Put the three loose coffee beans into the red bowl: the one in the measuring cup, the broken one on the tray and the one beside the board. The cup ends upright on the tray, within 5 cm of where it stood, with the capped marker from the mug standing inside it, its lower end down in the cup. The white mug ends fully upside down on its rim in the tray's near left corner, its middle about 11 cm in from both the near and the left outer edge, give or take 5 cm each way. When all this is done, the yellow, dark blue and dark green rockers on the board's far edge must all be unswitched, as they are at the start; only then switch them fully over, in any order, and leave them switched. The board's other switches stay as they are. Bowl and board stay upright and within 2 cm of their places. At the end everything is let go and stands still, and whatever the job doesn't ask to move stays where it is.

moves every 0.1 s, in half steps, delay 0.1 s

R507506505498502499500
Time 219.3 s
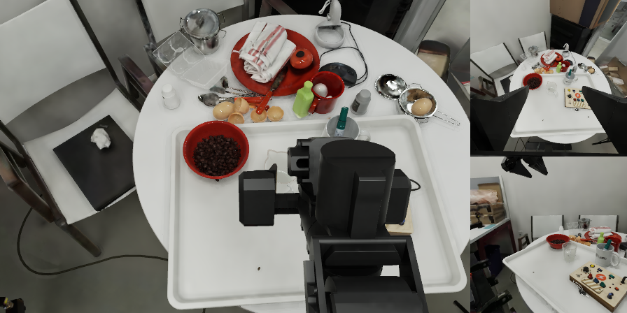C563 R519616307499563578600500501087

R522526520493506501500
R545552537484512502500
R570576550478520501500
R592604553471526502500
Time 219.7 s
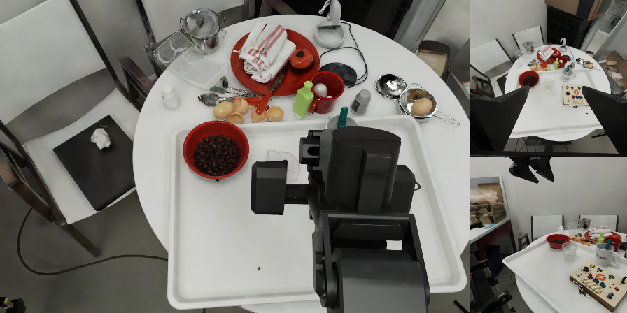C563 R525623312503569573600500495087

R612628549467530505500
R630648537465532506500
R640664520463534510500
R641676496462536512500
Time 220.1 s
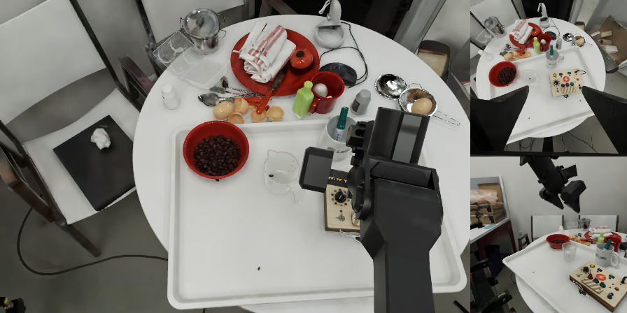C563 R548650320514584553597500474087

R634680473463536514500
R624680451466534518500
R606666437470532518500
R584648432473528517500
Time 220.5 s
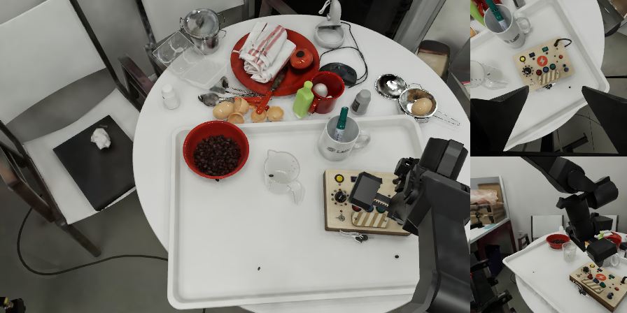C563 R574686313514596526587500452087

R561624435478522515500
R543590447484516511500
R523556467491510507500
R508520491
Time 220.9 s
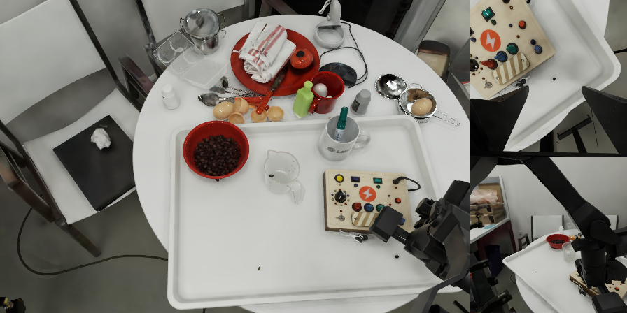C563 R585709301507599511579501439087

R504504500
hold
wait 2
R500508504500516500494
R498518505500532500494
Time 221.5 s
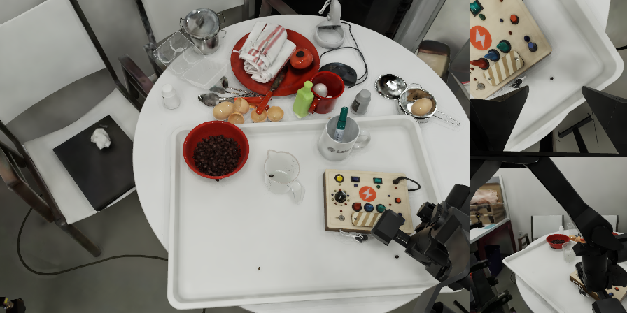C563 R585711300507599510577501437082

R495524507502542501488
R497526503500542500488
R497528503499534502488
R498528504499528502488
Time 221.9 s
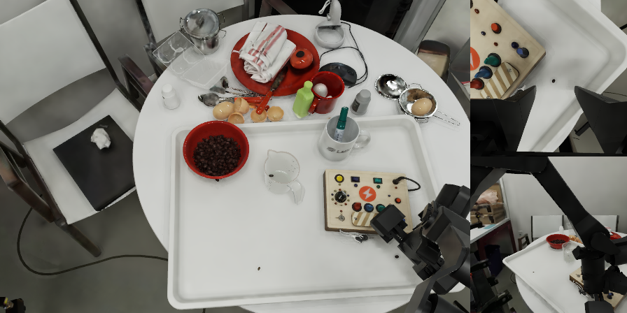C563 R585715301509599507559501419064

R500528504500516500488
R503528503500508500488
R504518502500502500488
R501514503500500500488
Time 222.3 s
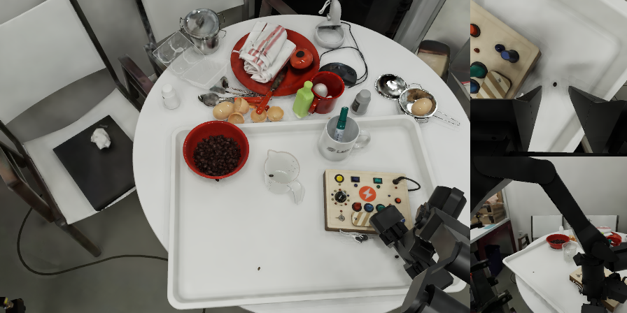C563 R585721301509599506550500414031

R503516503500500500491
R502514501500500500488
R502510501
R502512501
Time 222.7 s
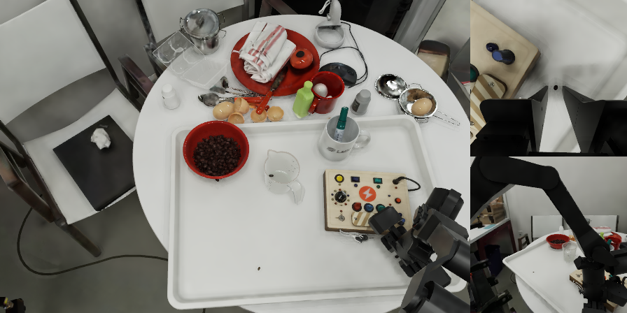C563 R585723302509599506550500413023

R502508501500500500494
R500502500500500500494
R500502500500500500489
R500504496500500500492
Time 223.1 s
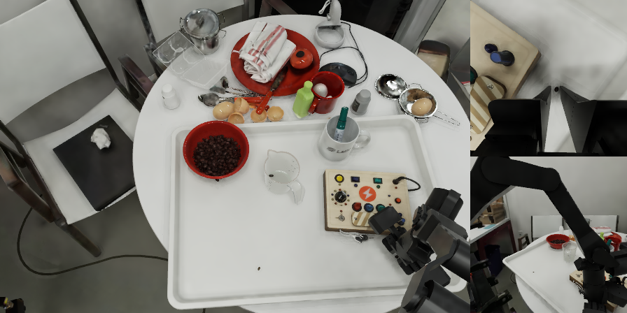C563 R585724302509599506550501413014

R500502500500500500495
R499504497498500499496
R501502498500500500495
hold
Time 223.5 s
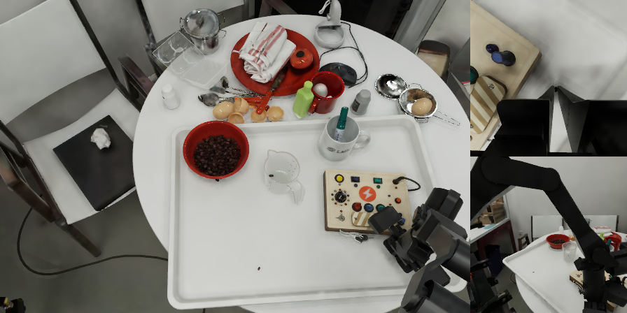C563 R585724302509599507550501414004

hold
R499504497
R499492497498500499504
R499480497
R498474499
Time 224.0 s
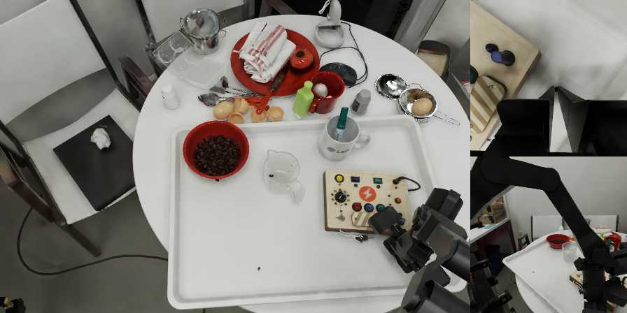C563 R585723302509599506550500414004

R499470502
R499470502
R498470499
R497482501
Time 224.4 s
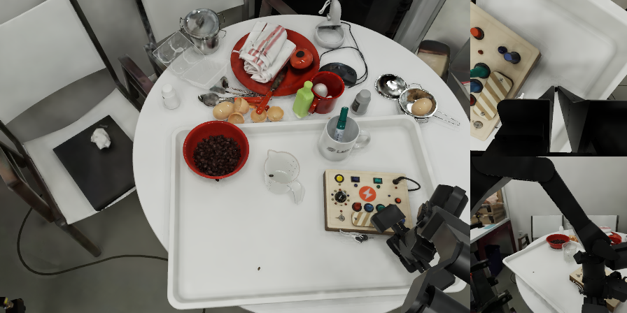C563 R585718301510599506550500414004

R499494502
hold
R501496503
R500496504
R498498504
R501498503
hold
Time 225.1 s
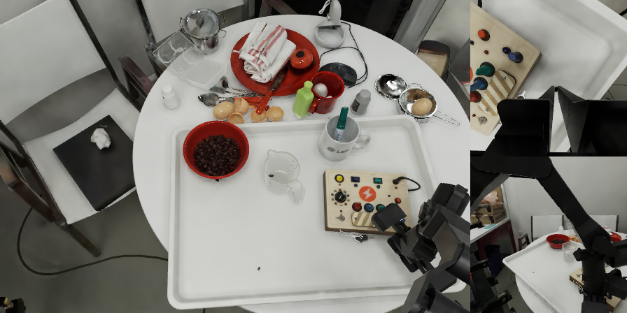C563 R585717301510599506550500414004

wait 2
R486486518503492499500
R445454561509470495500
R390416607515446491500
R344390628518428488500
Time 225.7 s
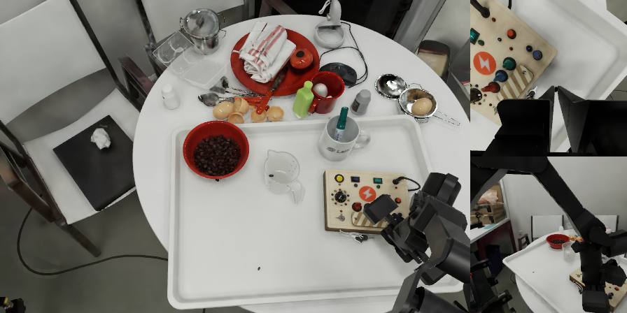C563 R578711309511599511561502421004

R320382618520426489500
R334396585517436490500
R387430544512458492500
R452470516505482498500
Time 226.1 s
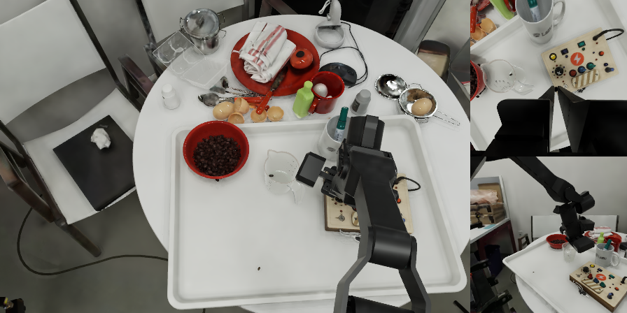C563 R543688331508595529592505461004

R493496501
hold
hold
hold
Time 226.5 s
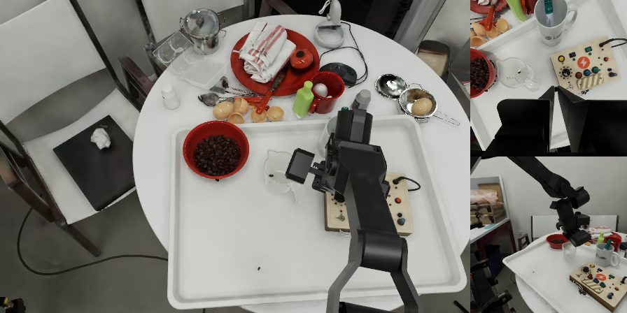C563 R543687331508595530592504461004

R478506521503492499500
R421520566508470497500
R344538613514446493500
R277554630518428493500
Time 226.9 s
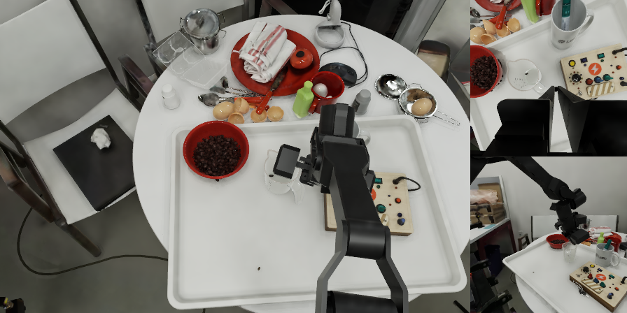C563 R533690340505594534596504474004

R247564610520426494500
R264560571518436495500
R341540535512458497500
R436518511504482500500
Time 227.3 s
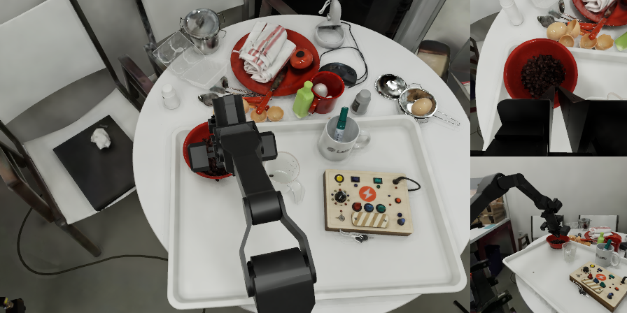C563 R486703358490589544598501521004

R492504503
R504502500
hold
hold
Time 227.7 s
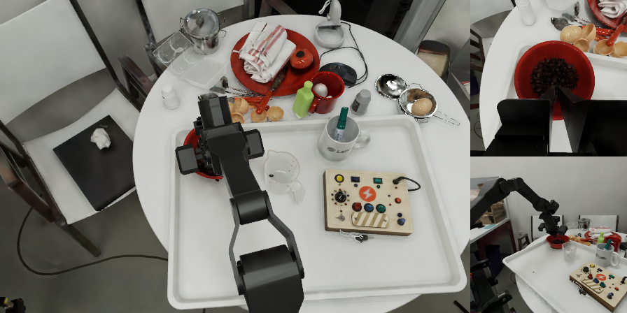C563 R482704359488589544597500525004

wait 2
R500508500
R498516504
R499522502
R501524503
R501524503
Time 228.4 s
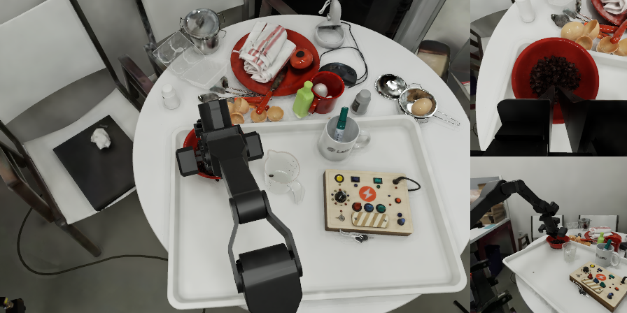C563 R482707359488589544597500525004

R497524501
R498520499
R502514501
R500506500500500500518
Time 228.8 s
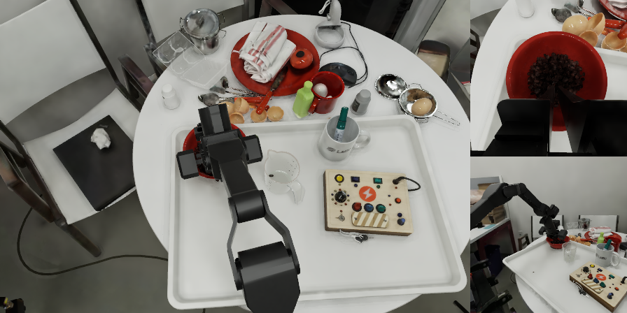C563 R482711359488589544597501525004

R500502500500500500518
R500490500500500500513
R500480500
R502474501
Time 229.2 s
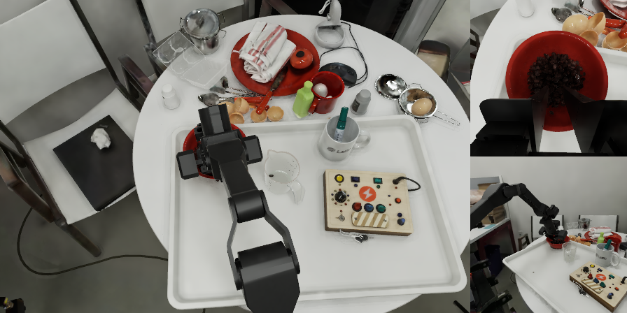C563 R482710359488589544597501525023

R501472498
R500472500
R501474498
R501474498
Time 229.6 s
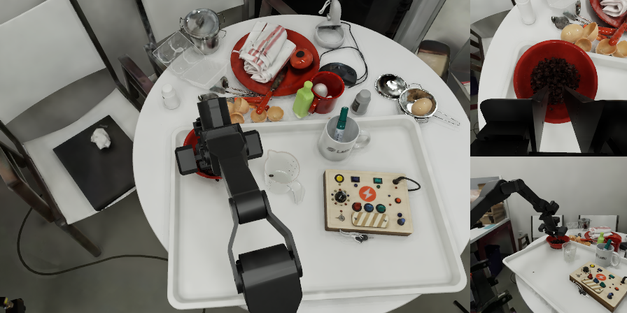C563 R482705359488589545597501525023

R500470500
R500472500
R500472500
R500484500
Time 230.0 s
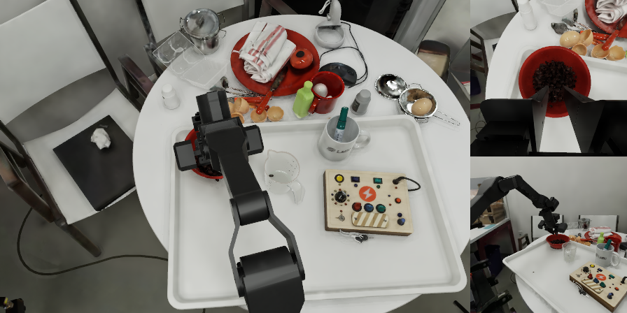C563 R482699359488589544597501525023

R500492500
hold
hold
R504504495
R512512481495502498500
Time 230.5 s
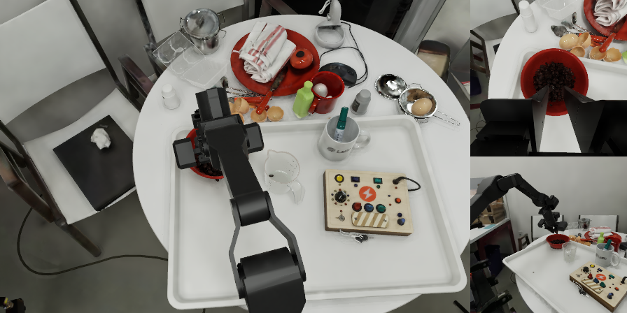C563 R482698359488589545597501525023

R521522461488502497500
R530532441485502495500
R540538419478504495500
R544542404476504494500
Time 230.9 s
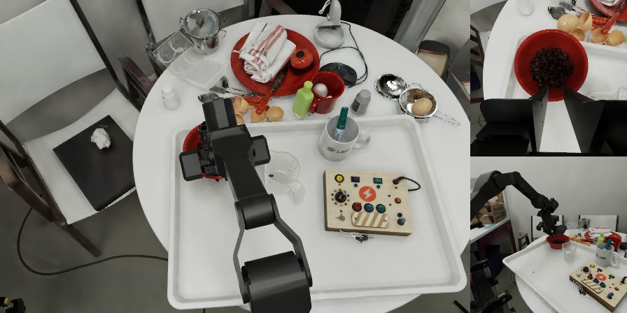C563 R488703348491593535597501523023

R548542390475504493500
R549544377472504494500
R548538370472506494500
R545534367474506495500
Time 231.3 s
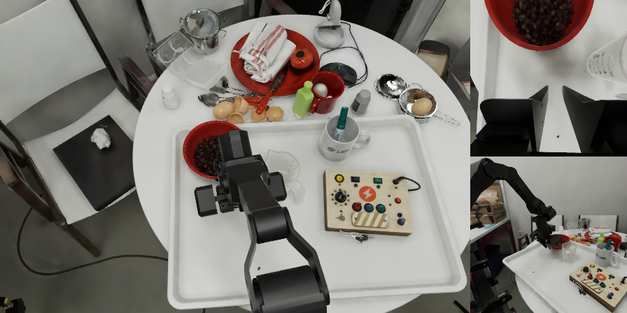C563 R496710328495598520598500520023

R540528369476504496500
R537522381477504497500
R529518399482502496500
R520512424486502498500
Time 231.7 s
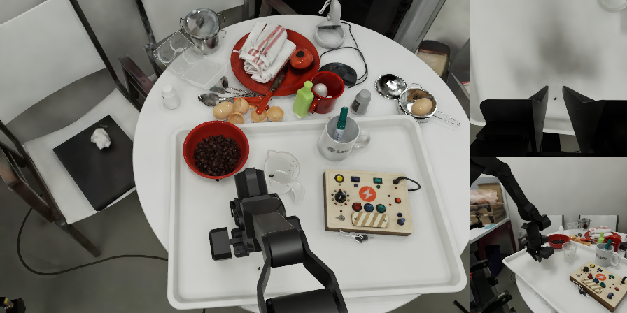C563 R504714303499600504599501517023

R512506453492502499500
R504500482
hold
hold
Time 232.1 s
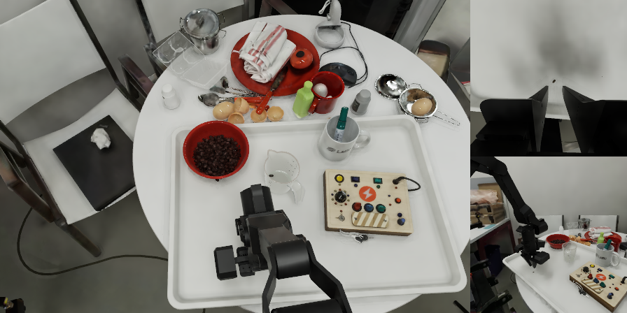C563 R507715295500600499599501516023

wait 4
R501508498500516500500
R500512500500532500500
R498516499500540500500
R501518498500540500500
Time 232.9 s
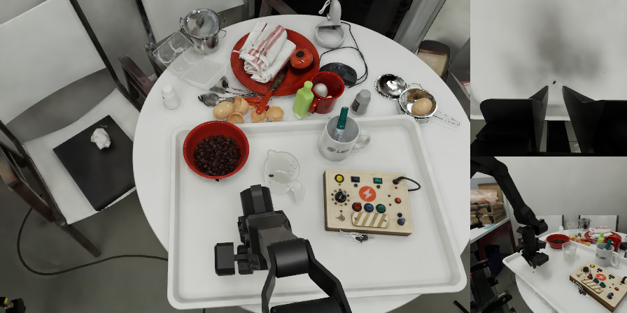C563 R506717295499600500600501502023

R501522498499538502500
R502526496497534501500
R501526498500518500500
R500524500
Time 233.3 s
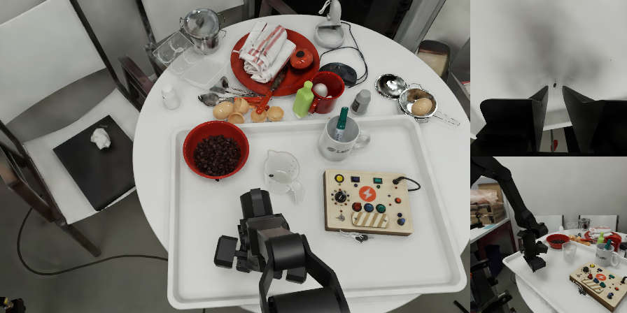C563 R506721295499600500598500478023

R499516497
R501512498
R501512498
R500510500497500501495
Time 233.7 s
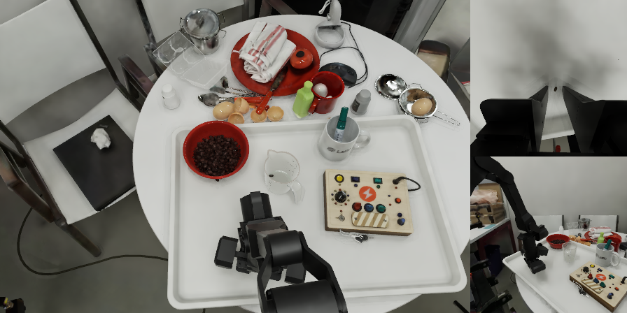C563 R506724295499600500597501477023

R499506497497500501495
R499504497500500500492
R500506496500500500493
R502504496498500499493
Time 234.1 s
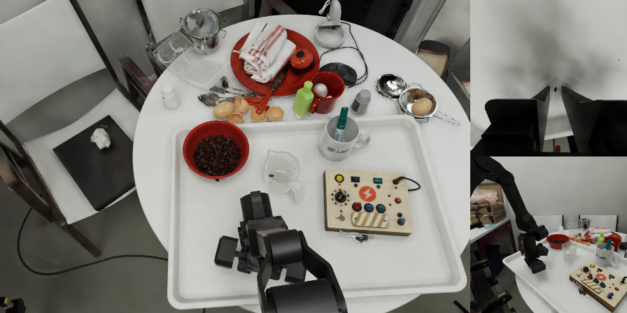C563 R506724295499600500597501477014

R500506496498500499495
R501506498498500499495
R502506495498500499496
R505502498
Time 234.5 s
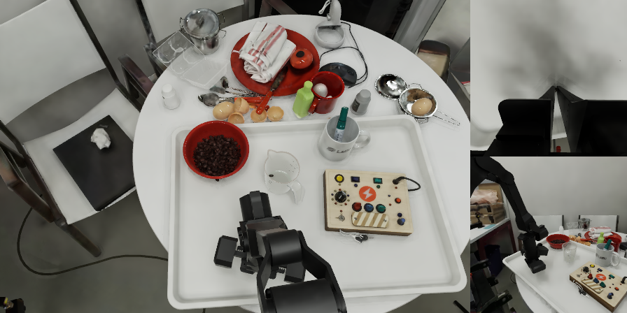C563 R506724295499600500597501477003

R502502496
R502504496
R502492496500500500506
R502482496
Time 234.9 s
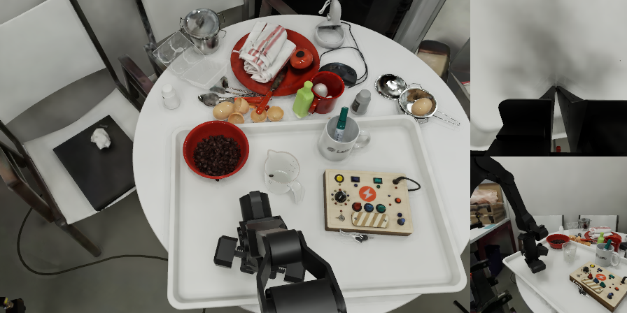C563 R506724295499600500597501477002

R502476496
R500472500
R500472500
R499470502
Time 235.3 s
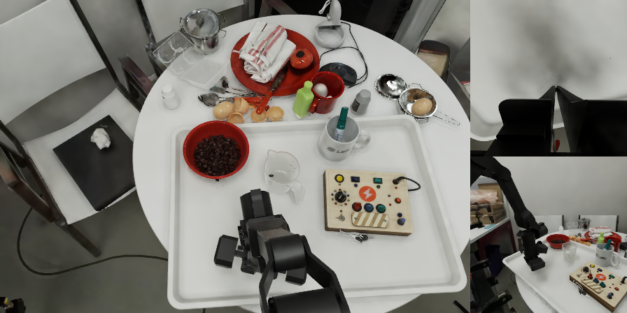C563 R506720295499600500597501477002

R501482503
R501492503
hold
hold
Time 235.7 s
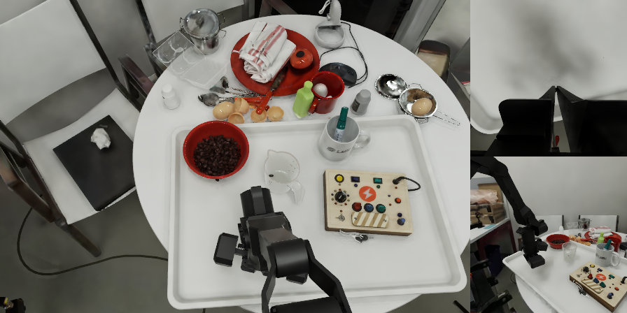C563 R506717295499600500597501477002

R496496514502498501500
R487494545508492501500
R475486587519484502500
R463476624530476502500
R452464649538470503500
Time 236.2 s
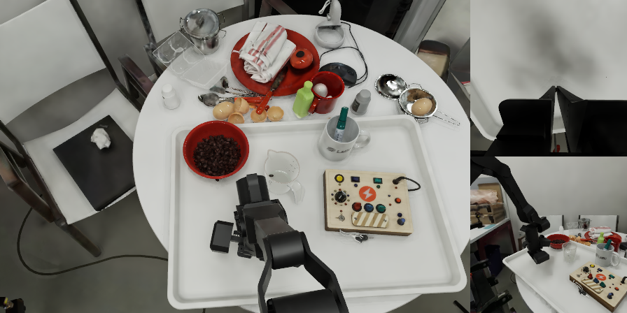C563 R502715310497599511599504487002

R445452661542468503500
R440442662543468501500
R440434653542468499500
R442434634540470498500
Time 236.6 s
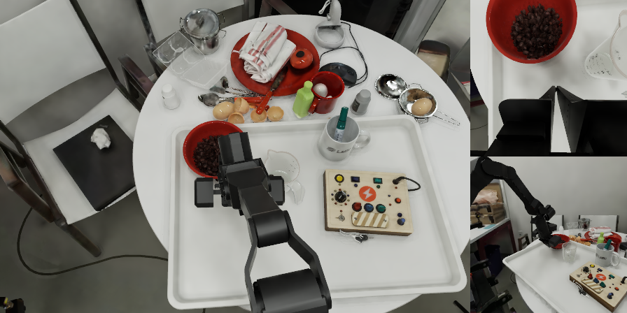C563 R492707338492593535600506508002

R448440608534476497500
R458450582528482497500
R477466549516490498500
R489488519507496499500
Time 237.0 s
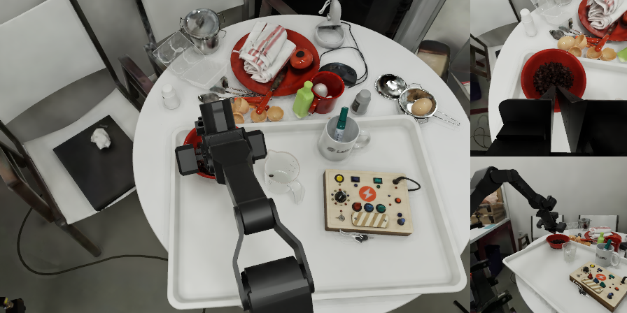C563 R483696357486584552597501524002

R499494506
R500500500
hold
hold
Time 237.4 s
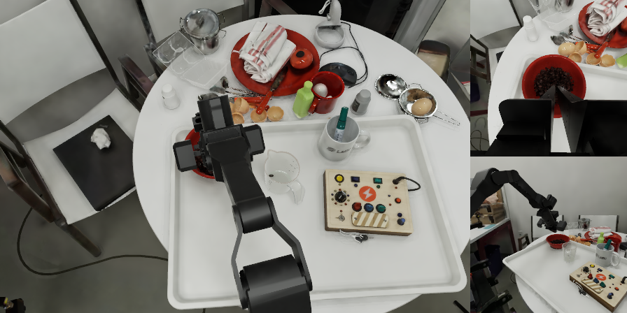C563 R482696359486583554597500525002

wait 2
R500510500
R500522500
R501530498
R500528500
R502528501
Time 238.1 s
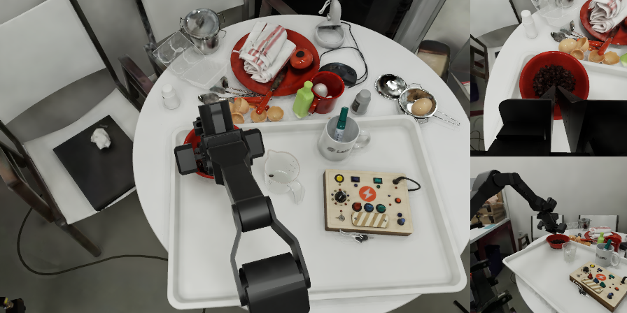C563 R482700359486583554597500525002

R499528502
R500530500
R501528503
R501528503
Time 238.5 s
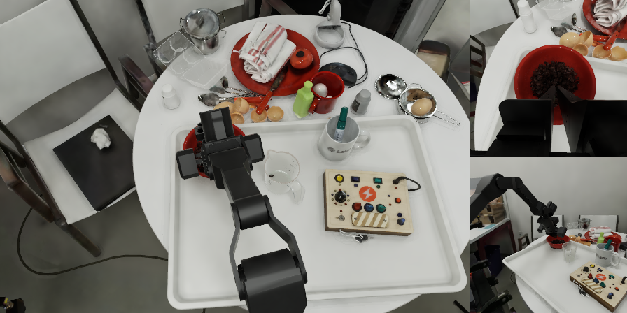C563 R482705359486583554597500525002

R501526503
R500518500
R498514499
R500514500
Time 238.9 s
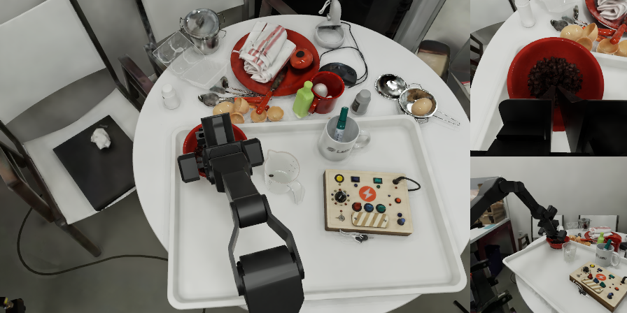C563 R482710359486583554597500525002

R500508500500498500520
R498502499500498500520
R497490501500500500520
R500482500500500500506
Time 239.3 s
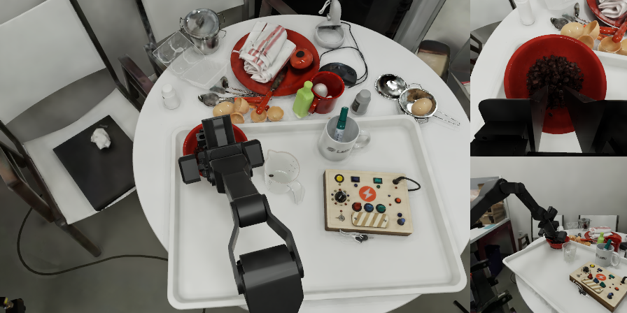C563 R483711359486583553597500525024

R497474501500500500505
R498472499
R498472499
R499472502
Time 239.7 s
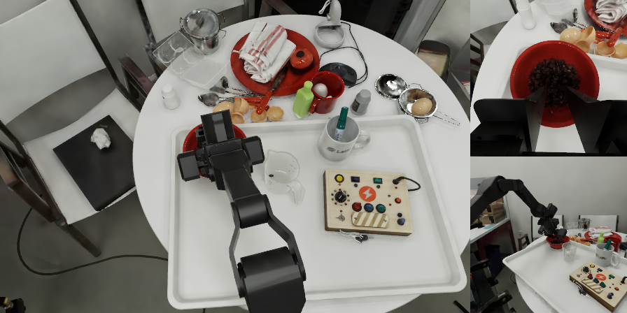C563 R483707359486584553597500525030

R499472502
R500472500
R500484500
R499492502
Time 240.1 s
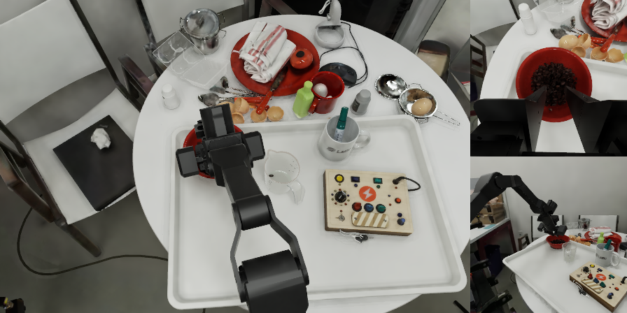C563 R483702359486584553597500525030

hold
hold
R506498501502502501500
R524496495505504502500
R546494490510508502500
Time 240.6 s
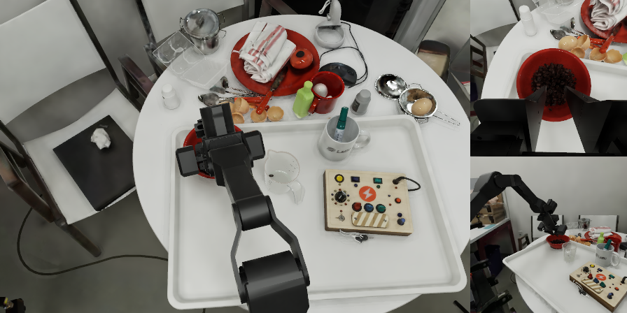C563 R483701359486583554597500525030

R568490484512512503500
R577490473514512504500
R583488464516514503500
R579486458516514503500
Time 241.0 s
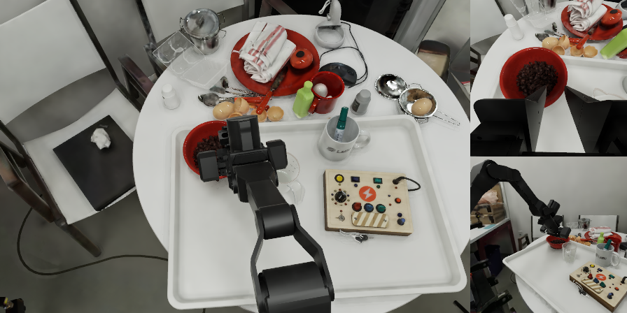C563 R497699355489578562599501517030

R570486459514512502500
R555490465511510500500
R532492477506506501500
R512496488
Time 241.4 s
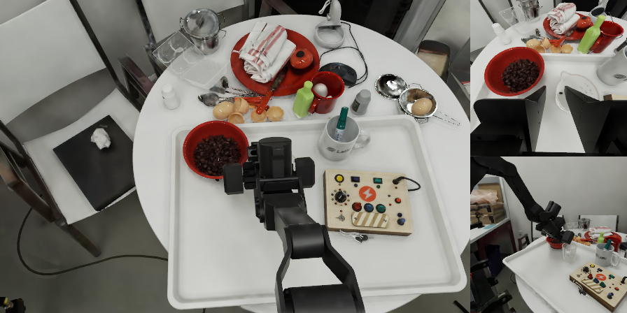C563 R510697347494572569600500508030

R502500496
hold
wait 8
R500510504
R500518509
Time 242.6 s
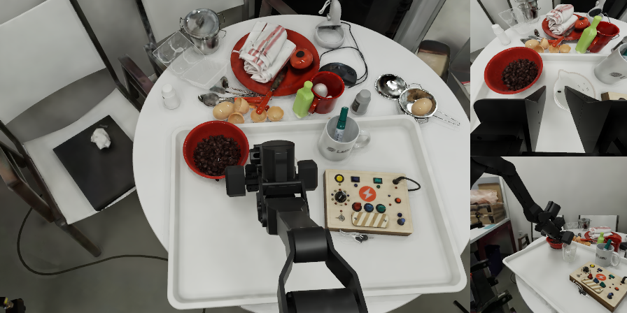C563 R510697347494572570600501508030

R499522513
R499520513
R499512508
R499510508
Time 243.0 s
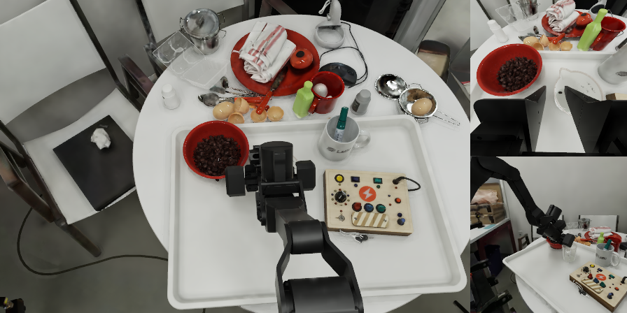C563 R510701348494572569600501508030

R499516508
R499514506
R499512506
R501512507
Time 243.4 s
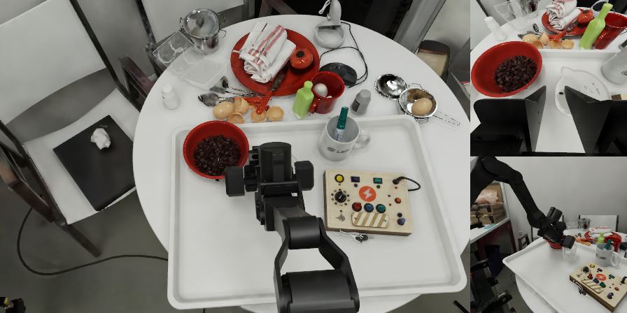C563 R510704350494572569600501508030

R500506504
R499502502503500499494
R499498502503500499494
R502498501500500500488
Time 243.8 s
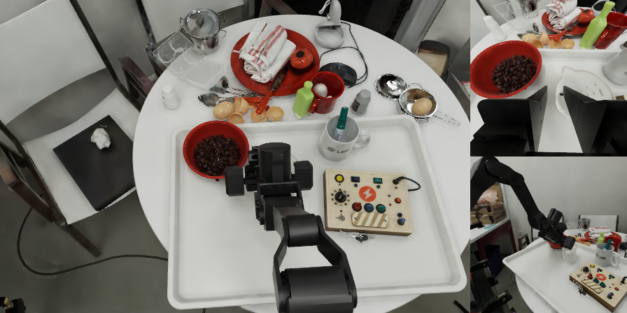C563 R510705350494571570600501508023

R501502498498500499488
R500500500500500500490
R499498502502500501495
R500490500500500500495
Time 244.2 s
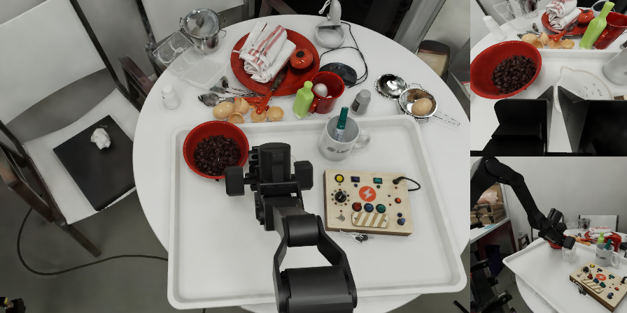C563 R510705350494571570600500508005

R501484498
R500476500
R499476502
R499476502500500500504
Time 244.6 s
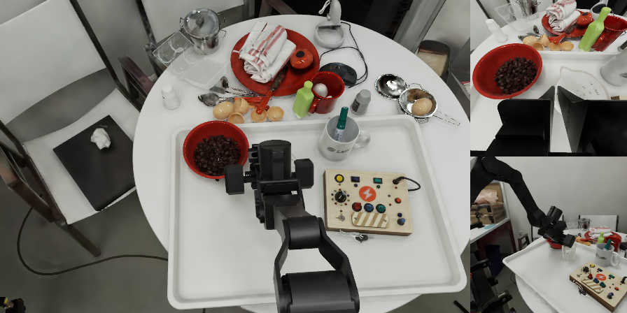C563 R510702350494571570600500508003

R500476500
R499484502
R497494501
hold
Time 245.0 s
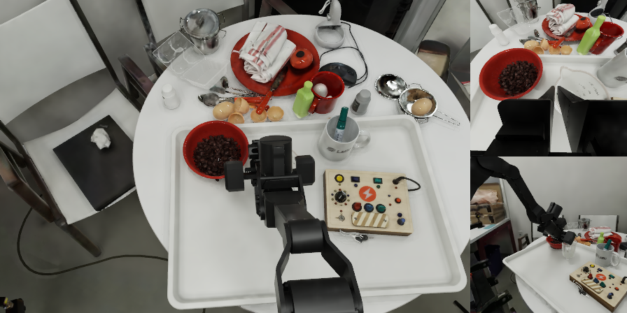C563 R510699350494571570600500508003

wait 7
R491500505507490488500
R483500508512480477500
R479504508514474469500
R481504509514476469500
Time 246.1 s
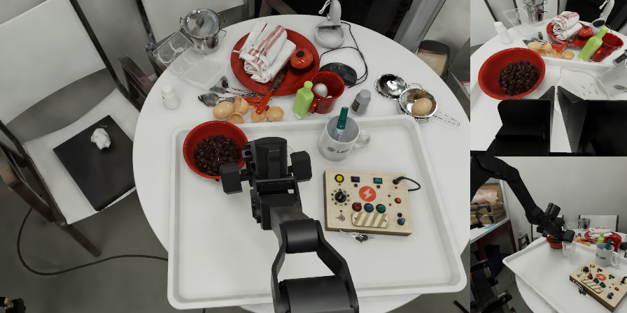C563 R507698352494567574597487519003

R480502511514478469500
R482502512514478469500
R482504512514478467500
R483504510514480467500
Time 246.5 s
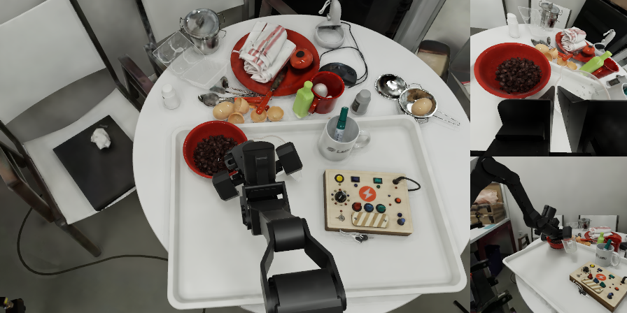C563 R503699354496561579590467530003

R482504512513480466500
R482502512513482466500
R481502514513482464500
R482500516514484467500
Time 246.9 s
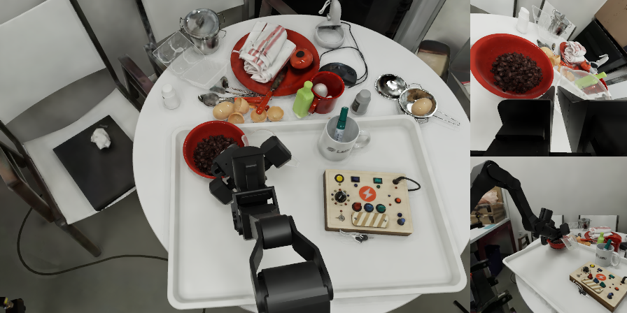C563 R500699356498554584574445538003

R489502510509490480500
R490502509506492481500
R489500510508490477500
R487502510508490477500
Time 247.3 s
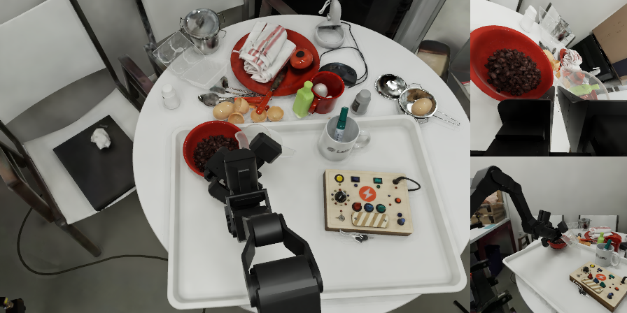C563 R497699359499549587561431539003

R490502509507492479500
R492500509507492479500
R492500509507492479500
R492500508505494483500
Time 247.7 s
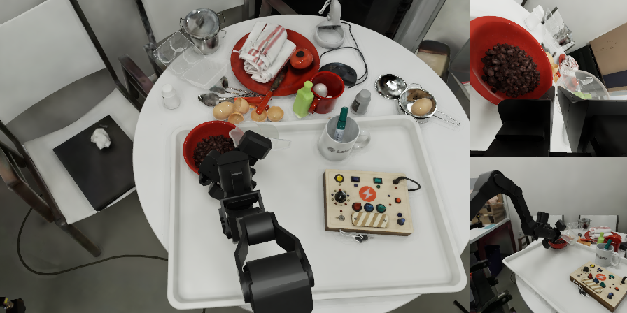C563 R495700361500544590545419539003

R493502506504494486500
R492500508504494486500
R493502506505496485500
R495500507506496487500
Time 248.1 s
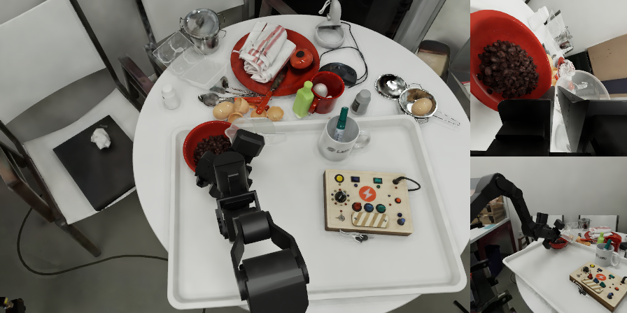C563 R493700362501541591537415538003

R493500506506496487500
R494502504502496490500
R496502505503498488500
R496504505504498486500
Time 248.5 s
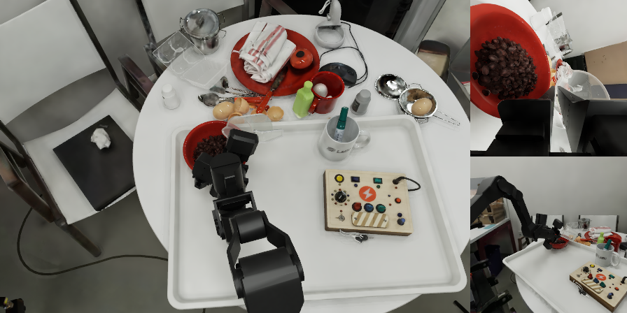C563 R492700363502538592528411536003

R491502505504496486500
R493500506504496486500
R492500508504496486500
R495500507505496489500
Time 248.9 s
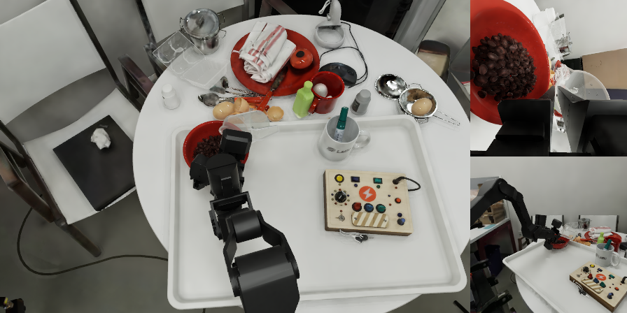C563 R491700364503536593519408535003

R497502501500488465500
R500500500500480441500
R502498501498470410500
R502502501497466396500
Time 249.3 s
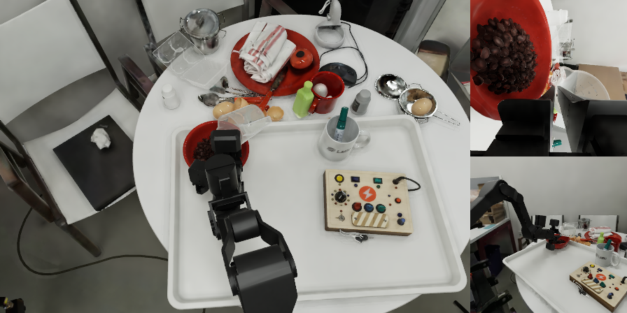C563 R490700365503534594479408534003

R500504500497462387500
R500502500497462387500
R500500500496468404500
R501500498497474418500
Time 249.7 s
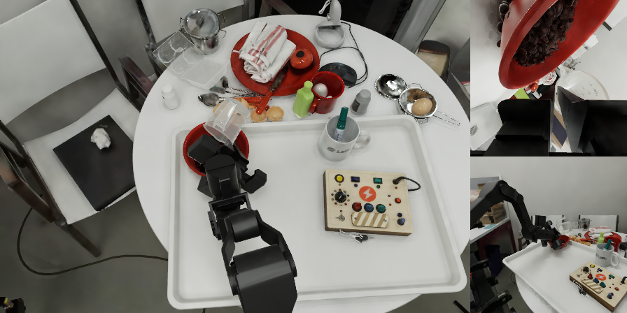C563 R490700365503534594420444522003

R503500499499486458500
R500500500501496487500
hold
hold
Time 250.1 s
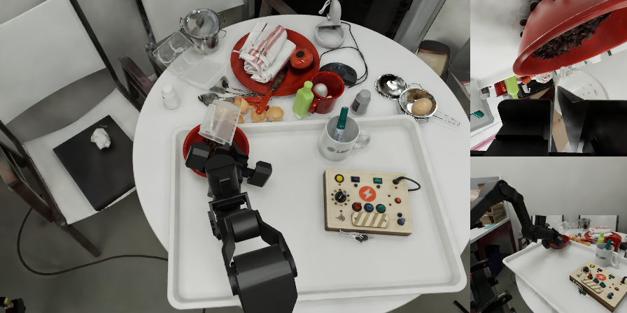C563 R490700365503534594406468514003

hold
hold
hold
R500500500501510529500
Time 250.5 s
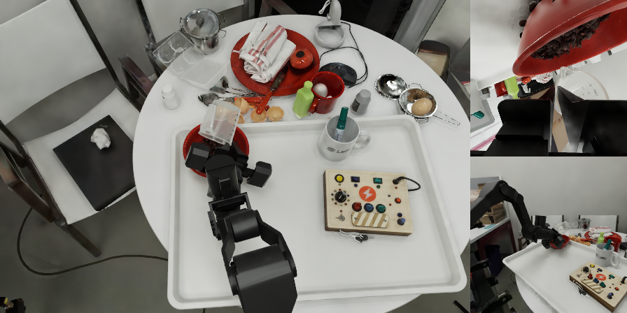C563 R490700365503534594407467514003

R500498500501518557500
R503500499502530590500
R500500500502534606500
R500498500503538613500
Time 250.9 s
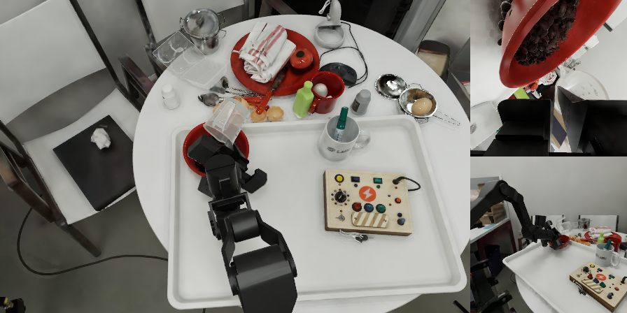C563 R490700365503534594432431527003

R501502498503538613500
R502500501503532597500
R502500501502528580500
R507500494497518557500
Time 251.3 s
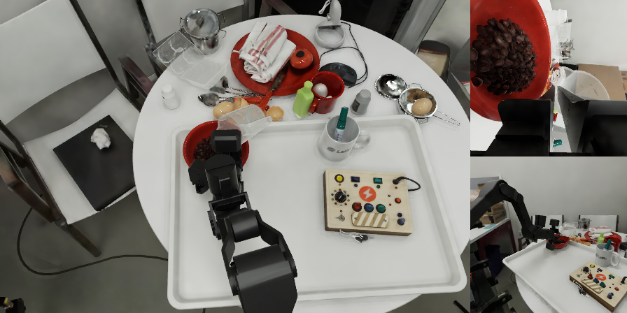C563 R490700365503534594502406534003

R513500486492514544500
R519500482488512536500
R517504481487510536500
R516502483488512538500
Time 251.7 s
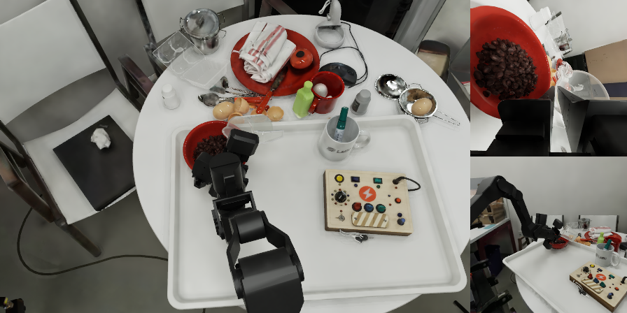C563 R493700362502540592534414537003

R516500483487512536500
R514500482487514536500
R514502482487514536500
R513504484487516536500
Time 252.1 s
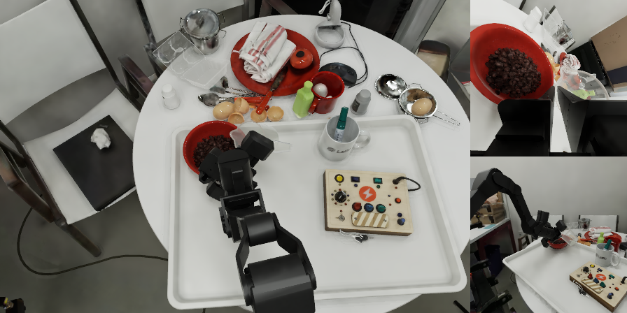C563 R496699359499548588558429539003

R513504484487516536500
R516504483487518534500
R516506483487518534500
R515506485486518533500
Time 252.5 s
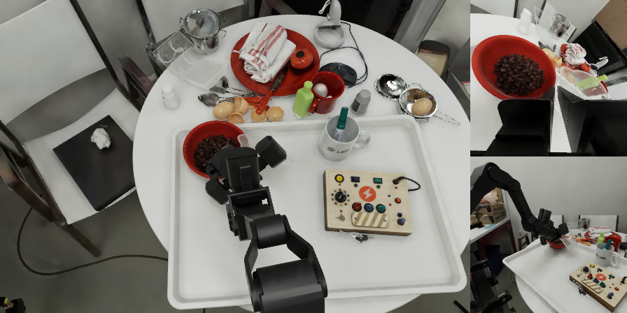C563 R498700356498555583577448536003

R515508485486518533500
R515504487486520531500
R515506487486520531500
R517506486485522530500
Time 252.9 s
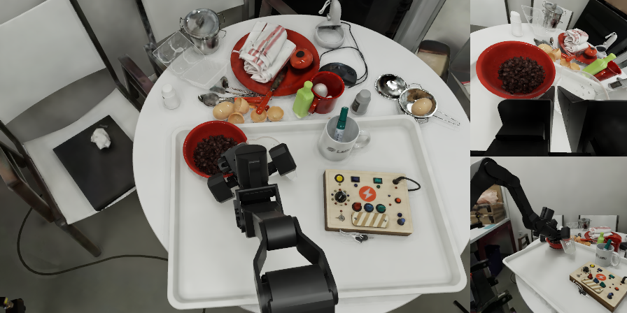C563 R502701353496563578592472527003

R516504488486522533500
R517502492486524531500
R515504491487524529500
R513512495489516519500
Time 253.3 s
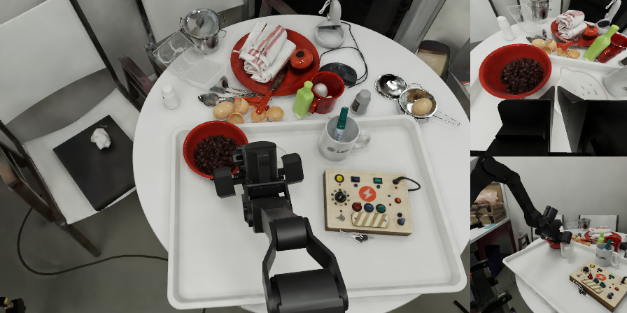C563 R505702351494569572599492515003

R509520495493510512500
R503514497498504505500
R499512497
R501516498
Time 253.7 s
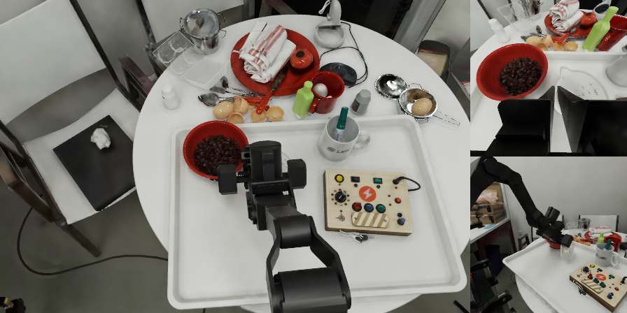C563 R506704351494571571600500508003

R501512498498500499514
R501508498498500499513
R502508496498500499510
hold
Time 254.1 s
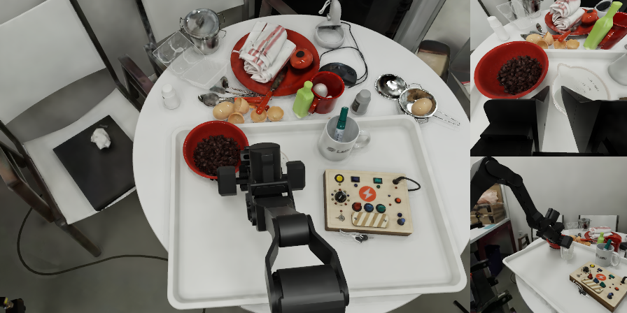C563 R506705351494571570600501508016

R501492498
R501484498
R499478497
R499480497
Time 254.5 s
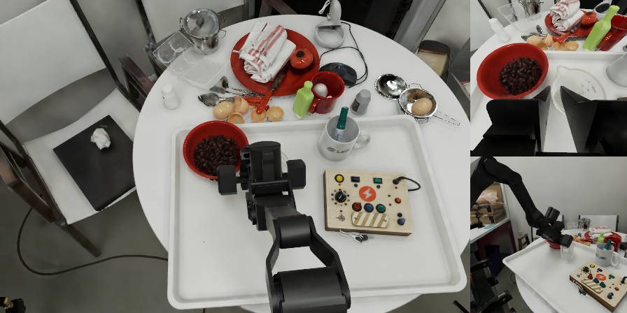C563 R506703351494571570600501508016

R501480498500500500518
R501478498500500500518
R499480497498500499508
R501480498
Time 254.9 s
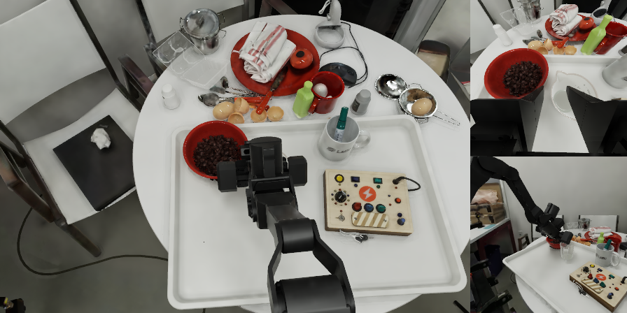C563 R506699350494571570600500508035

R500488500
R499494502
hold
hold
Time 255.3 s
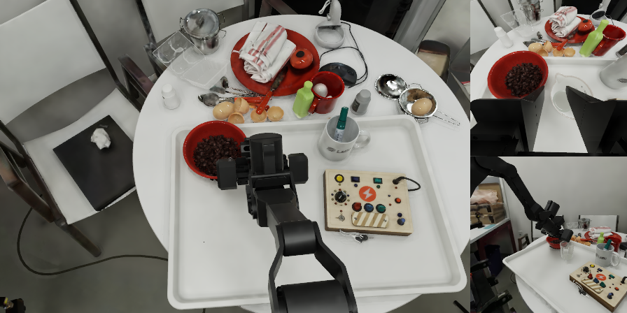C563 R506697351494571570600500508034

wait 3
R511498509502502501500
R546494535506508501500
R589486567512516499500
R634480589516524498500
R659480591519526497500
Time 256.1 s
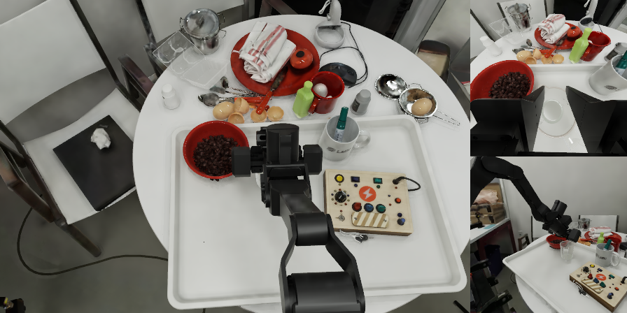C563 R518695359500567574600499500034

R674480580517528496500
R670480561515526496500
R639484541513520495500
R591492522508512497500
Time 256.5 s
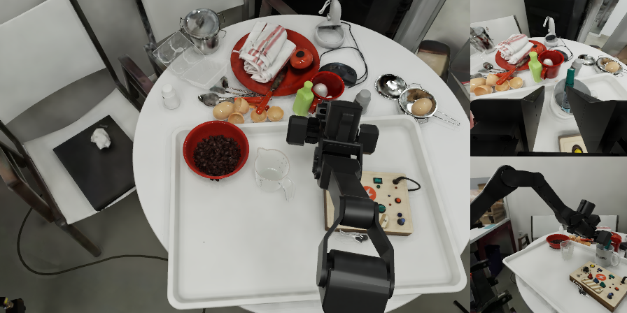C563 R551692374516559579598498482034

R534496508503506499500
R505498502
hold
hold
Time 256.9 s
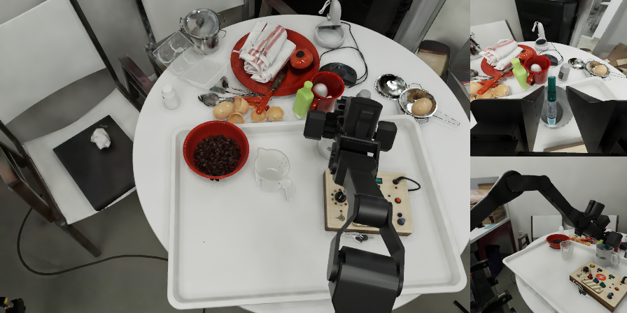C563 R558691376519557580598497478034

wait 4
R500506509
R499514517500498500500
R499516522
R499516522
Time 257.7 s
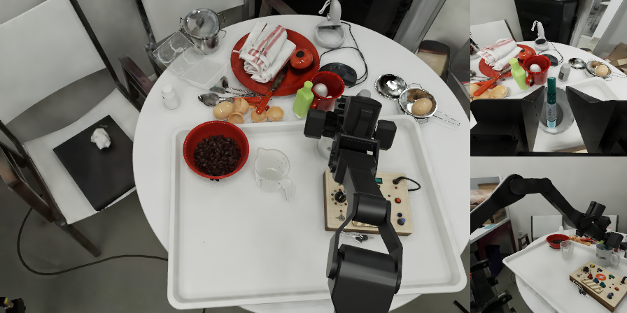C563 R559693378519557580598497478034

R501514522
R501516522
R503514519
R504508517
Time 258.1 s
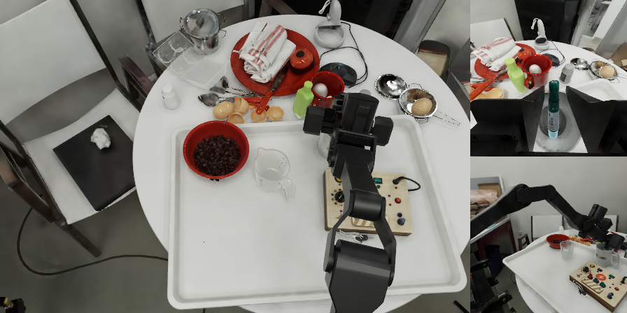C563 R559696383519557580598497479034

R501504507500500500495
R498502504500498500495
R500500500500500500490
R500500500501500498490
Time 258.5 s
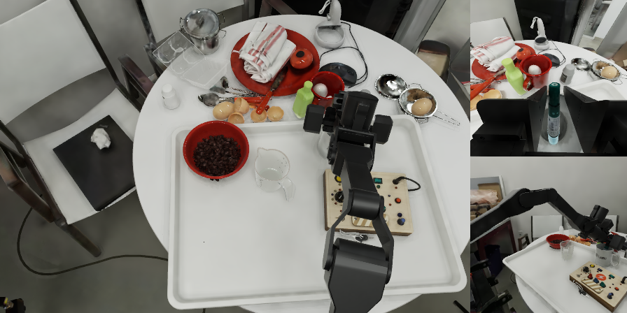C563 R559697384519557580598497479026

R499490502500500500490
R500480504500500500491
R499472508500500500495
R501468507502500501492
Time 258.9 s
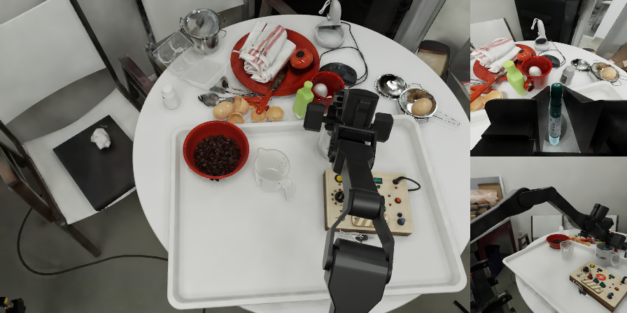C563 R559695384519557580598497479017

R499468506500498500495
R500468504500500500495
R498468504501500498505
R499468502
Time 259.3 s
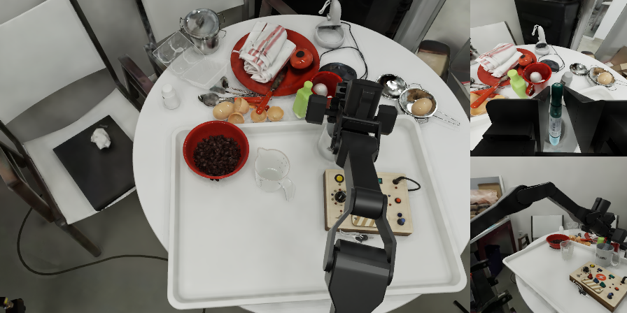C563 R560689385519557580598497479016

R501468503
R500466504
R499468502
R499470502
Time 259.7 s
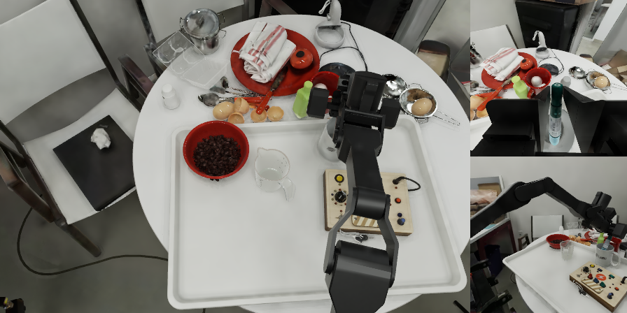C563 R560684386519557580598497479016

R499468502
R499468502
R499470502
R501466503
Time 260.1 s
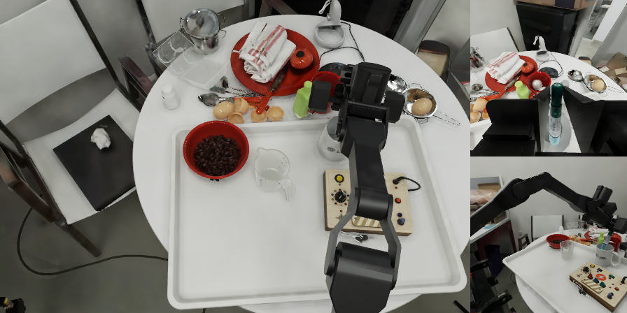C563 R560678386519557580598497479016

R502468501
R499470502
R499480502
R499490502
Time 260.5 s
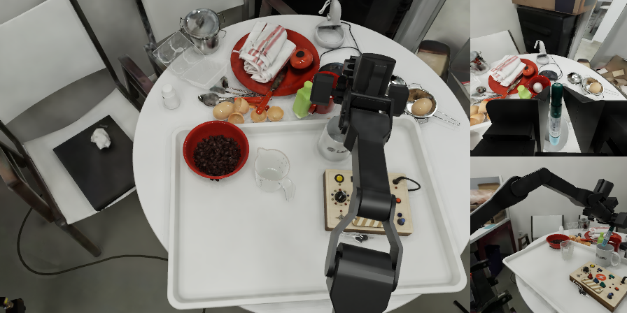C563 R560672386519556580598497479016

hold
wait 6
R496502498
R482500496502498501500
R460500491502494501500
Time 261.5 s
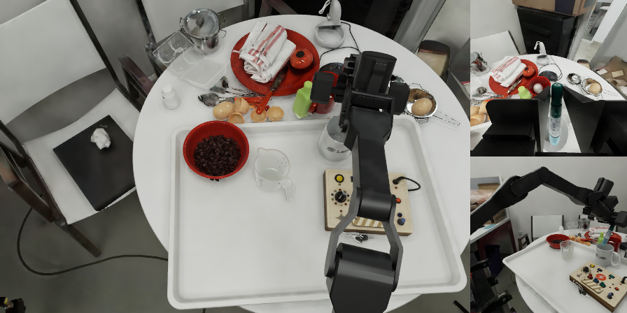C563 R559672386519556580598497479016

R440502487502490501500
R428502480504488500500
R416502472504486500500
R412504462504486500500
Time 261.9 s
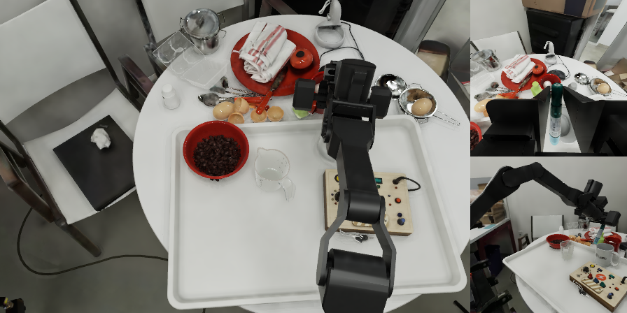C563 R547672383514555583599497485016

R409504454504486500500
R410504446506486501500
R416506442506486501500
R424506439504486500500
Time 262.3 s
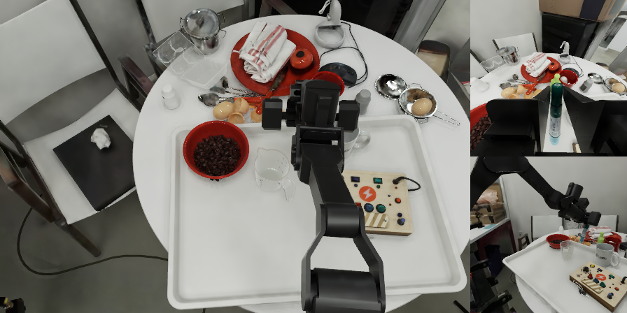C563 R529673374505551586600497495016

R434506441504488500500
R447504446504490502500
R459502458502492501500
R478500475
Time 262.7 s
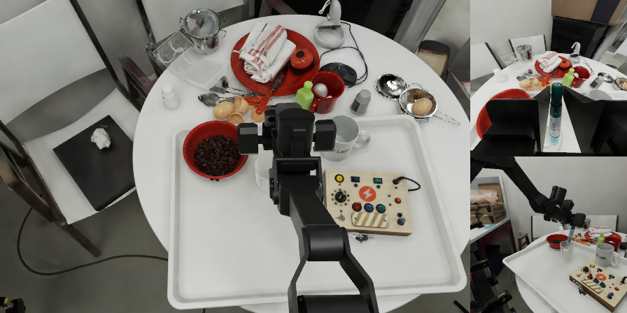C563 R516673362498549587600497504016

R491500490
R497500497
hold
hold
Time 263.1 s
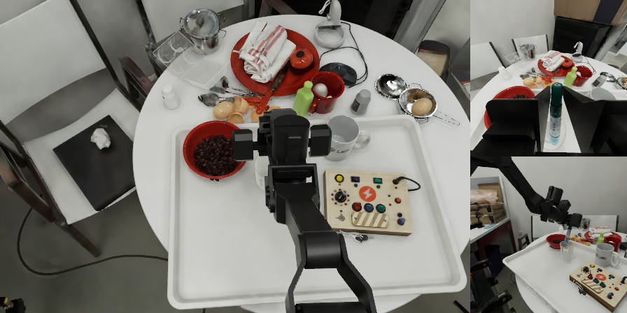C563 R515673360497549587600497505016

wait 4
R491506505500498500500
R482510512
R484516511502498501500
R489526504
R498528504
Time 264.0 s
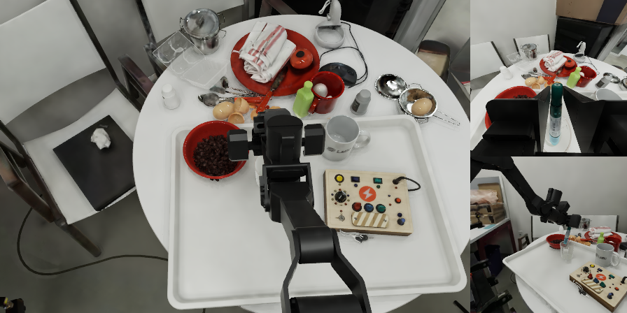C563 R512676362496548588600497506016

R499532502
R500530500
R500530500
R497528501
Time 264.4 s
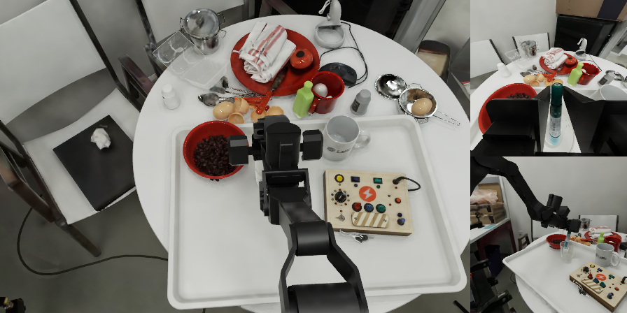C563 R512681362496548588600497506016

R500528500
R499528502
R499530502
R500530500
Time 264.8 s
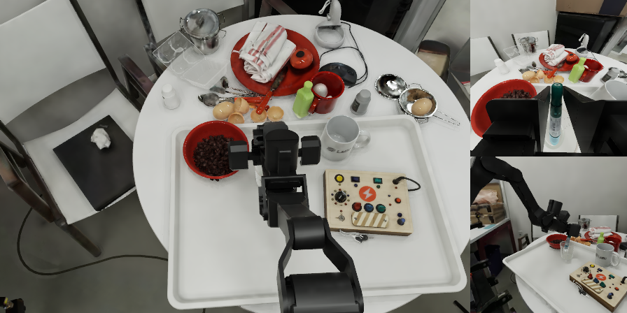C563 R512687362496548588600497506016

R500528500
R500530500
R497528501
R497522501
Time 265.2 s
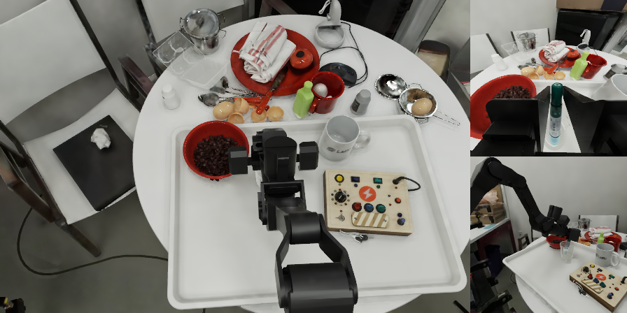C563 R512693362496548588600498506016

R499518502
R499508502500498500518
R499502502500498500518
R501498503500500500512
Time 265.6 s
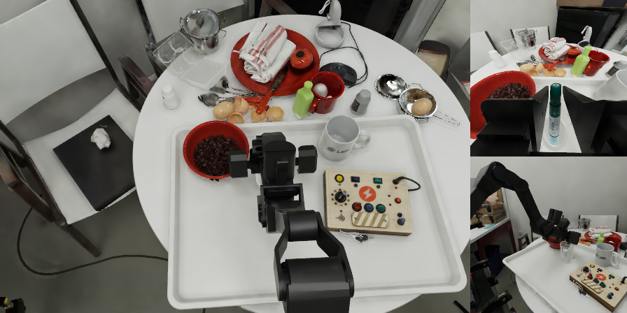C563 R512696362496548587600498506029

R499500502
R500494491500500500540
R502488481500500500540
R501486477500500500539
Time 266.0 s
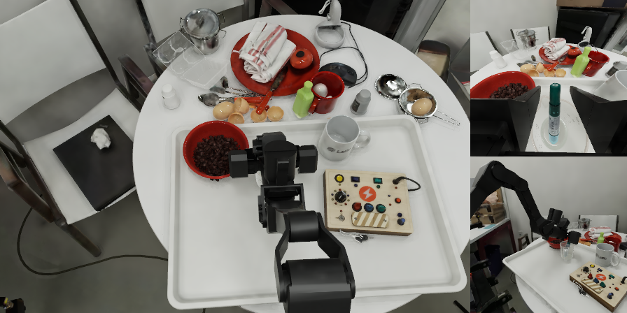C563 R512695360496548588600498506069

R501484478500500500517
R499484478500500500505
R501484478
R501486477
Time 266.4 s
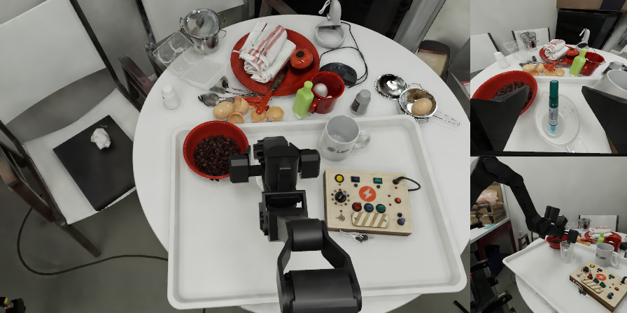C563 R513692357496548588600498506086

R501484477
R499486478
R501484478
R500492485
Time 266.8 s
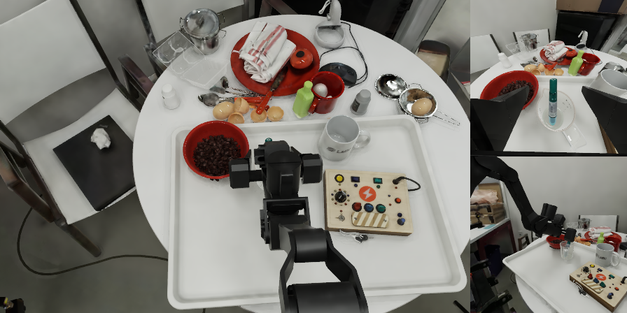C563 R513688352496548588600498506086

R500498496
hold
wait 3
R523502512500504500500
R584514539501518503500
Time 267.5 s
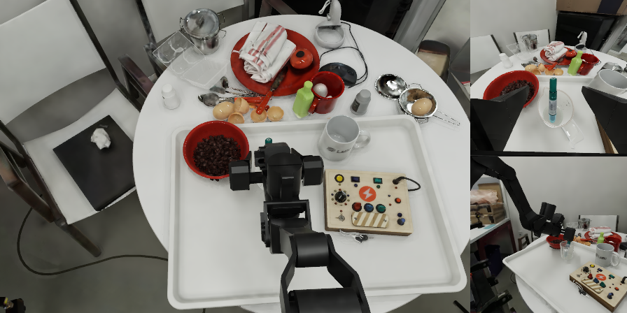C563 R513688351496548588600498506086

R651528559503532503500
R693538558503538503500
R689540541504536502500
R635530522502526501500
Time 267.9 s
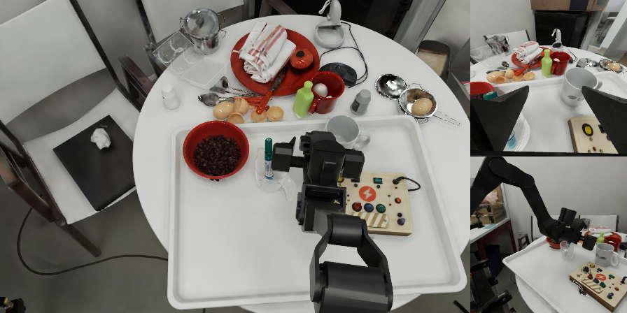C563 R543693361514546587599499484086

R556516507502512501500
R507502503
hold
hold
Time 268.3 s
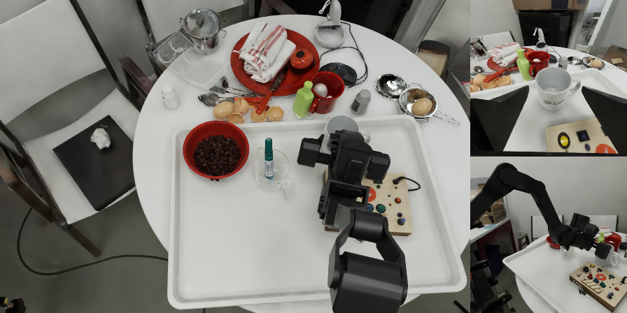C563 R555696363521545587597500476086

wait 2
R501510507495506502500
R501520513489512504500
R501524518487516505500
R501522518489516504500
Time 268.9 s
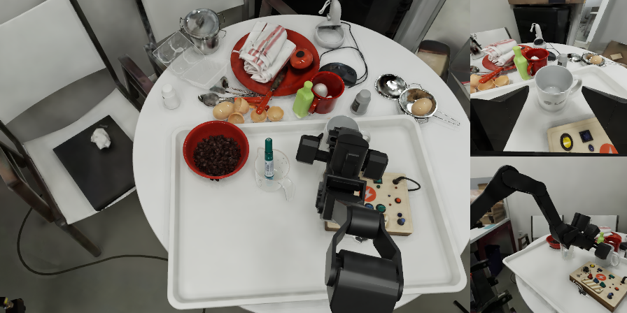C563 R555699365525551582595500470086

R502522516489516504500
R501522518489514504500
R505520519492512503500
R505520519495508502500
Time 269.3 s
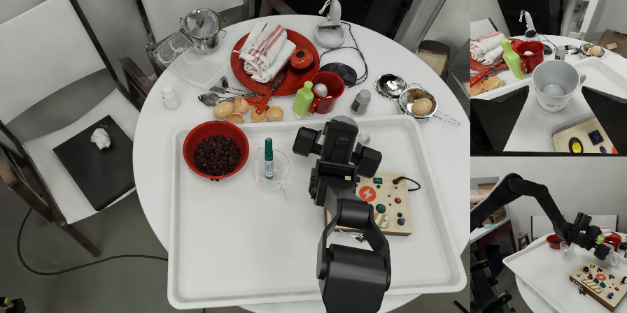C563 R555703368531556576592500462086

R509516519
R509514519
R507510514
R506508511
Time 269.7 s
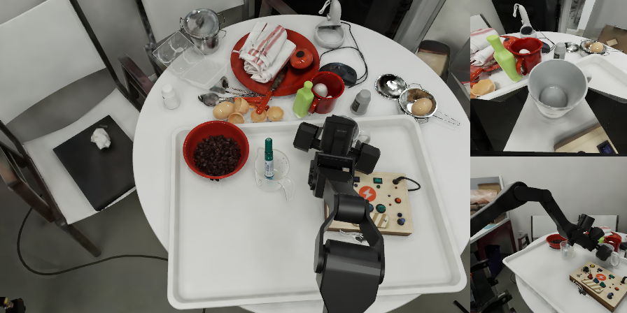C563 R557706372533558575591500459086

R506508511
R503504508500500500460
R501502503500500500460
R500502500500500500460
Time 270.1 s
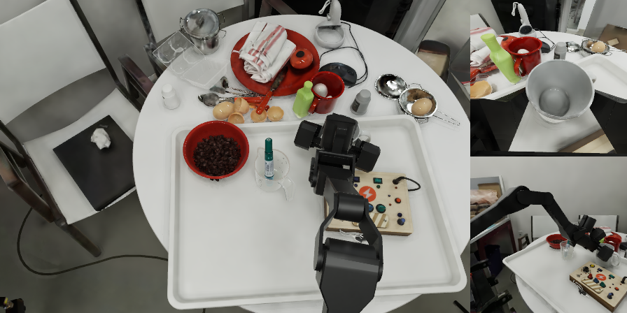C563 R558708374533558575591500459077

R500500500500500500460
R500490500500500500460
R500480500
R500474500
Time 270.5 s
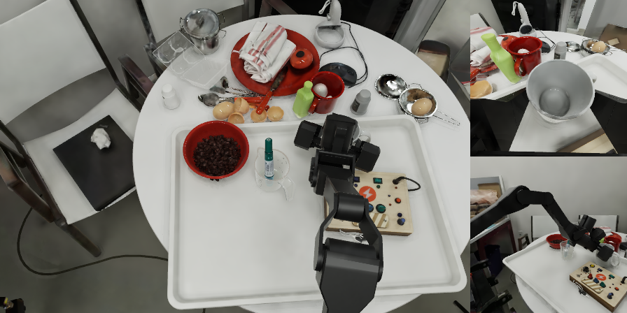C563 R558707374533559574591500459076

R500468500
R501464503
R500468500
R501478503
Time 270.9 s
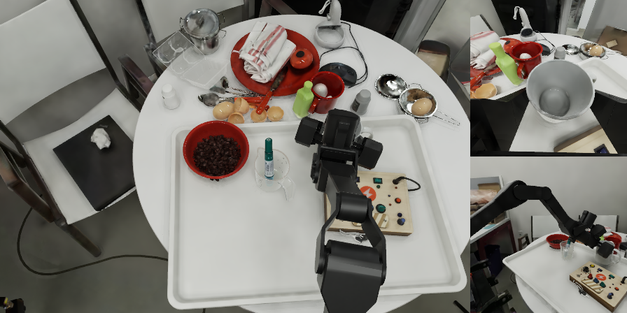C563 R558703373533559574591500459076

R501490503
R502496501
R500496500
R499494502
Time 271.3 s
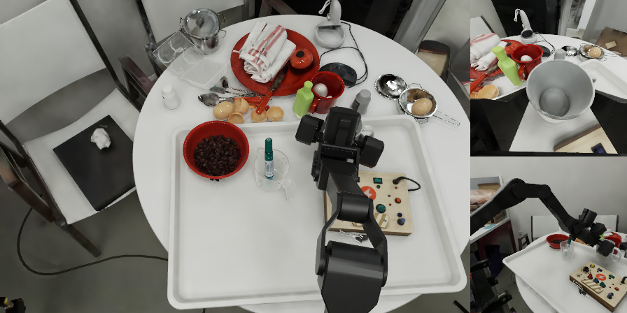C563 R558701373533559574591500459076

R499496502
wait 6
R491492496497498501490
R462470488493492501490
R420444469484482502490
R383422447477474503490
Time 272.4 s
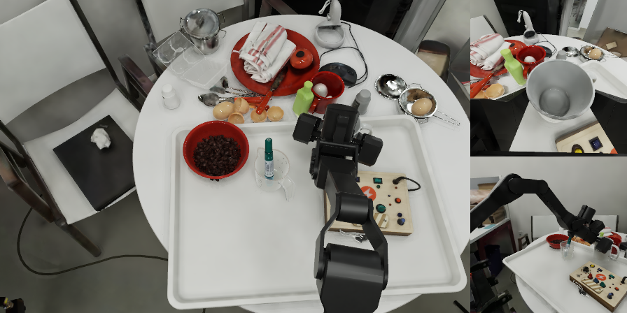C563 R553696372530561573593499462076

R369412421470470504490
R369412395468470503490
R381420378471470502490
R399438377473474501490
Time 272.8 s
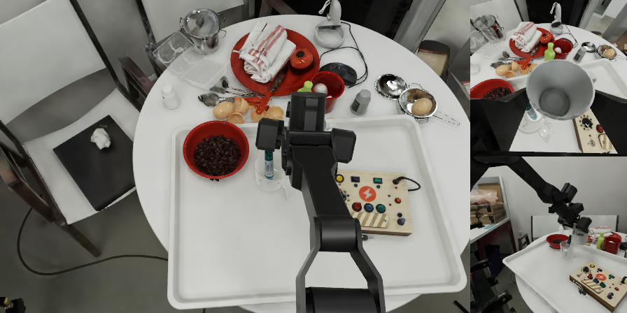C563 R528678355514575565598497482076

R427454396478480501490
R456474431485486500490
R484492471494494499490
R499500493
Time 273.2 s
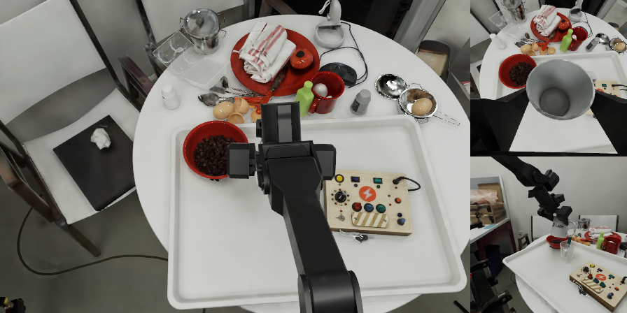C563 R515669338506583556600496496076

hold
hold
R499504497
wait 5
R460550472485486500490
R377650396452458501490
R328718314425438498490
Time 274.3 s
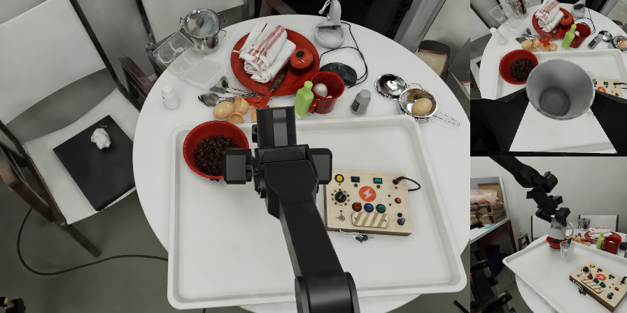C563 R506680331501589546600495507076

R391644361449458497490
R447578402469474497490
R484528462489490500490
R489518476492494499490
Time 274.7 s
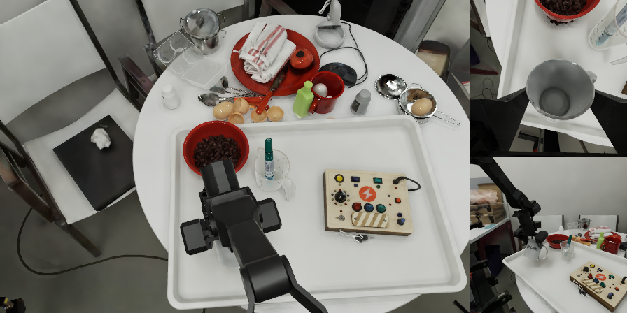C563 R488702306494598517595500532076

hold
R500498504
R500502500
R499502497
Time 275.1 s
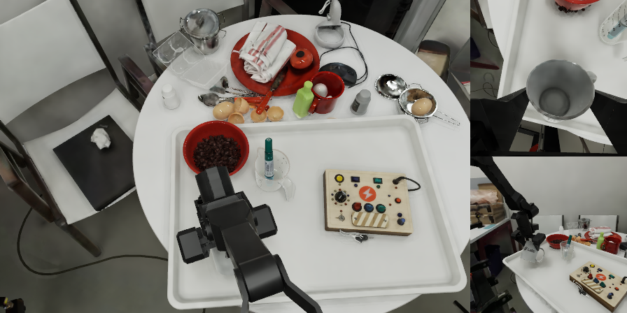C563 R489702307495598518595499532076

hold
R502508496486500496490
R503516493470500489490
R502520490462500488490
R503520488462500488490
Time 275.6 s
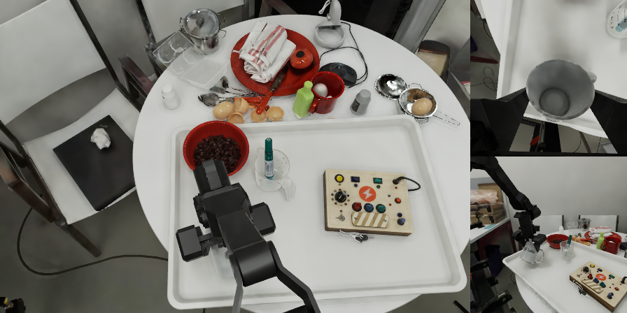C563 R489704306499600505595500532076

R505520489462500488490
R506520487460500487490
R506520487460500487490
R504520486462500488490
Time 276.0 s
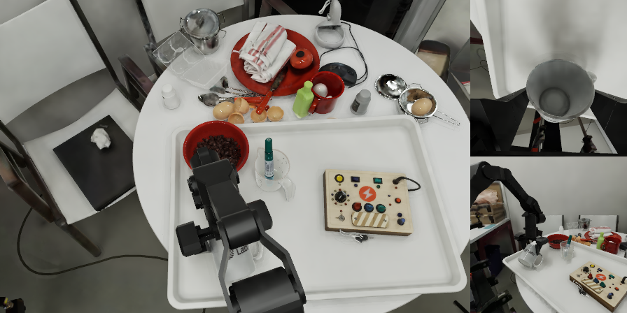C563 R489708304507597479595500532076

R504520486462500488490
R505518489463500486490
R503516493470500489490
R501516492479500493490
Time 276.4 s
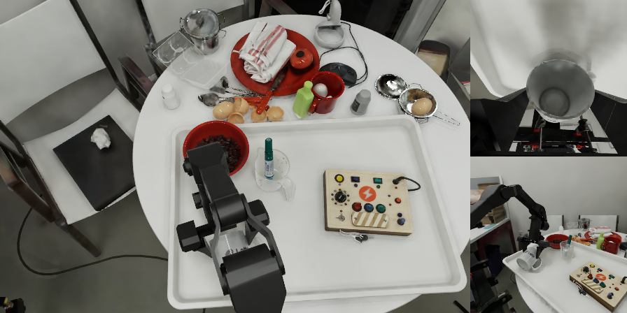C563 R490713302516587453595500532076

R501514494488500497490
R502512496493500497490
R503508499496500498514
R503504499498500499511
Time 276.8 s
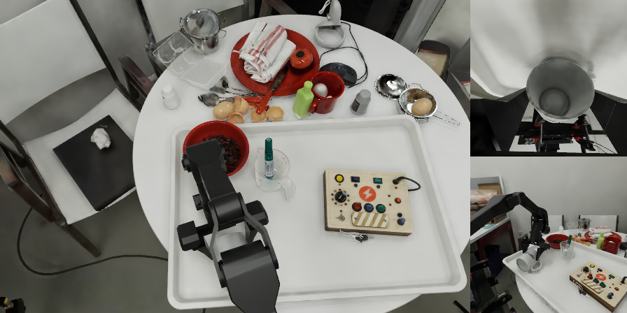C563 R490714301517584449595500532076

R502504496498500499511
R500504496
R501506494513500506500
R503504493528500510500
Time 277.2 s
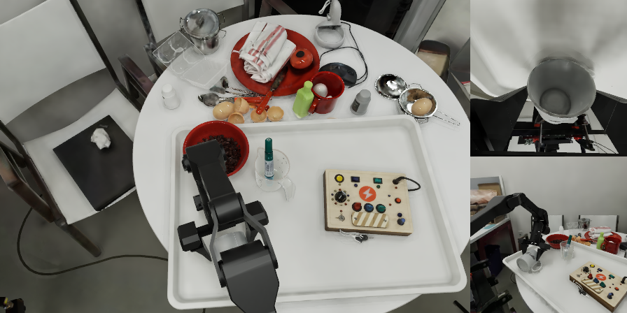C563 R491715301518584449595499532086

R503504493536500513500
R501504492536500513500
R504502491535500511500
R504502491535500511500
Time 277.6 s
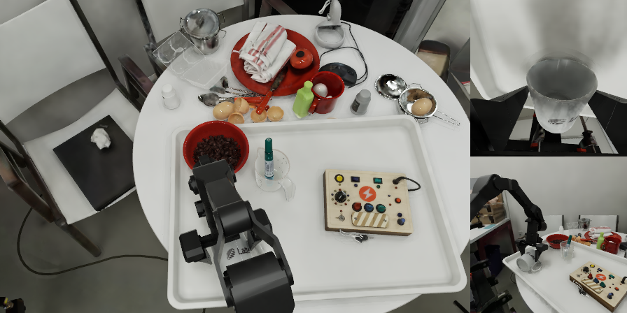C563 R491715300510595471595500532086

R503500493536500512500
R502502490536500512500
R503504493536500512500
R503502493534500513500
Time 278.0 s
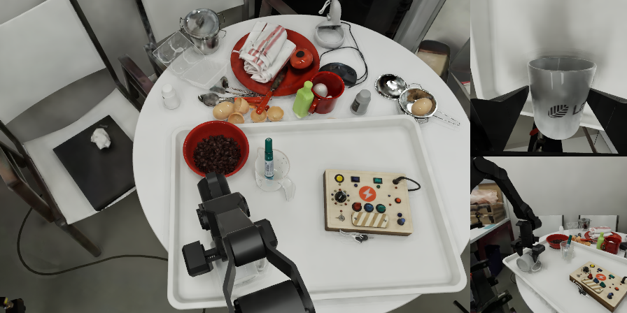C563 R491715298502600495595500532086

R501502492536500513500
R504500491536500512500
R501500492536500512500
R503500493535500511500
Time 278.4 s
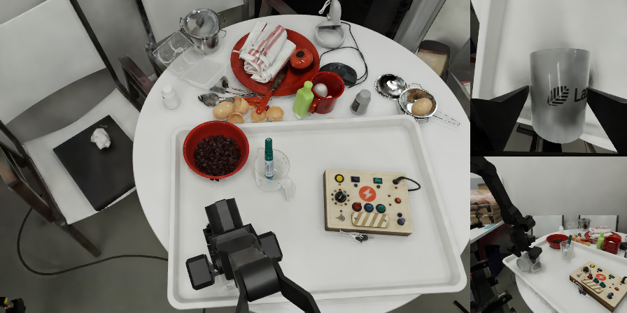C563 R492715297492597523595500532086

R504502491536500513500
R504502491536500512500
R502500490536500512500
R502500490535500511500
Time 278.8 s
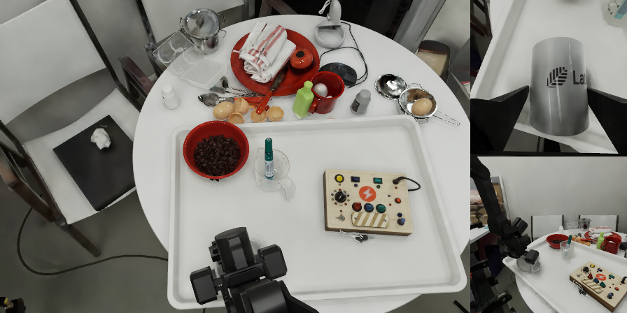C563 R492715296485589544595500532086

R504500491535500511500
R503500488536500513500
R502500495522500510460
R502500496505500502460
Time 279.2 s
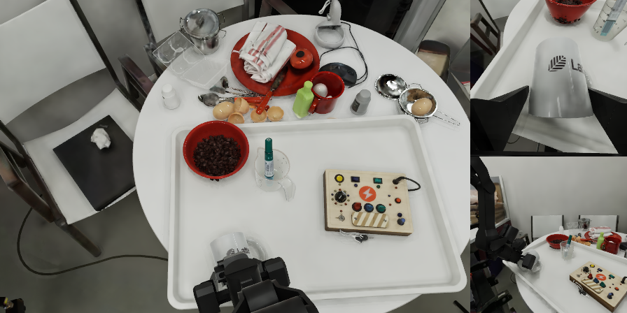C563 R493715294478574564595500532082

R501502498498500499460
R501502498498500499460
R499494497498500499460
R501482498500500500460
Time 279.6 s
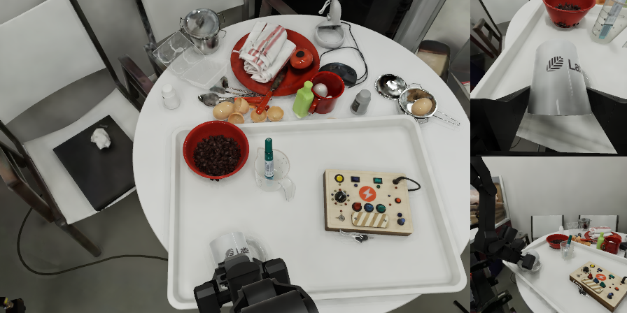C563 R493714294478573564595500532076

R495476502
R490476509
R486480511502502501490
R485482515502504501490
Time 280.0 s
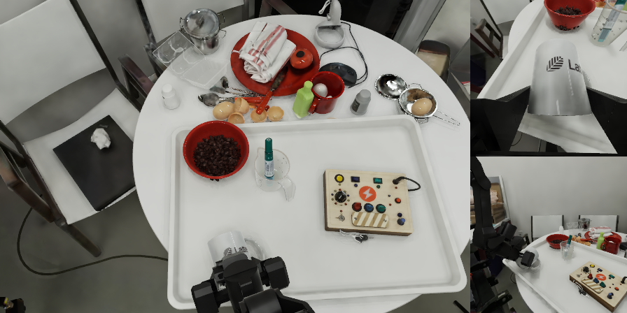C563 R491711295478574564595500532076

R482482516
R482482516502504501490
R482484516504504502490
R482484516504504502490
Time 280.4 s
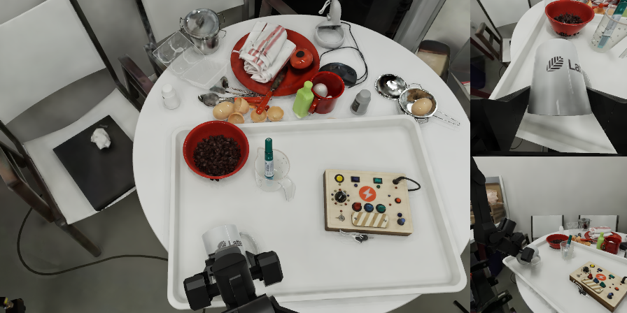C563 R488708298480573565596500529076

R482484516502504501490
R479482517502504501490
R481484518504504502490
R481482518
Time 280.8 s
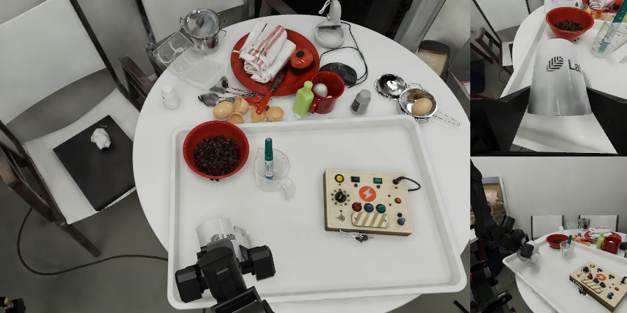C563 R485705300481572566596500527076

R489488510
R496494505
hold
R499496502
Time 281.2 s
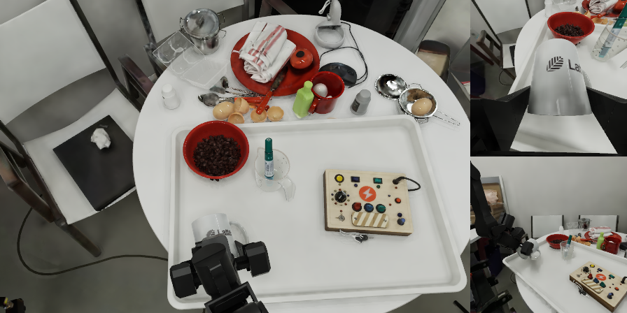C563 R483704302481572567596500527076

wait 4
R500500500506482481490
R500500500511462461490
R502500501516442437490
R500500500519430427490
R499498502520424424490
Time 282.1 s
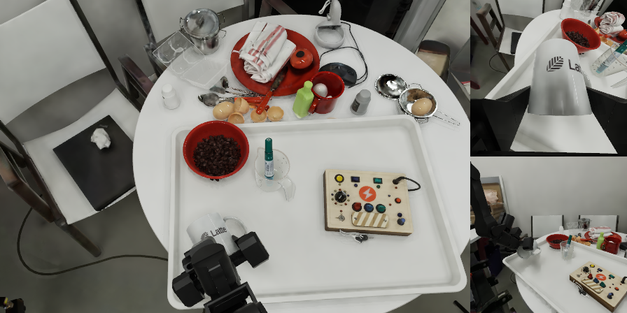C563 R483704302482572568580471552076

R499498502519424426490
R499500502519426426490
R499500502520424424490
R499500502520424424490
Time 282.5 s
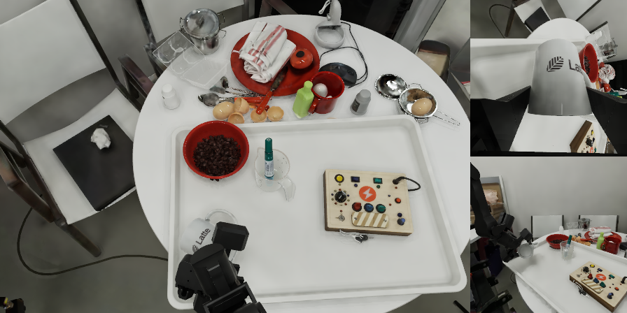C563 R483704302482571568510433573076

R500498500520424424490
R500498500519426426490
R500500500519426426490
R500500500520424424490
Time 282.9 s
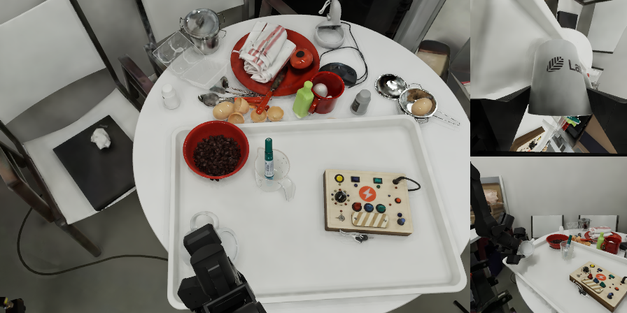C563 R483704302482571568448435555076

R500500500520424424490
R501500498519426426490
R500500500519426426490
R500500500517434436490
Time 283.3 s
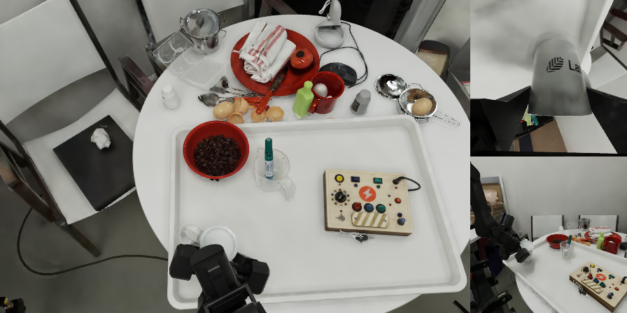C563 R483704302482571568405470506076

R500500500515444445490
R500510500510472472490
R499518502506492492490
R500520500504500502490
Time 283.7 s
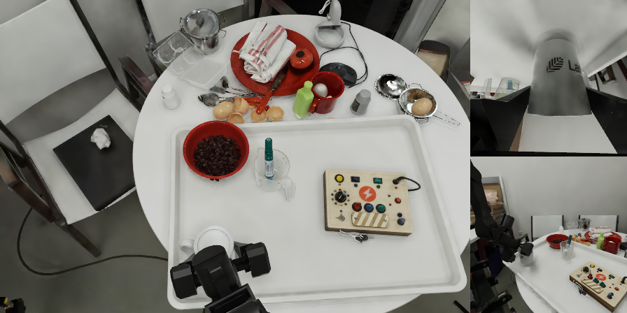C563 R483705302481570569404500474076

R500518500504500502490
R500516500
R499514502
R500510500
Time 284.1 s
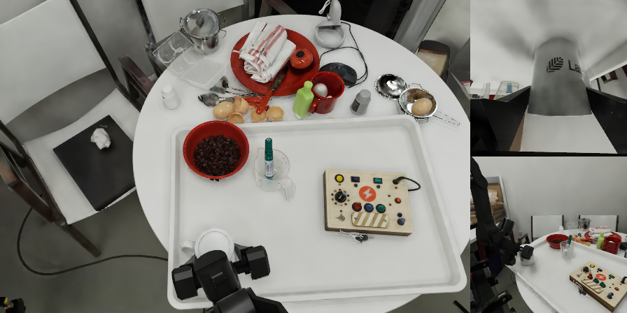C563 R483708302481568571403500474076

R500512500
R502510496500500500514
R503506497500500500511
R502508495496500498511
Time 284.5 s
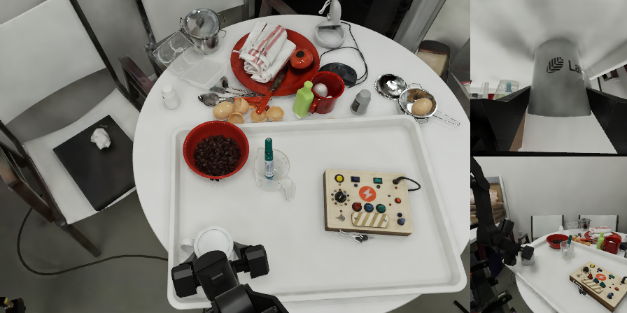C563 R482709303480566572403499474080

R502508495
R502496490
R505486485
R506482481
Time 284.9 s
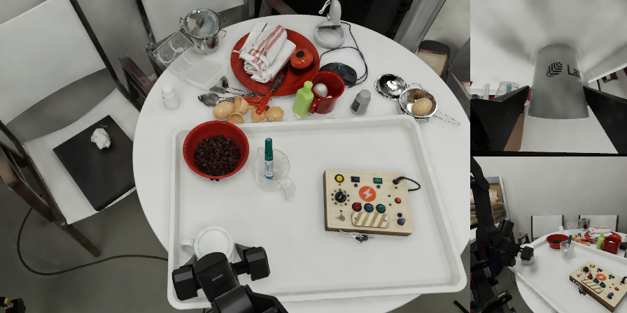C563 R483709301481568571403500474086

R506482481
R505480485
R505478485
R502476490
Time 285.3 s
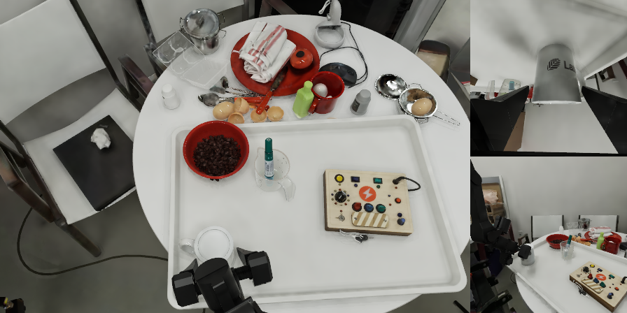C563 R484704298481567571403500474086

R503476493
R503474497
R503474497
R502476496
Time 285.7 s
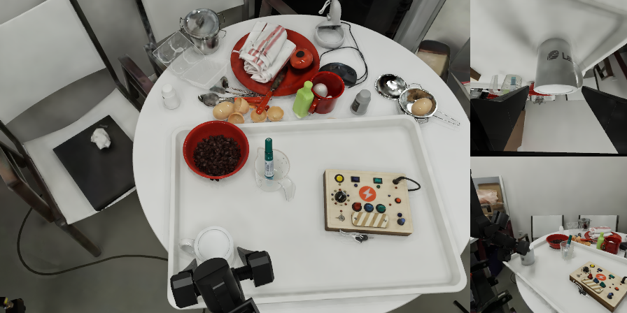C563 R484698297481568571403500474086

R502476496
R499474497
R499474497
R501474498
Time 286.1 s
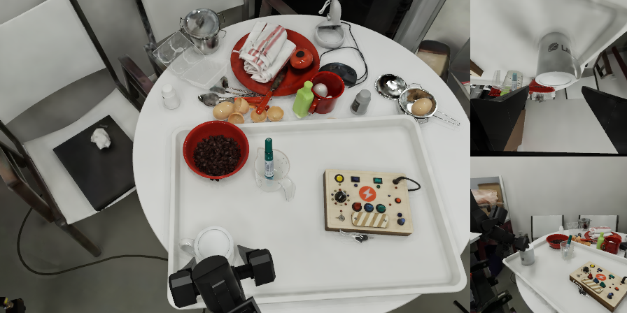C563 R484694297481568571403500474086

R501474498
R503484499495520522460
R501496498488540543460
R501502498482562566460
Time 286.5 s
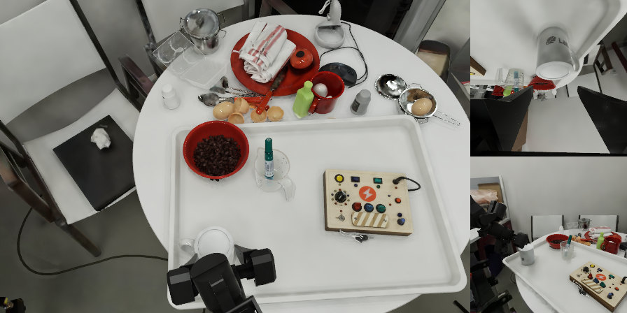C563 R484689297481567571402491482061

R500500500479572578460
R501502498477576582471
R501502498477576582484
R500502500477578584500
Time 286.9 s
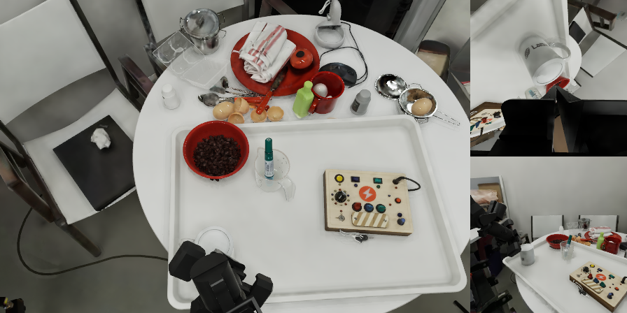C563 R484689297481568571424444533000

R500500500478578584500
R500502500480566572500
R501502498483554558500
R498502499491528531500
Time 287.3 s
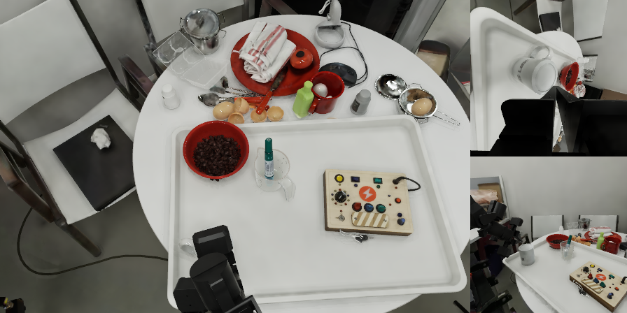C563 R484689297482568571486427566000

R501502498496510509500
hold
hold
hold
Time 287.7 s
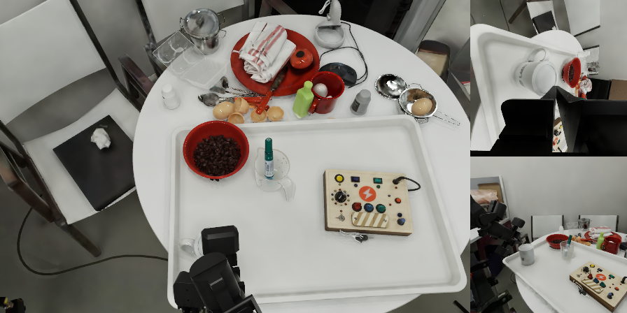C563 R484689297482568571497428569000

hold
R503502503499502502500
R507502518495510507500
R517504536491522511500
R526504555488532519500
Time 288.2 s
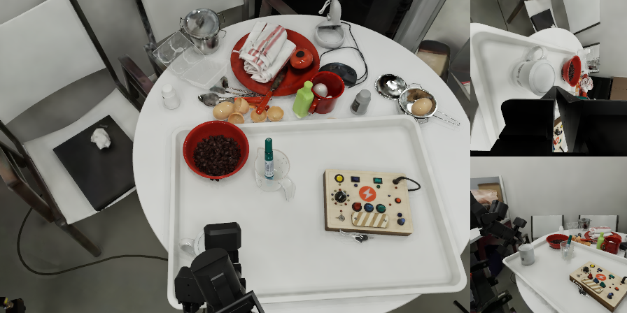C563 R485690301484570570505430571000

R539508570485542524500
R554512582484550528500
R569516587480558531500
R583518591480564535500
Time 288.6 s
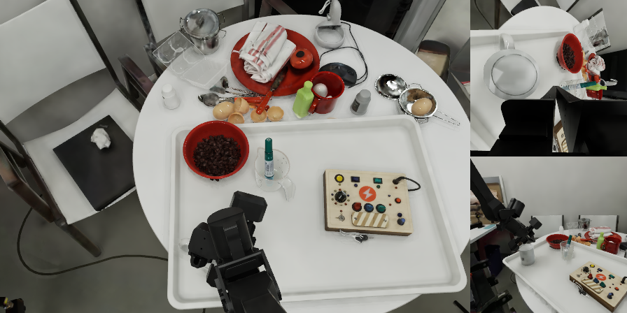C563 R496692316494575565542442570000

R596518590481568538500
R611522586483572538500
R621524577484574537500
R626524566486574537500
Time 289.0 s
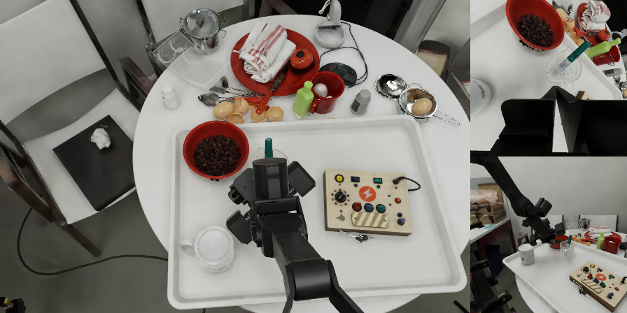C563 R514696331503582557579463549000

R628526552488570536500
R626526537490566533500
R617524527492562529500
R604520517493554525500
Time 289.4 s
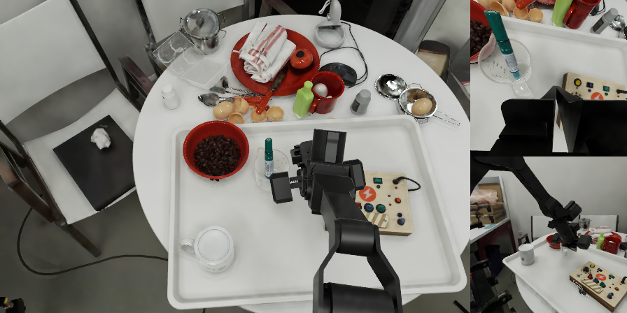C563 R540701341509588547599487506000

R586518509495544522500
R565516502495534515500
R537510501499520508500
R512504499500508504500
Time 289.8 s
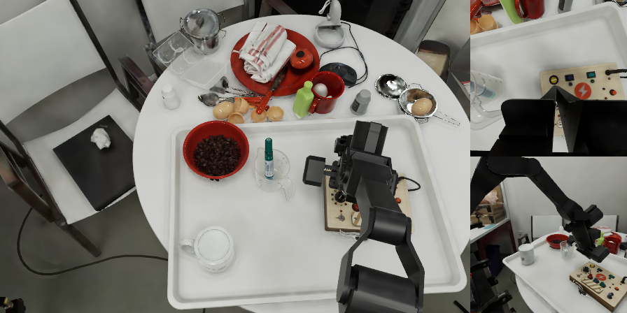C563 R555704343511591541597499477000

hold
hold
hold
hold
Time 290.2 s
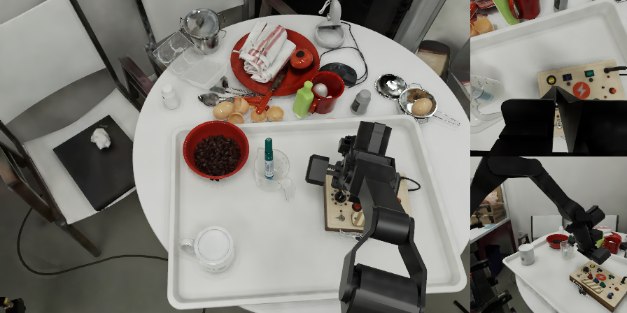C563 R556705343510591541597500475000

R499510506
R501516513
R503520519
R503520519
R503520519
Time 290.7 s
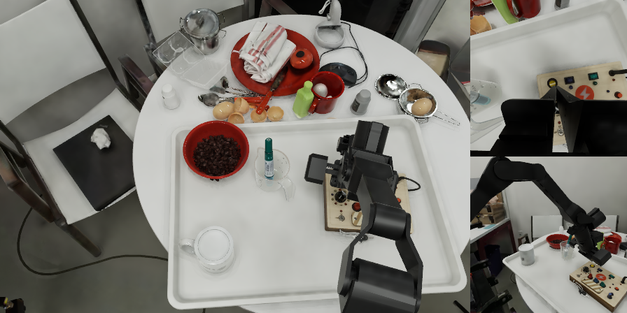C563 R556708345510591541597500476000

R501520518
R500518520
R501518518
R500520509
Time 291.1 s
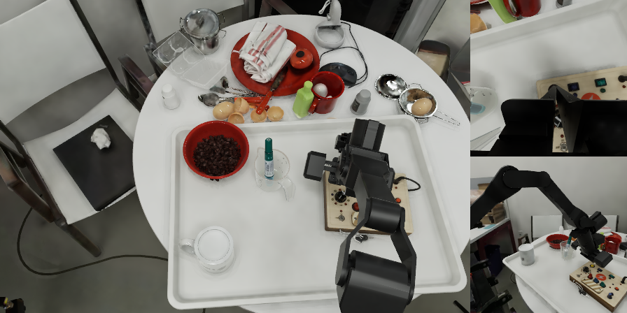C563 R557712349510591541597501476000

R503518503
R502518501
R502518501
R500512500
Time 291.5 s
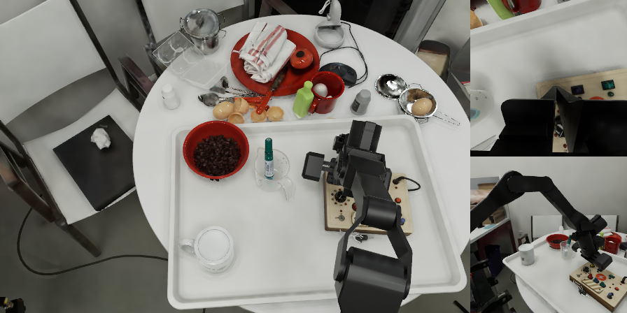C563 R556715350510591541597501476000

R501510498
R501496498
R499484497
R511482496
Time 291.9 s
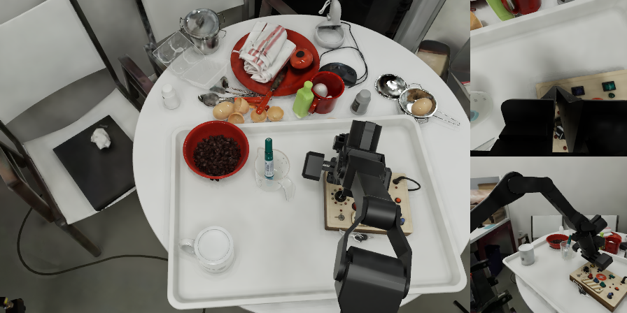C563 R556715350510591541597501476000

R521484496
R528492497
R529498498
R529500498
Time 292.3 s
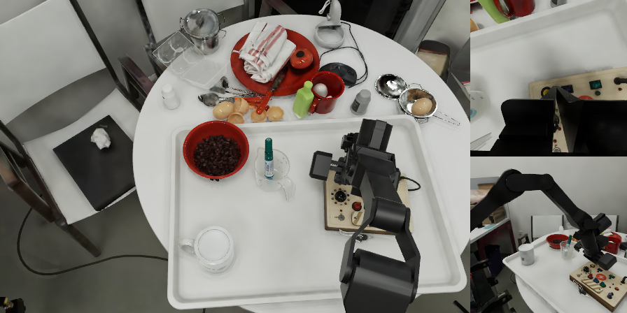C563 R561712349510591541597500475000

R530502496
R519508497
R506516501
R498518499
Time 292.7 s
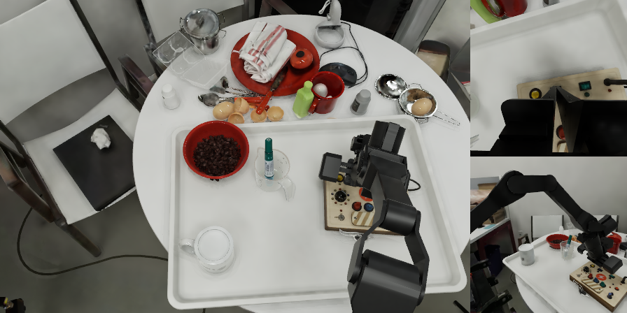C563 R565713348510591541597500475000

R499516497
R500514496
R502510496
R500496496
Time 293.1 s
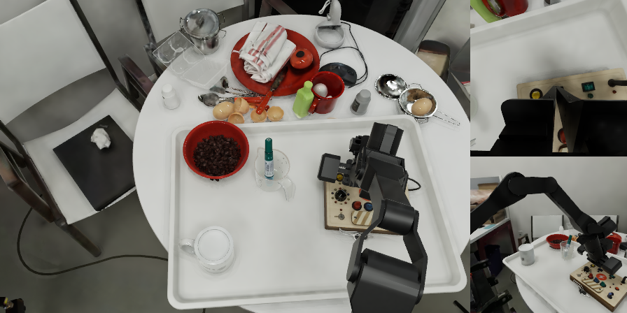C563 R565714349510590542597501475000

R498486495
R509486495
R520484498499500497500
R529492499
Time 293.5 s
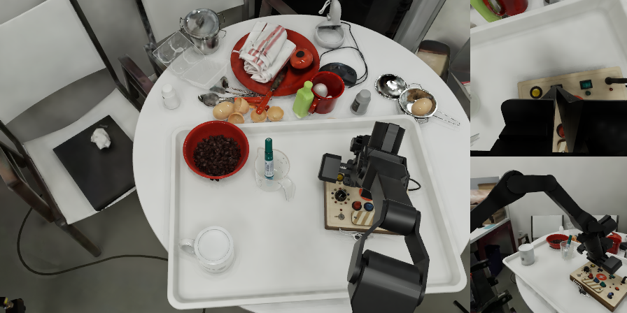C563 R566713348510591541597501475000

R530496502
R528500501
R529500499
R526500500
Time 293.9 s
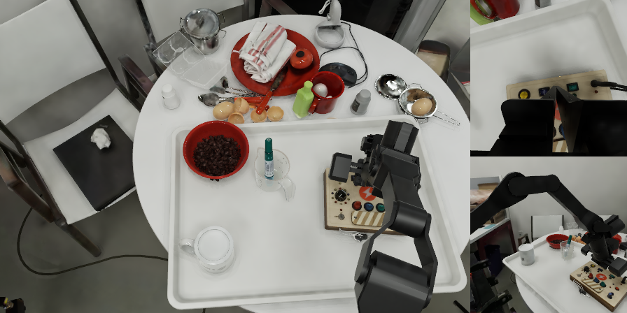C563 R572712348511591540597499475000

R526500500
R529502499
R529502499
R518508499
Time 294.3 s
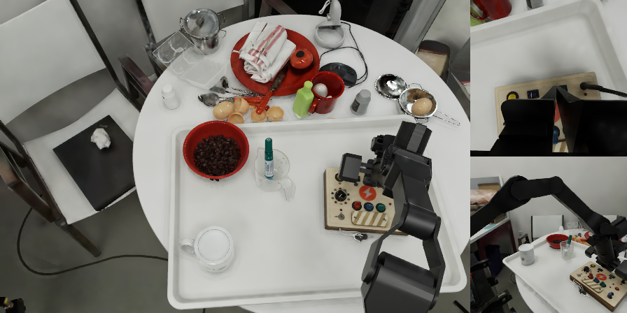C563 R577713348511591540597500475000

R504514500
R498518499
R497518497
R500514496
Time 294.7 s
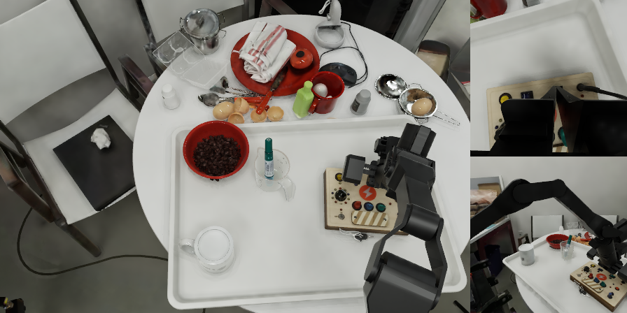C563 R579714348511591541597500475000

R500510496
R497498497
R500488496
R495484491497498501500
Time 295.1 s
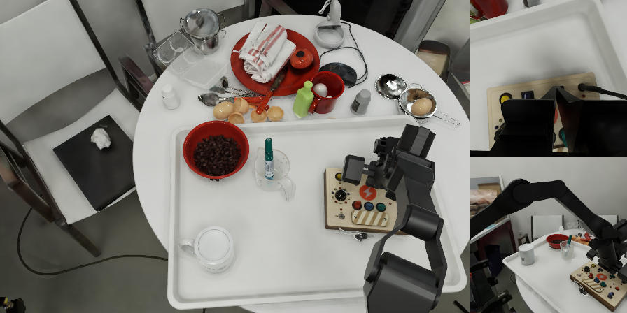C563 R578714347510591541597500476000

R493478491500496500500
R488480488500492500540
R483484488500490500540
R484486487500490500540
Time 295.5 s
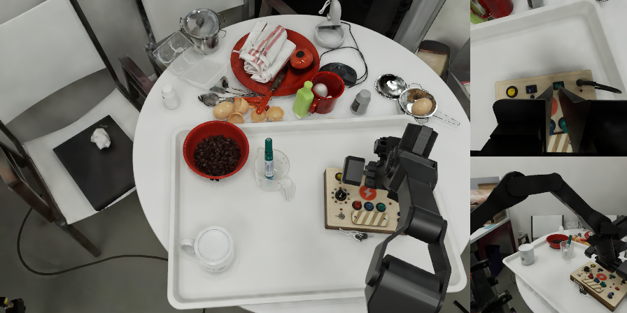C563 R577711345509591541598500479019

R484486487500492500540
R484486487500492500539
R483484488500492500527
R483486488500490500505
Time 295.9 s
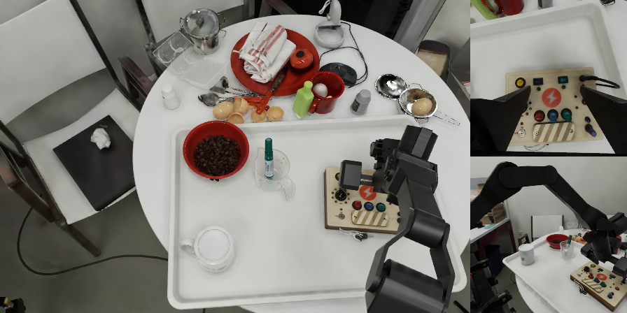C563 R574708343507591541599500485085

R482486486500490500500
R482486486500490500500
R482486486500492500500
R491492492
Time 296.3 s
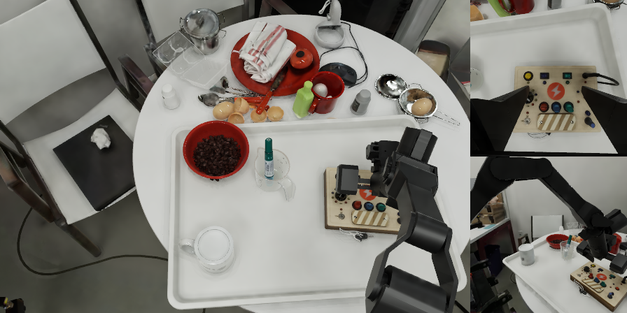C563 R570705340504591541600500491085

R497498497
hold
hold
hold
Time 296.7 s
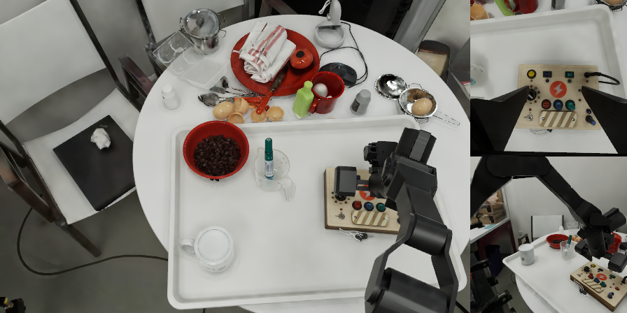C563 R569704339503591542600500492085

hold
hold
hold
hold
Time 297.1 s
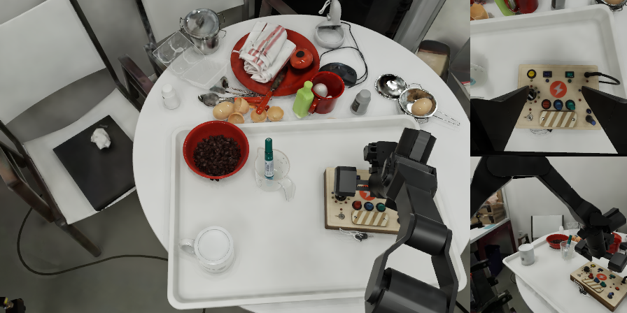C563 R569704339503591542600500492085

hold
hold
hold
hold
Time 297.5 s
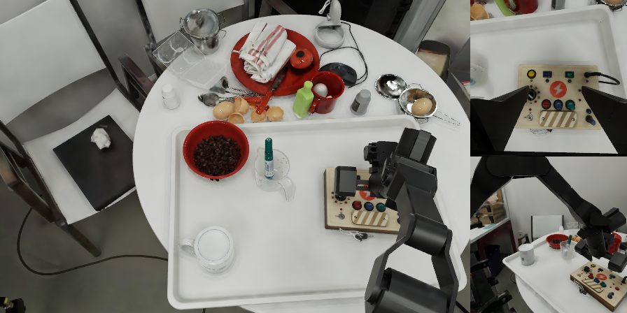C563 R569704339503591542600500492085

hold
hold
hold
hold
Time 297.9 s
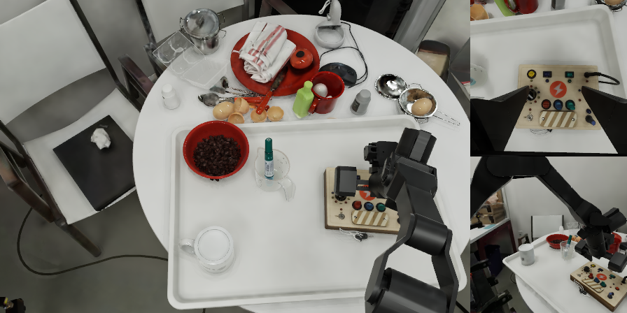C563 R569704339503591542600500492085

done
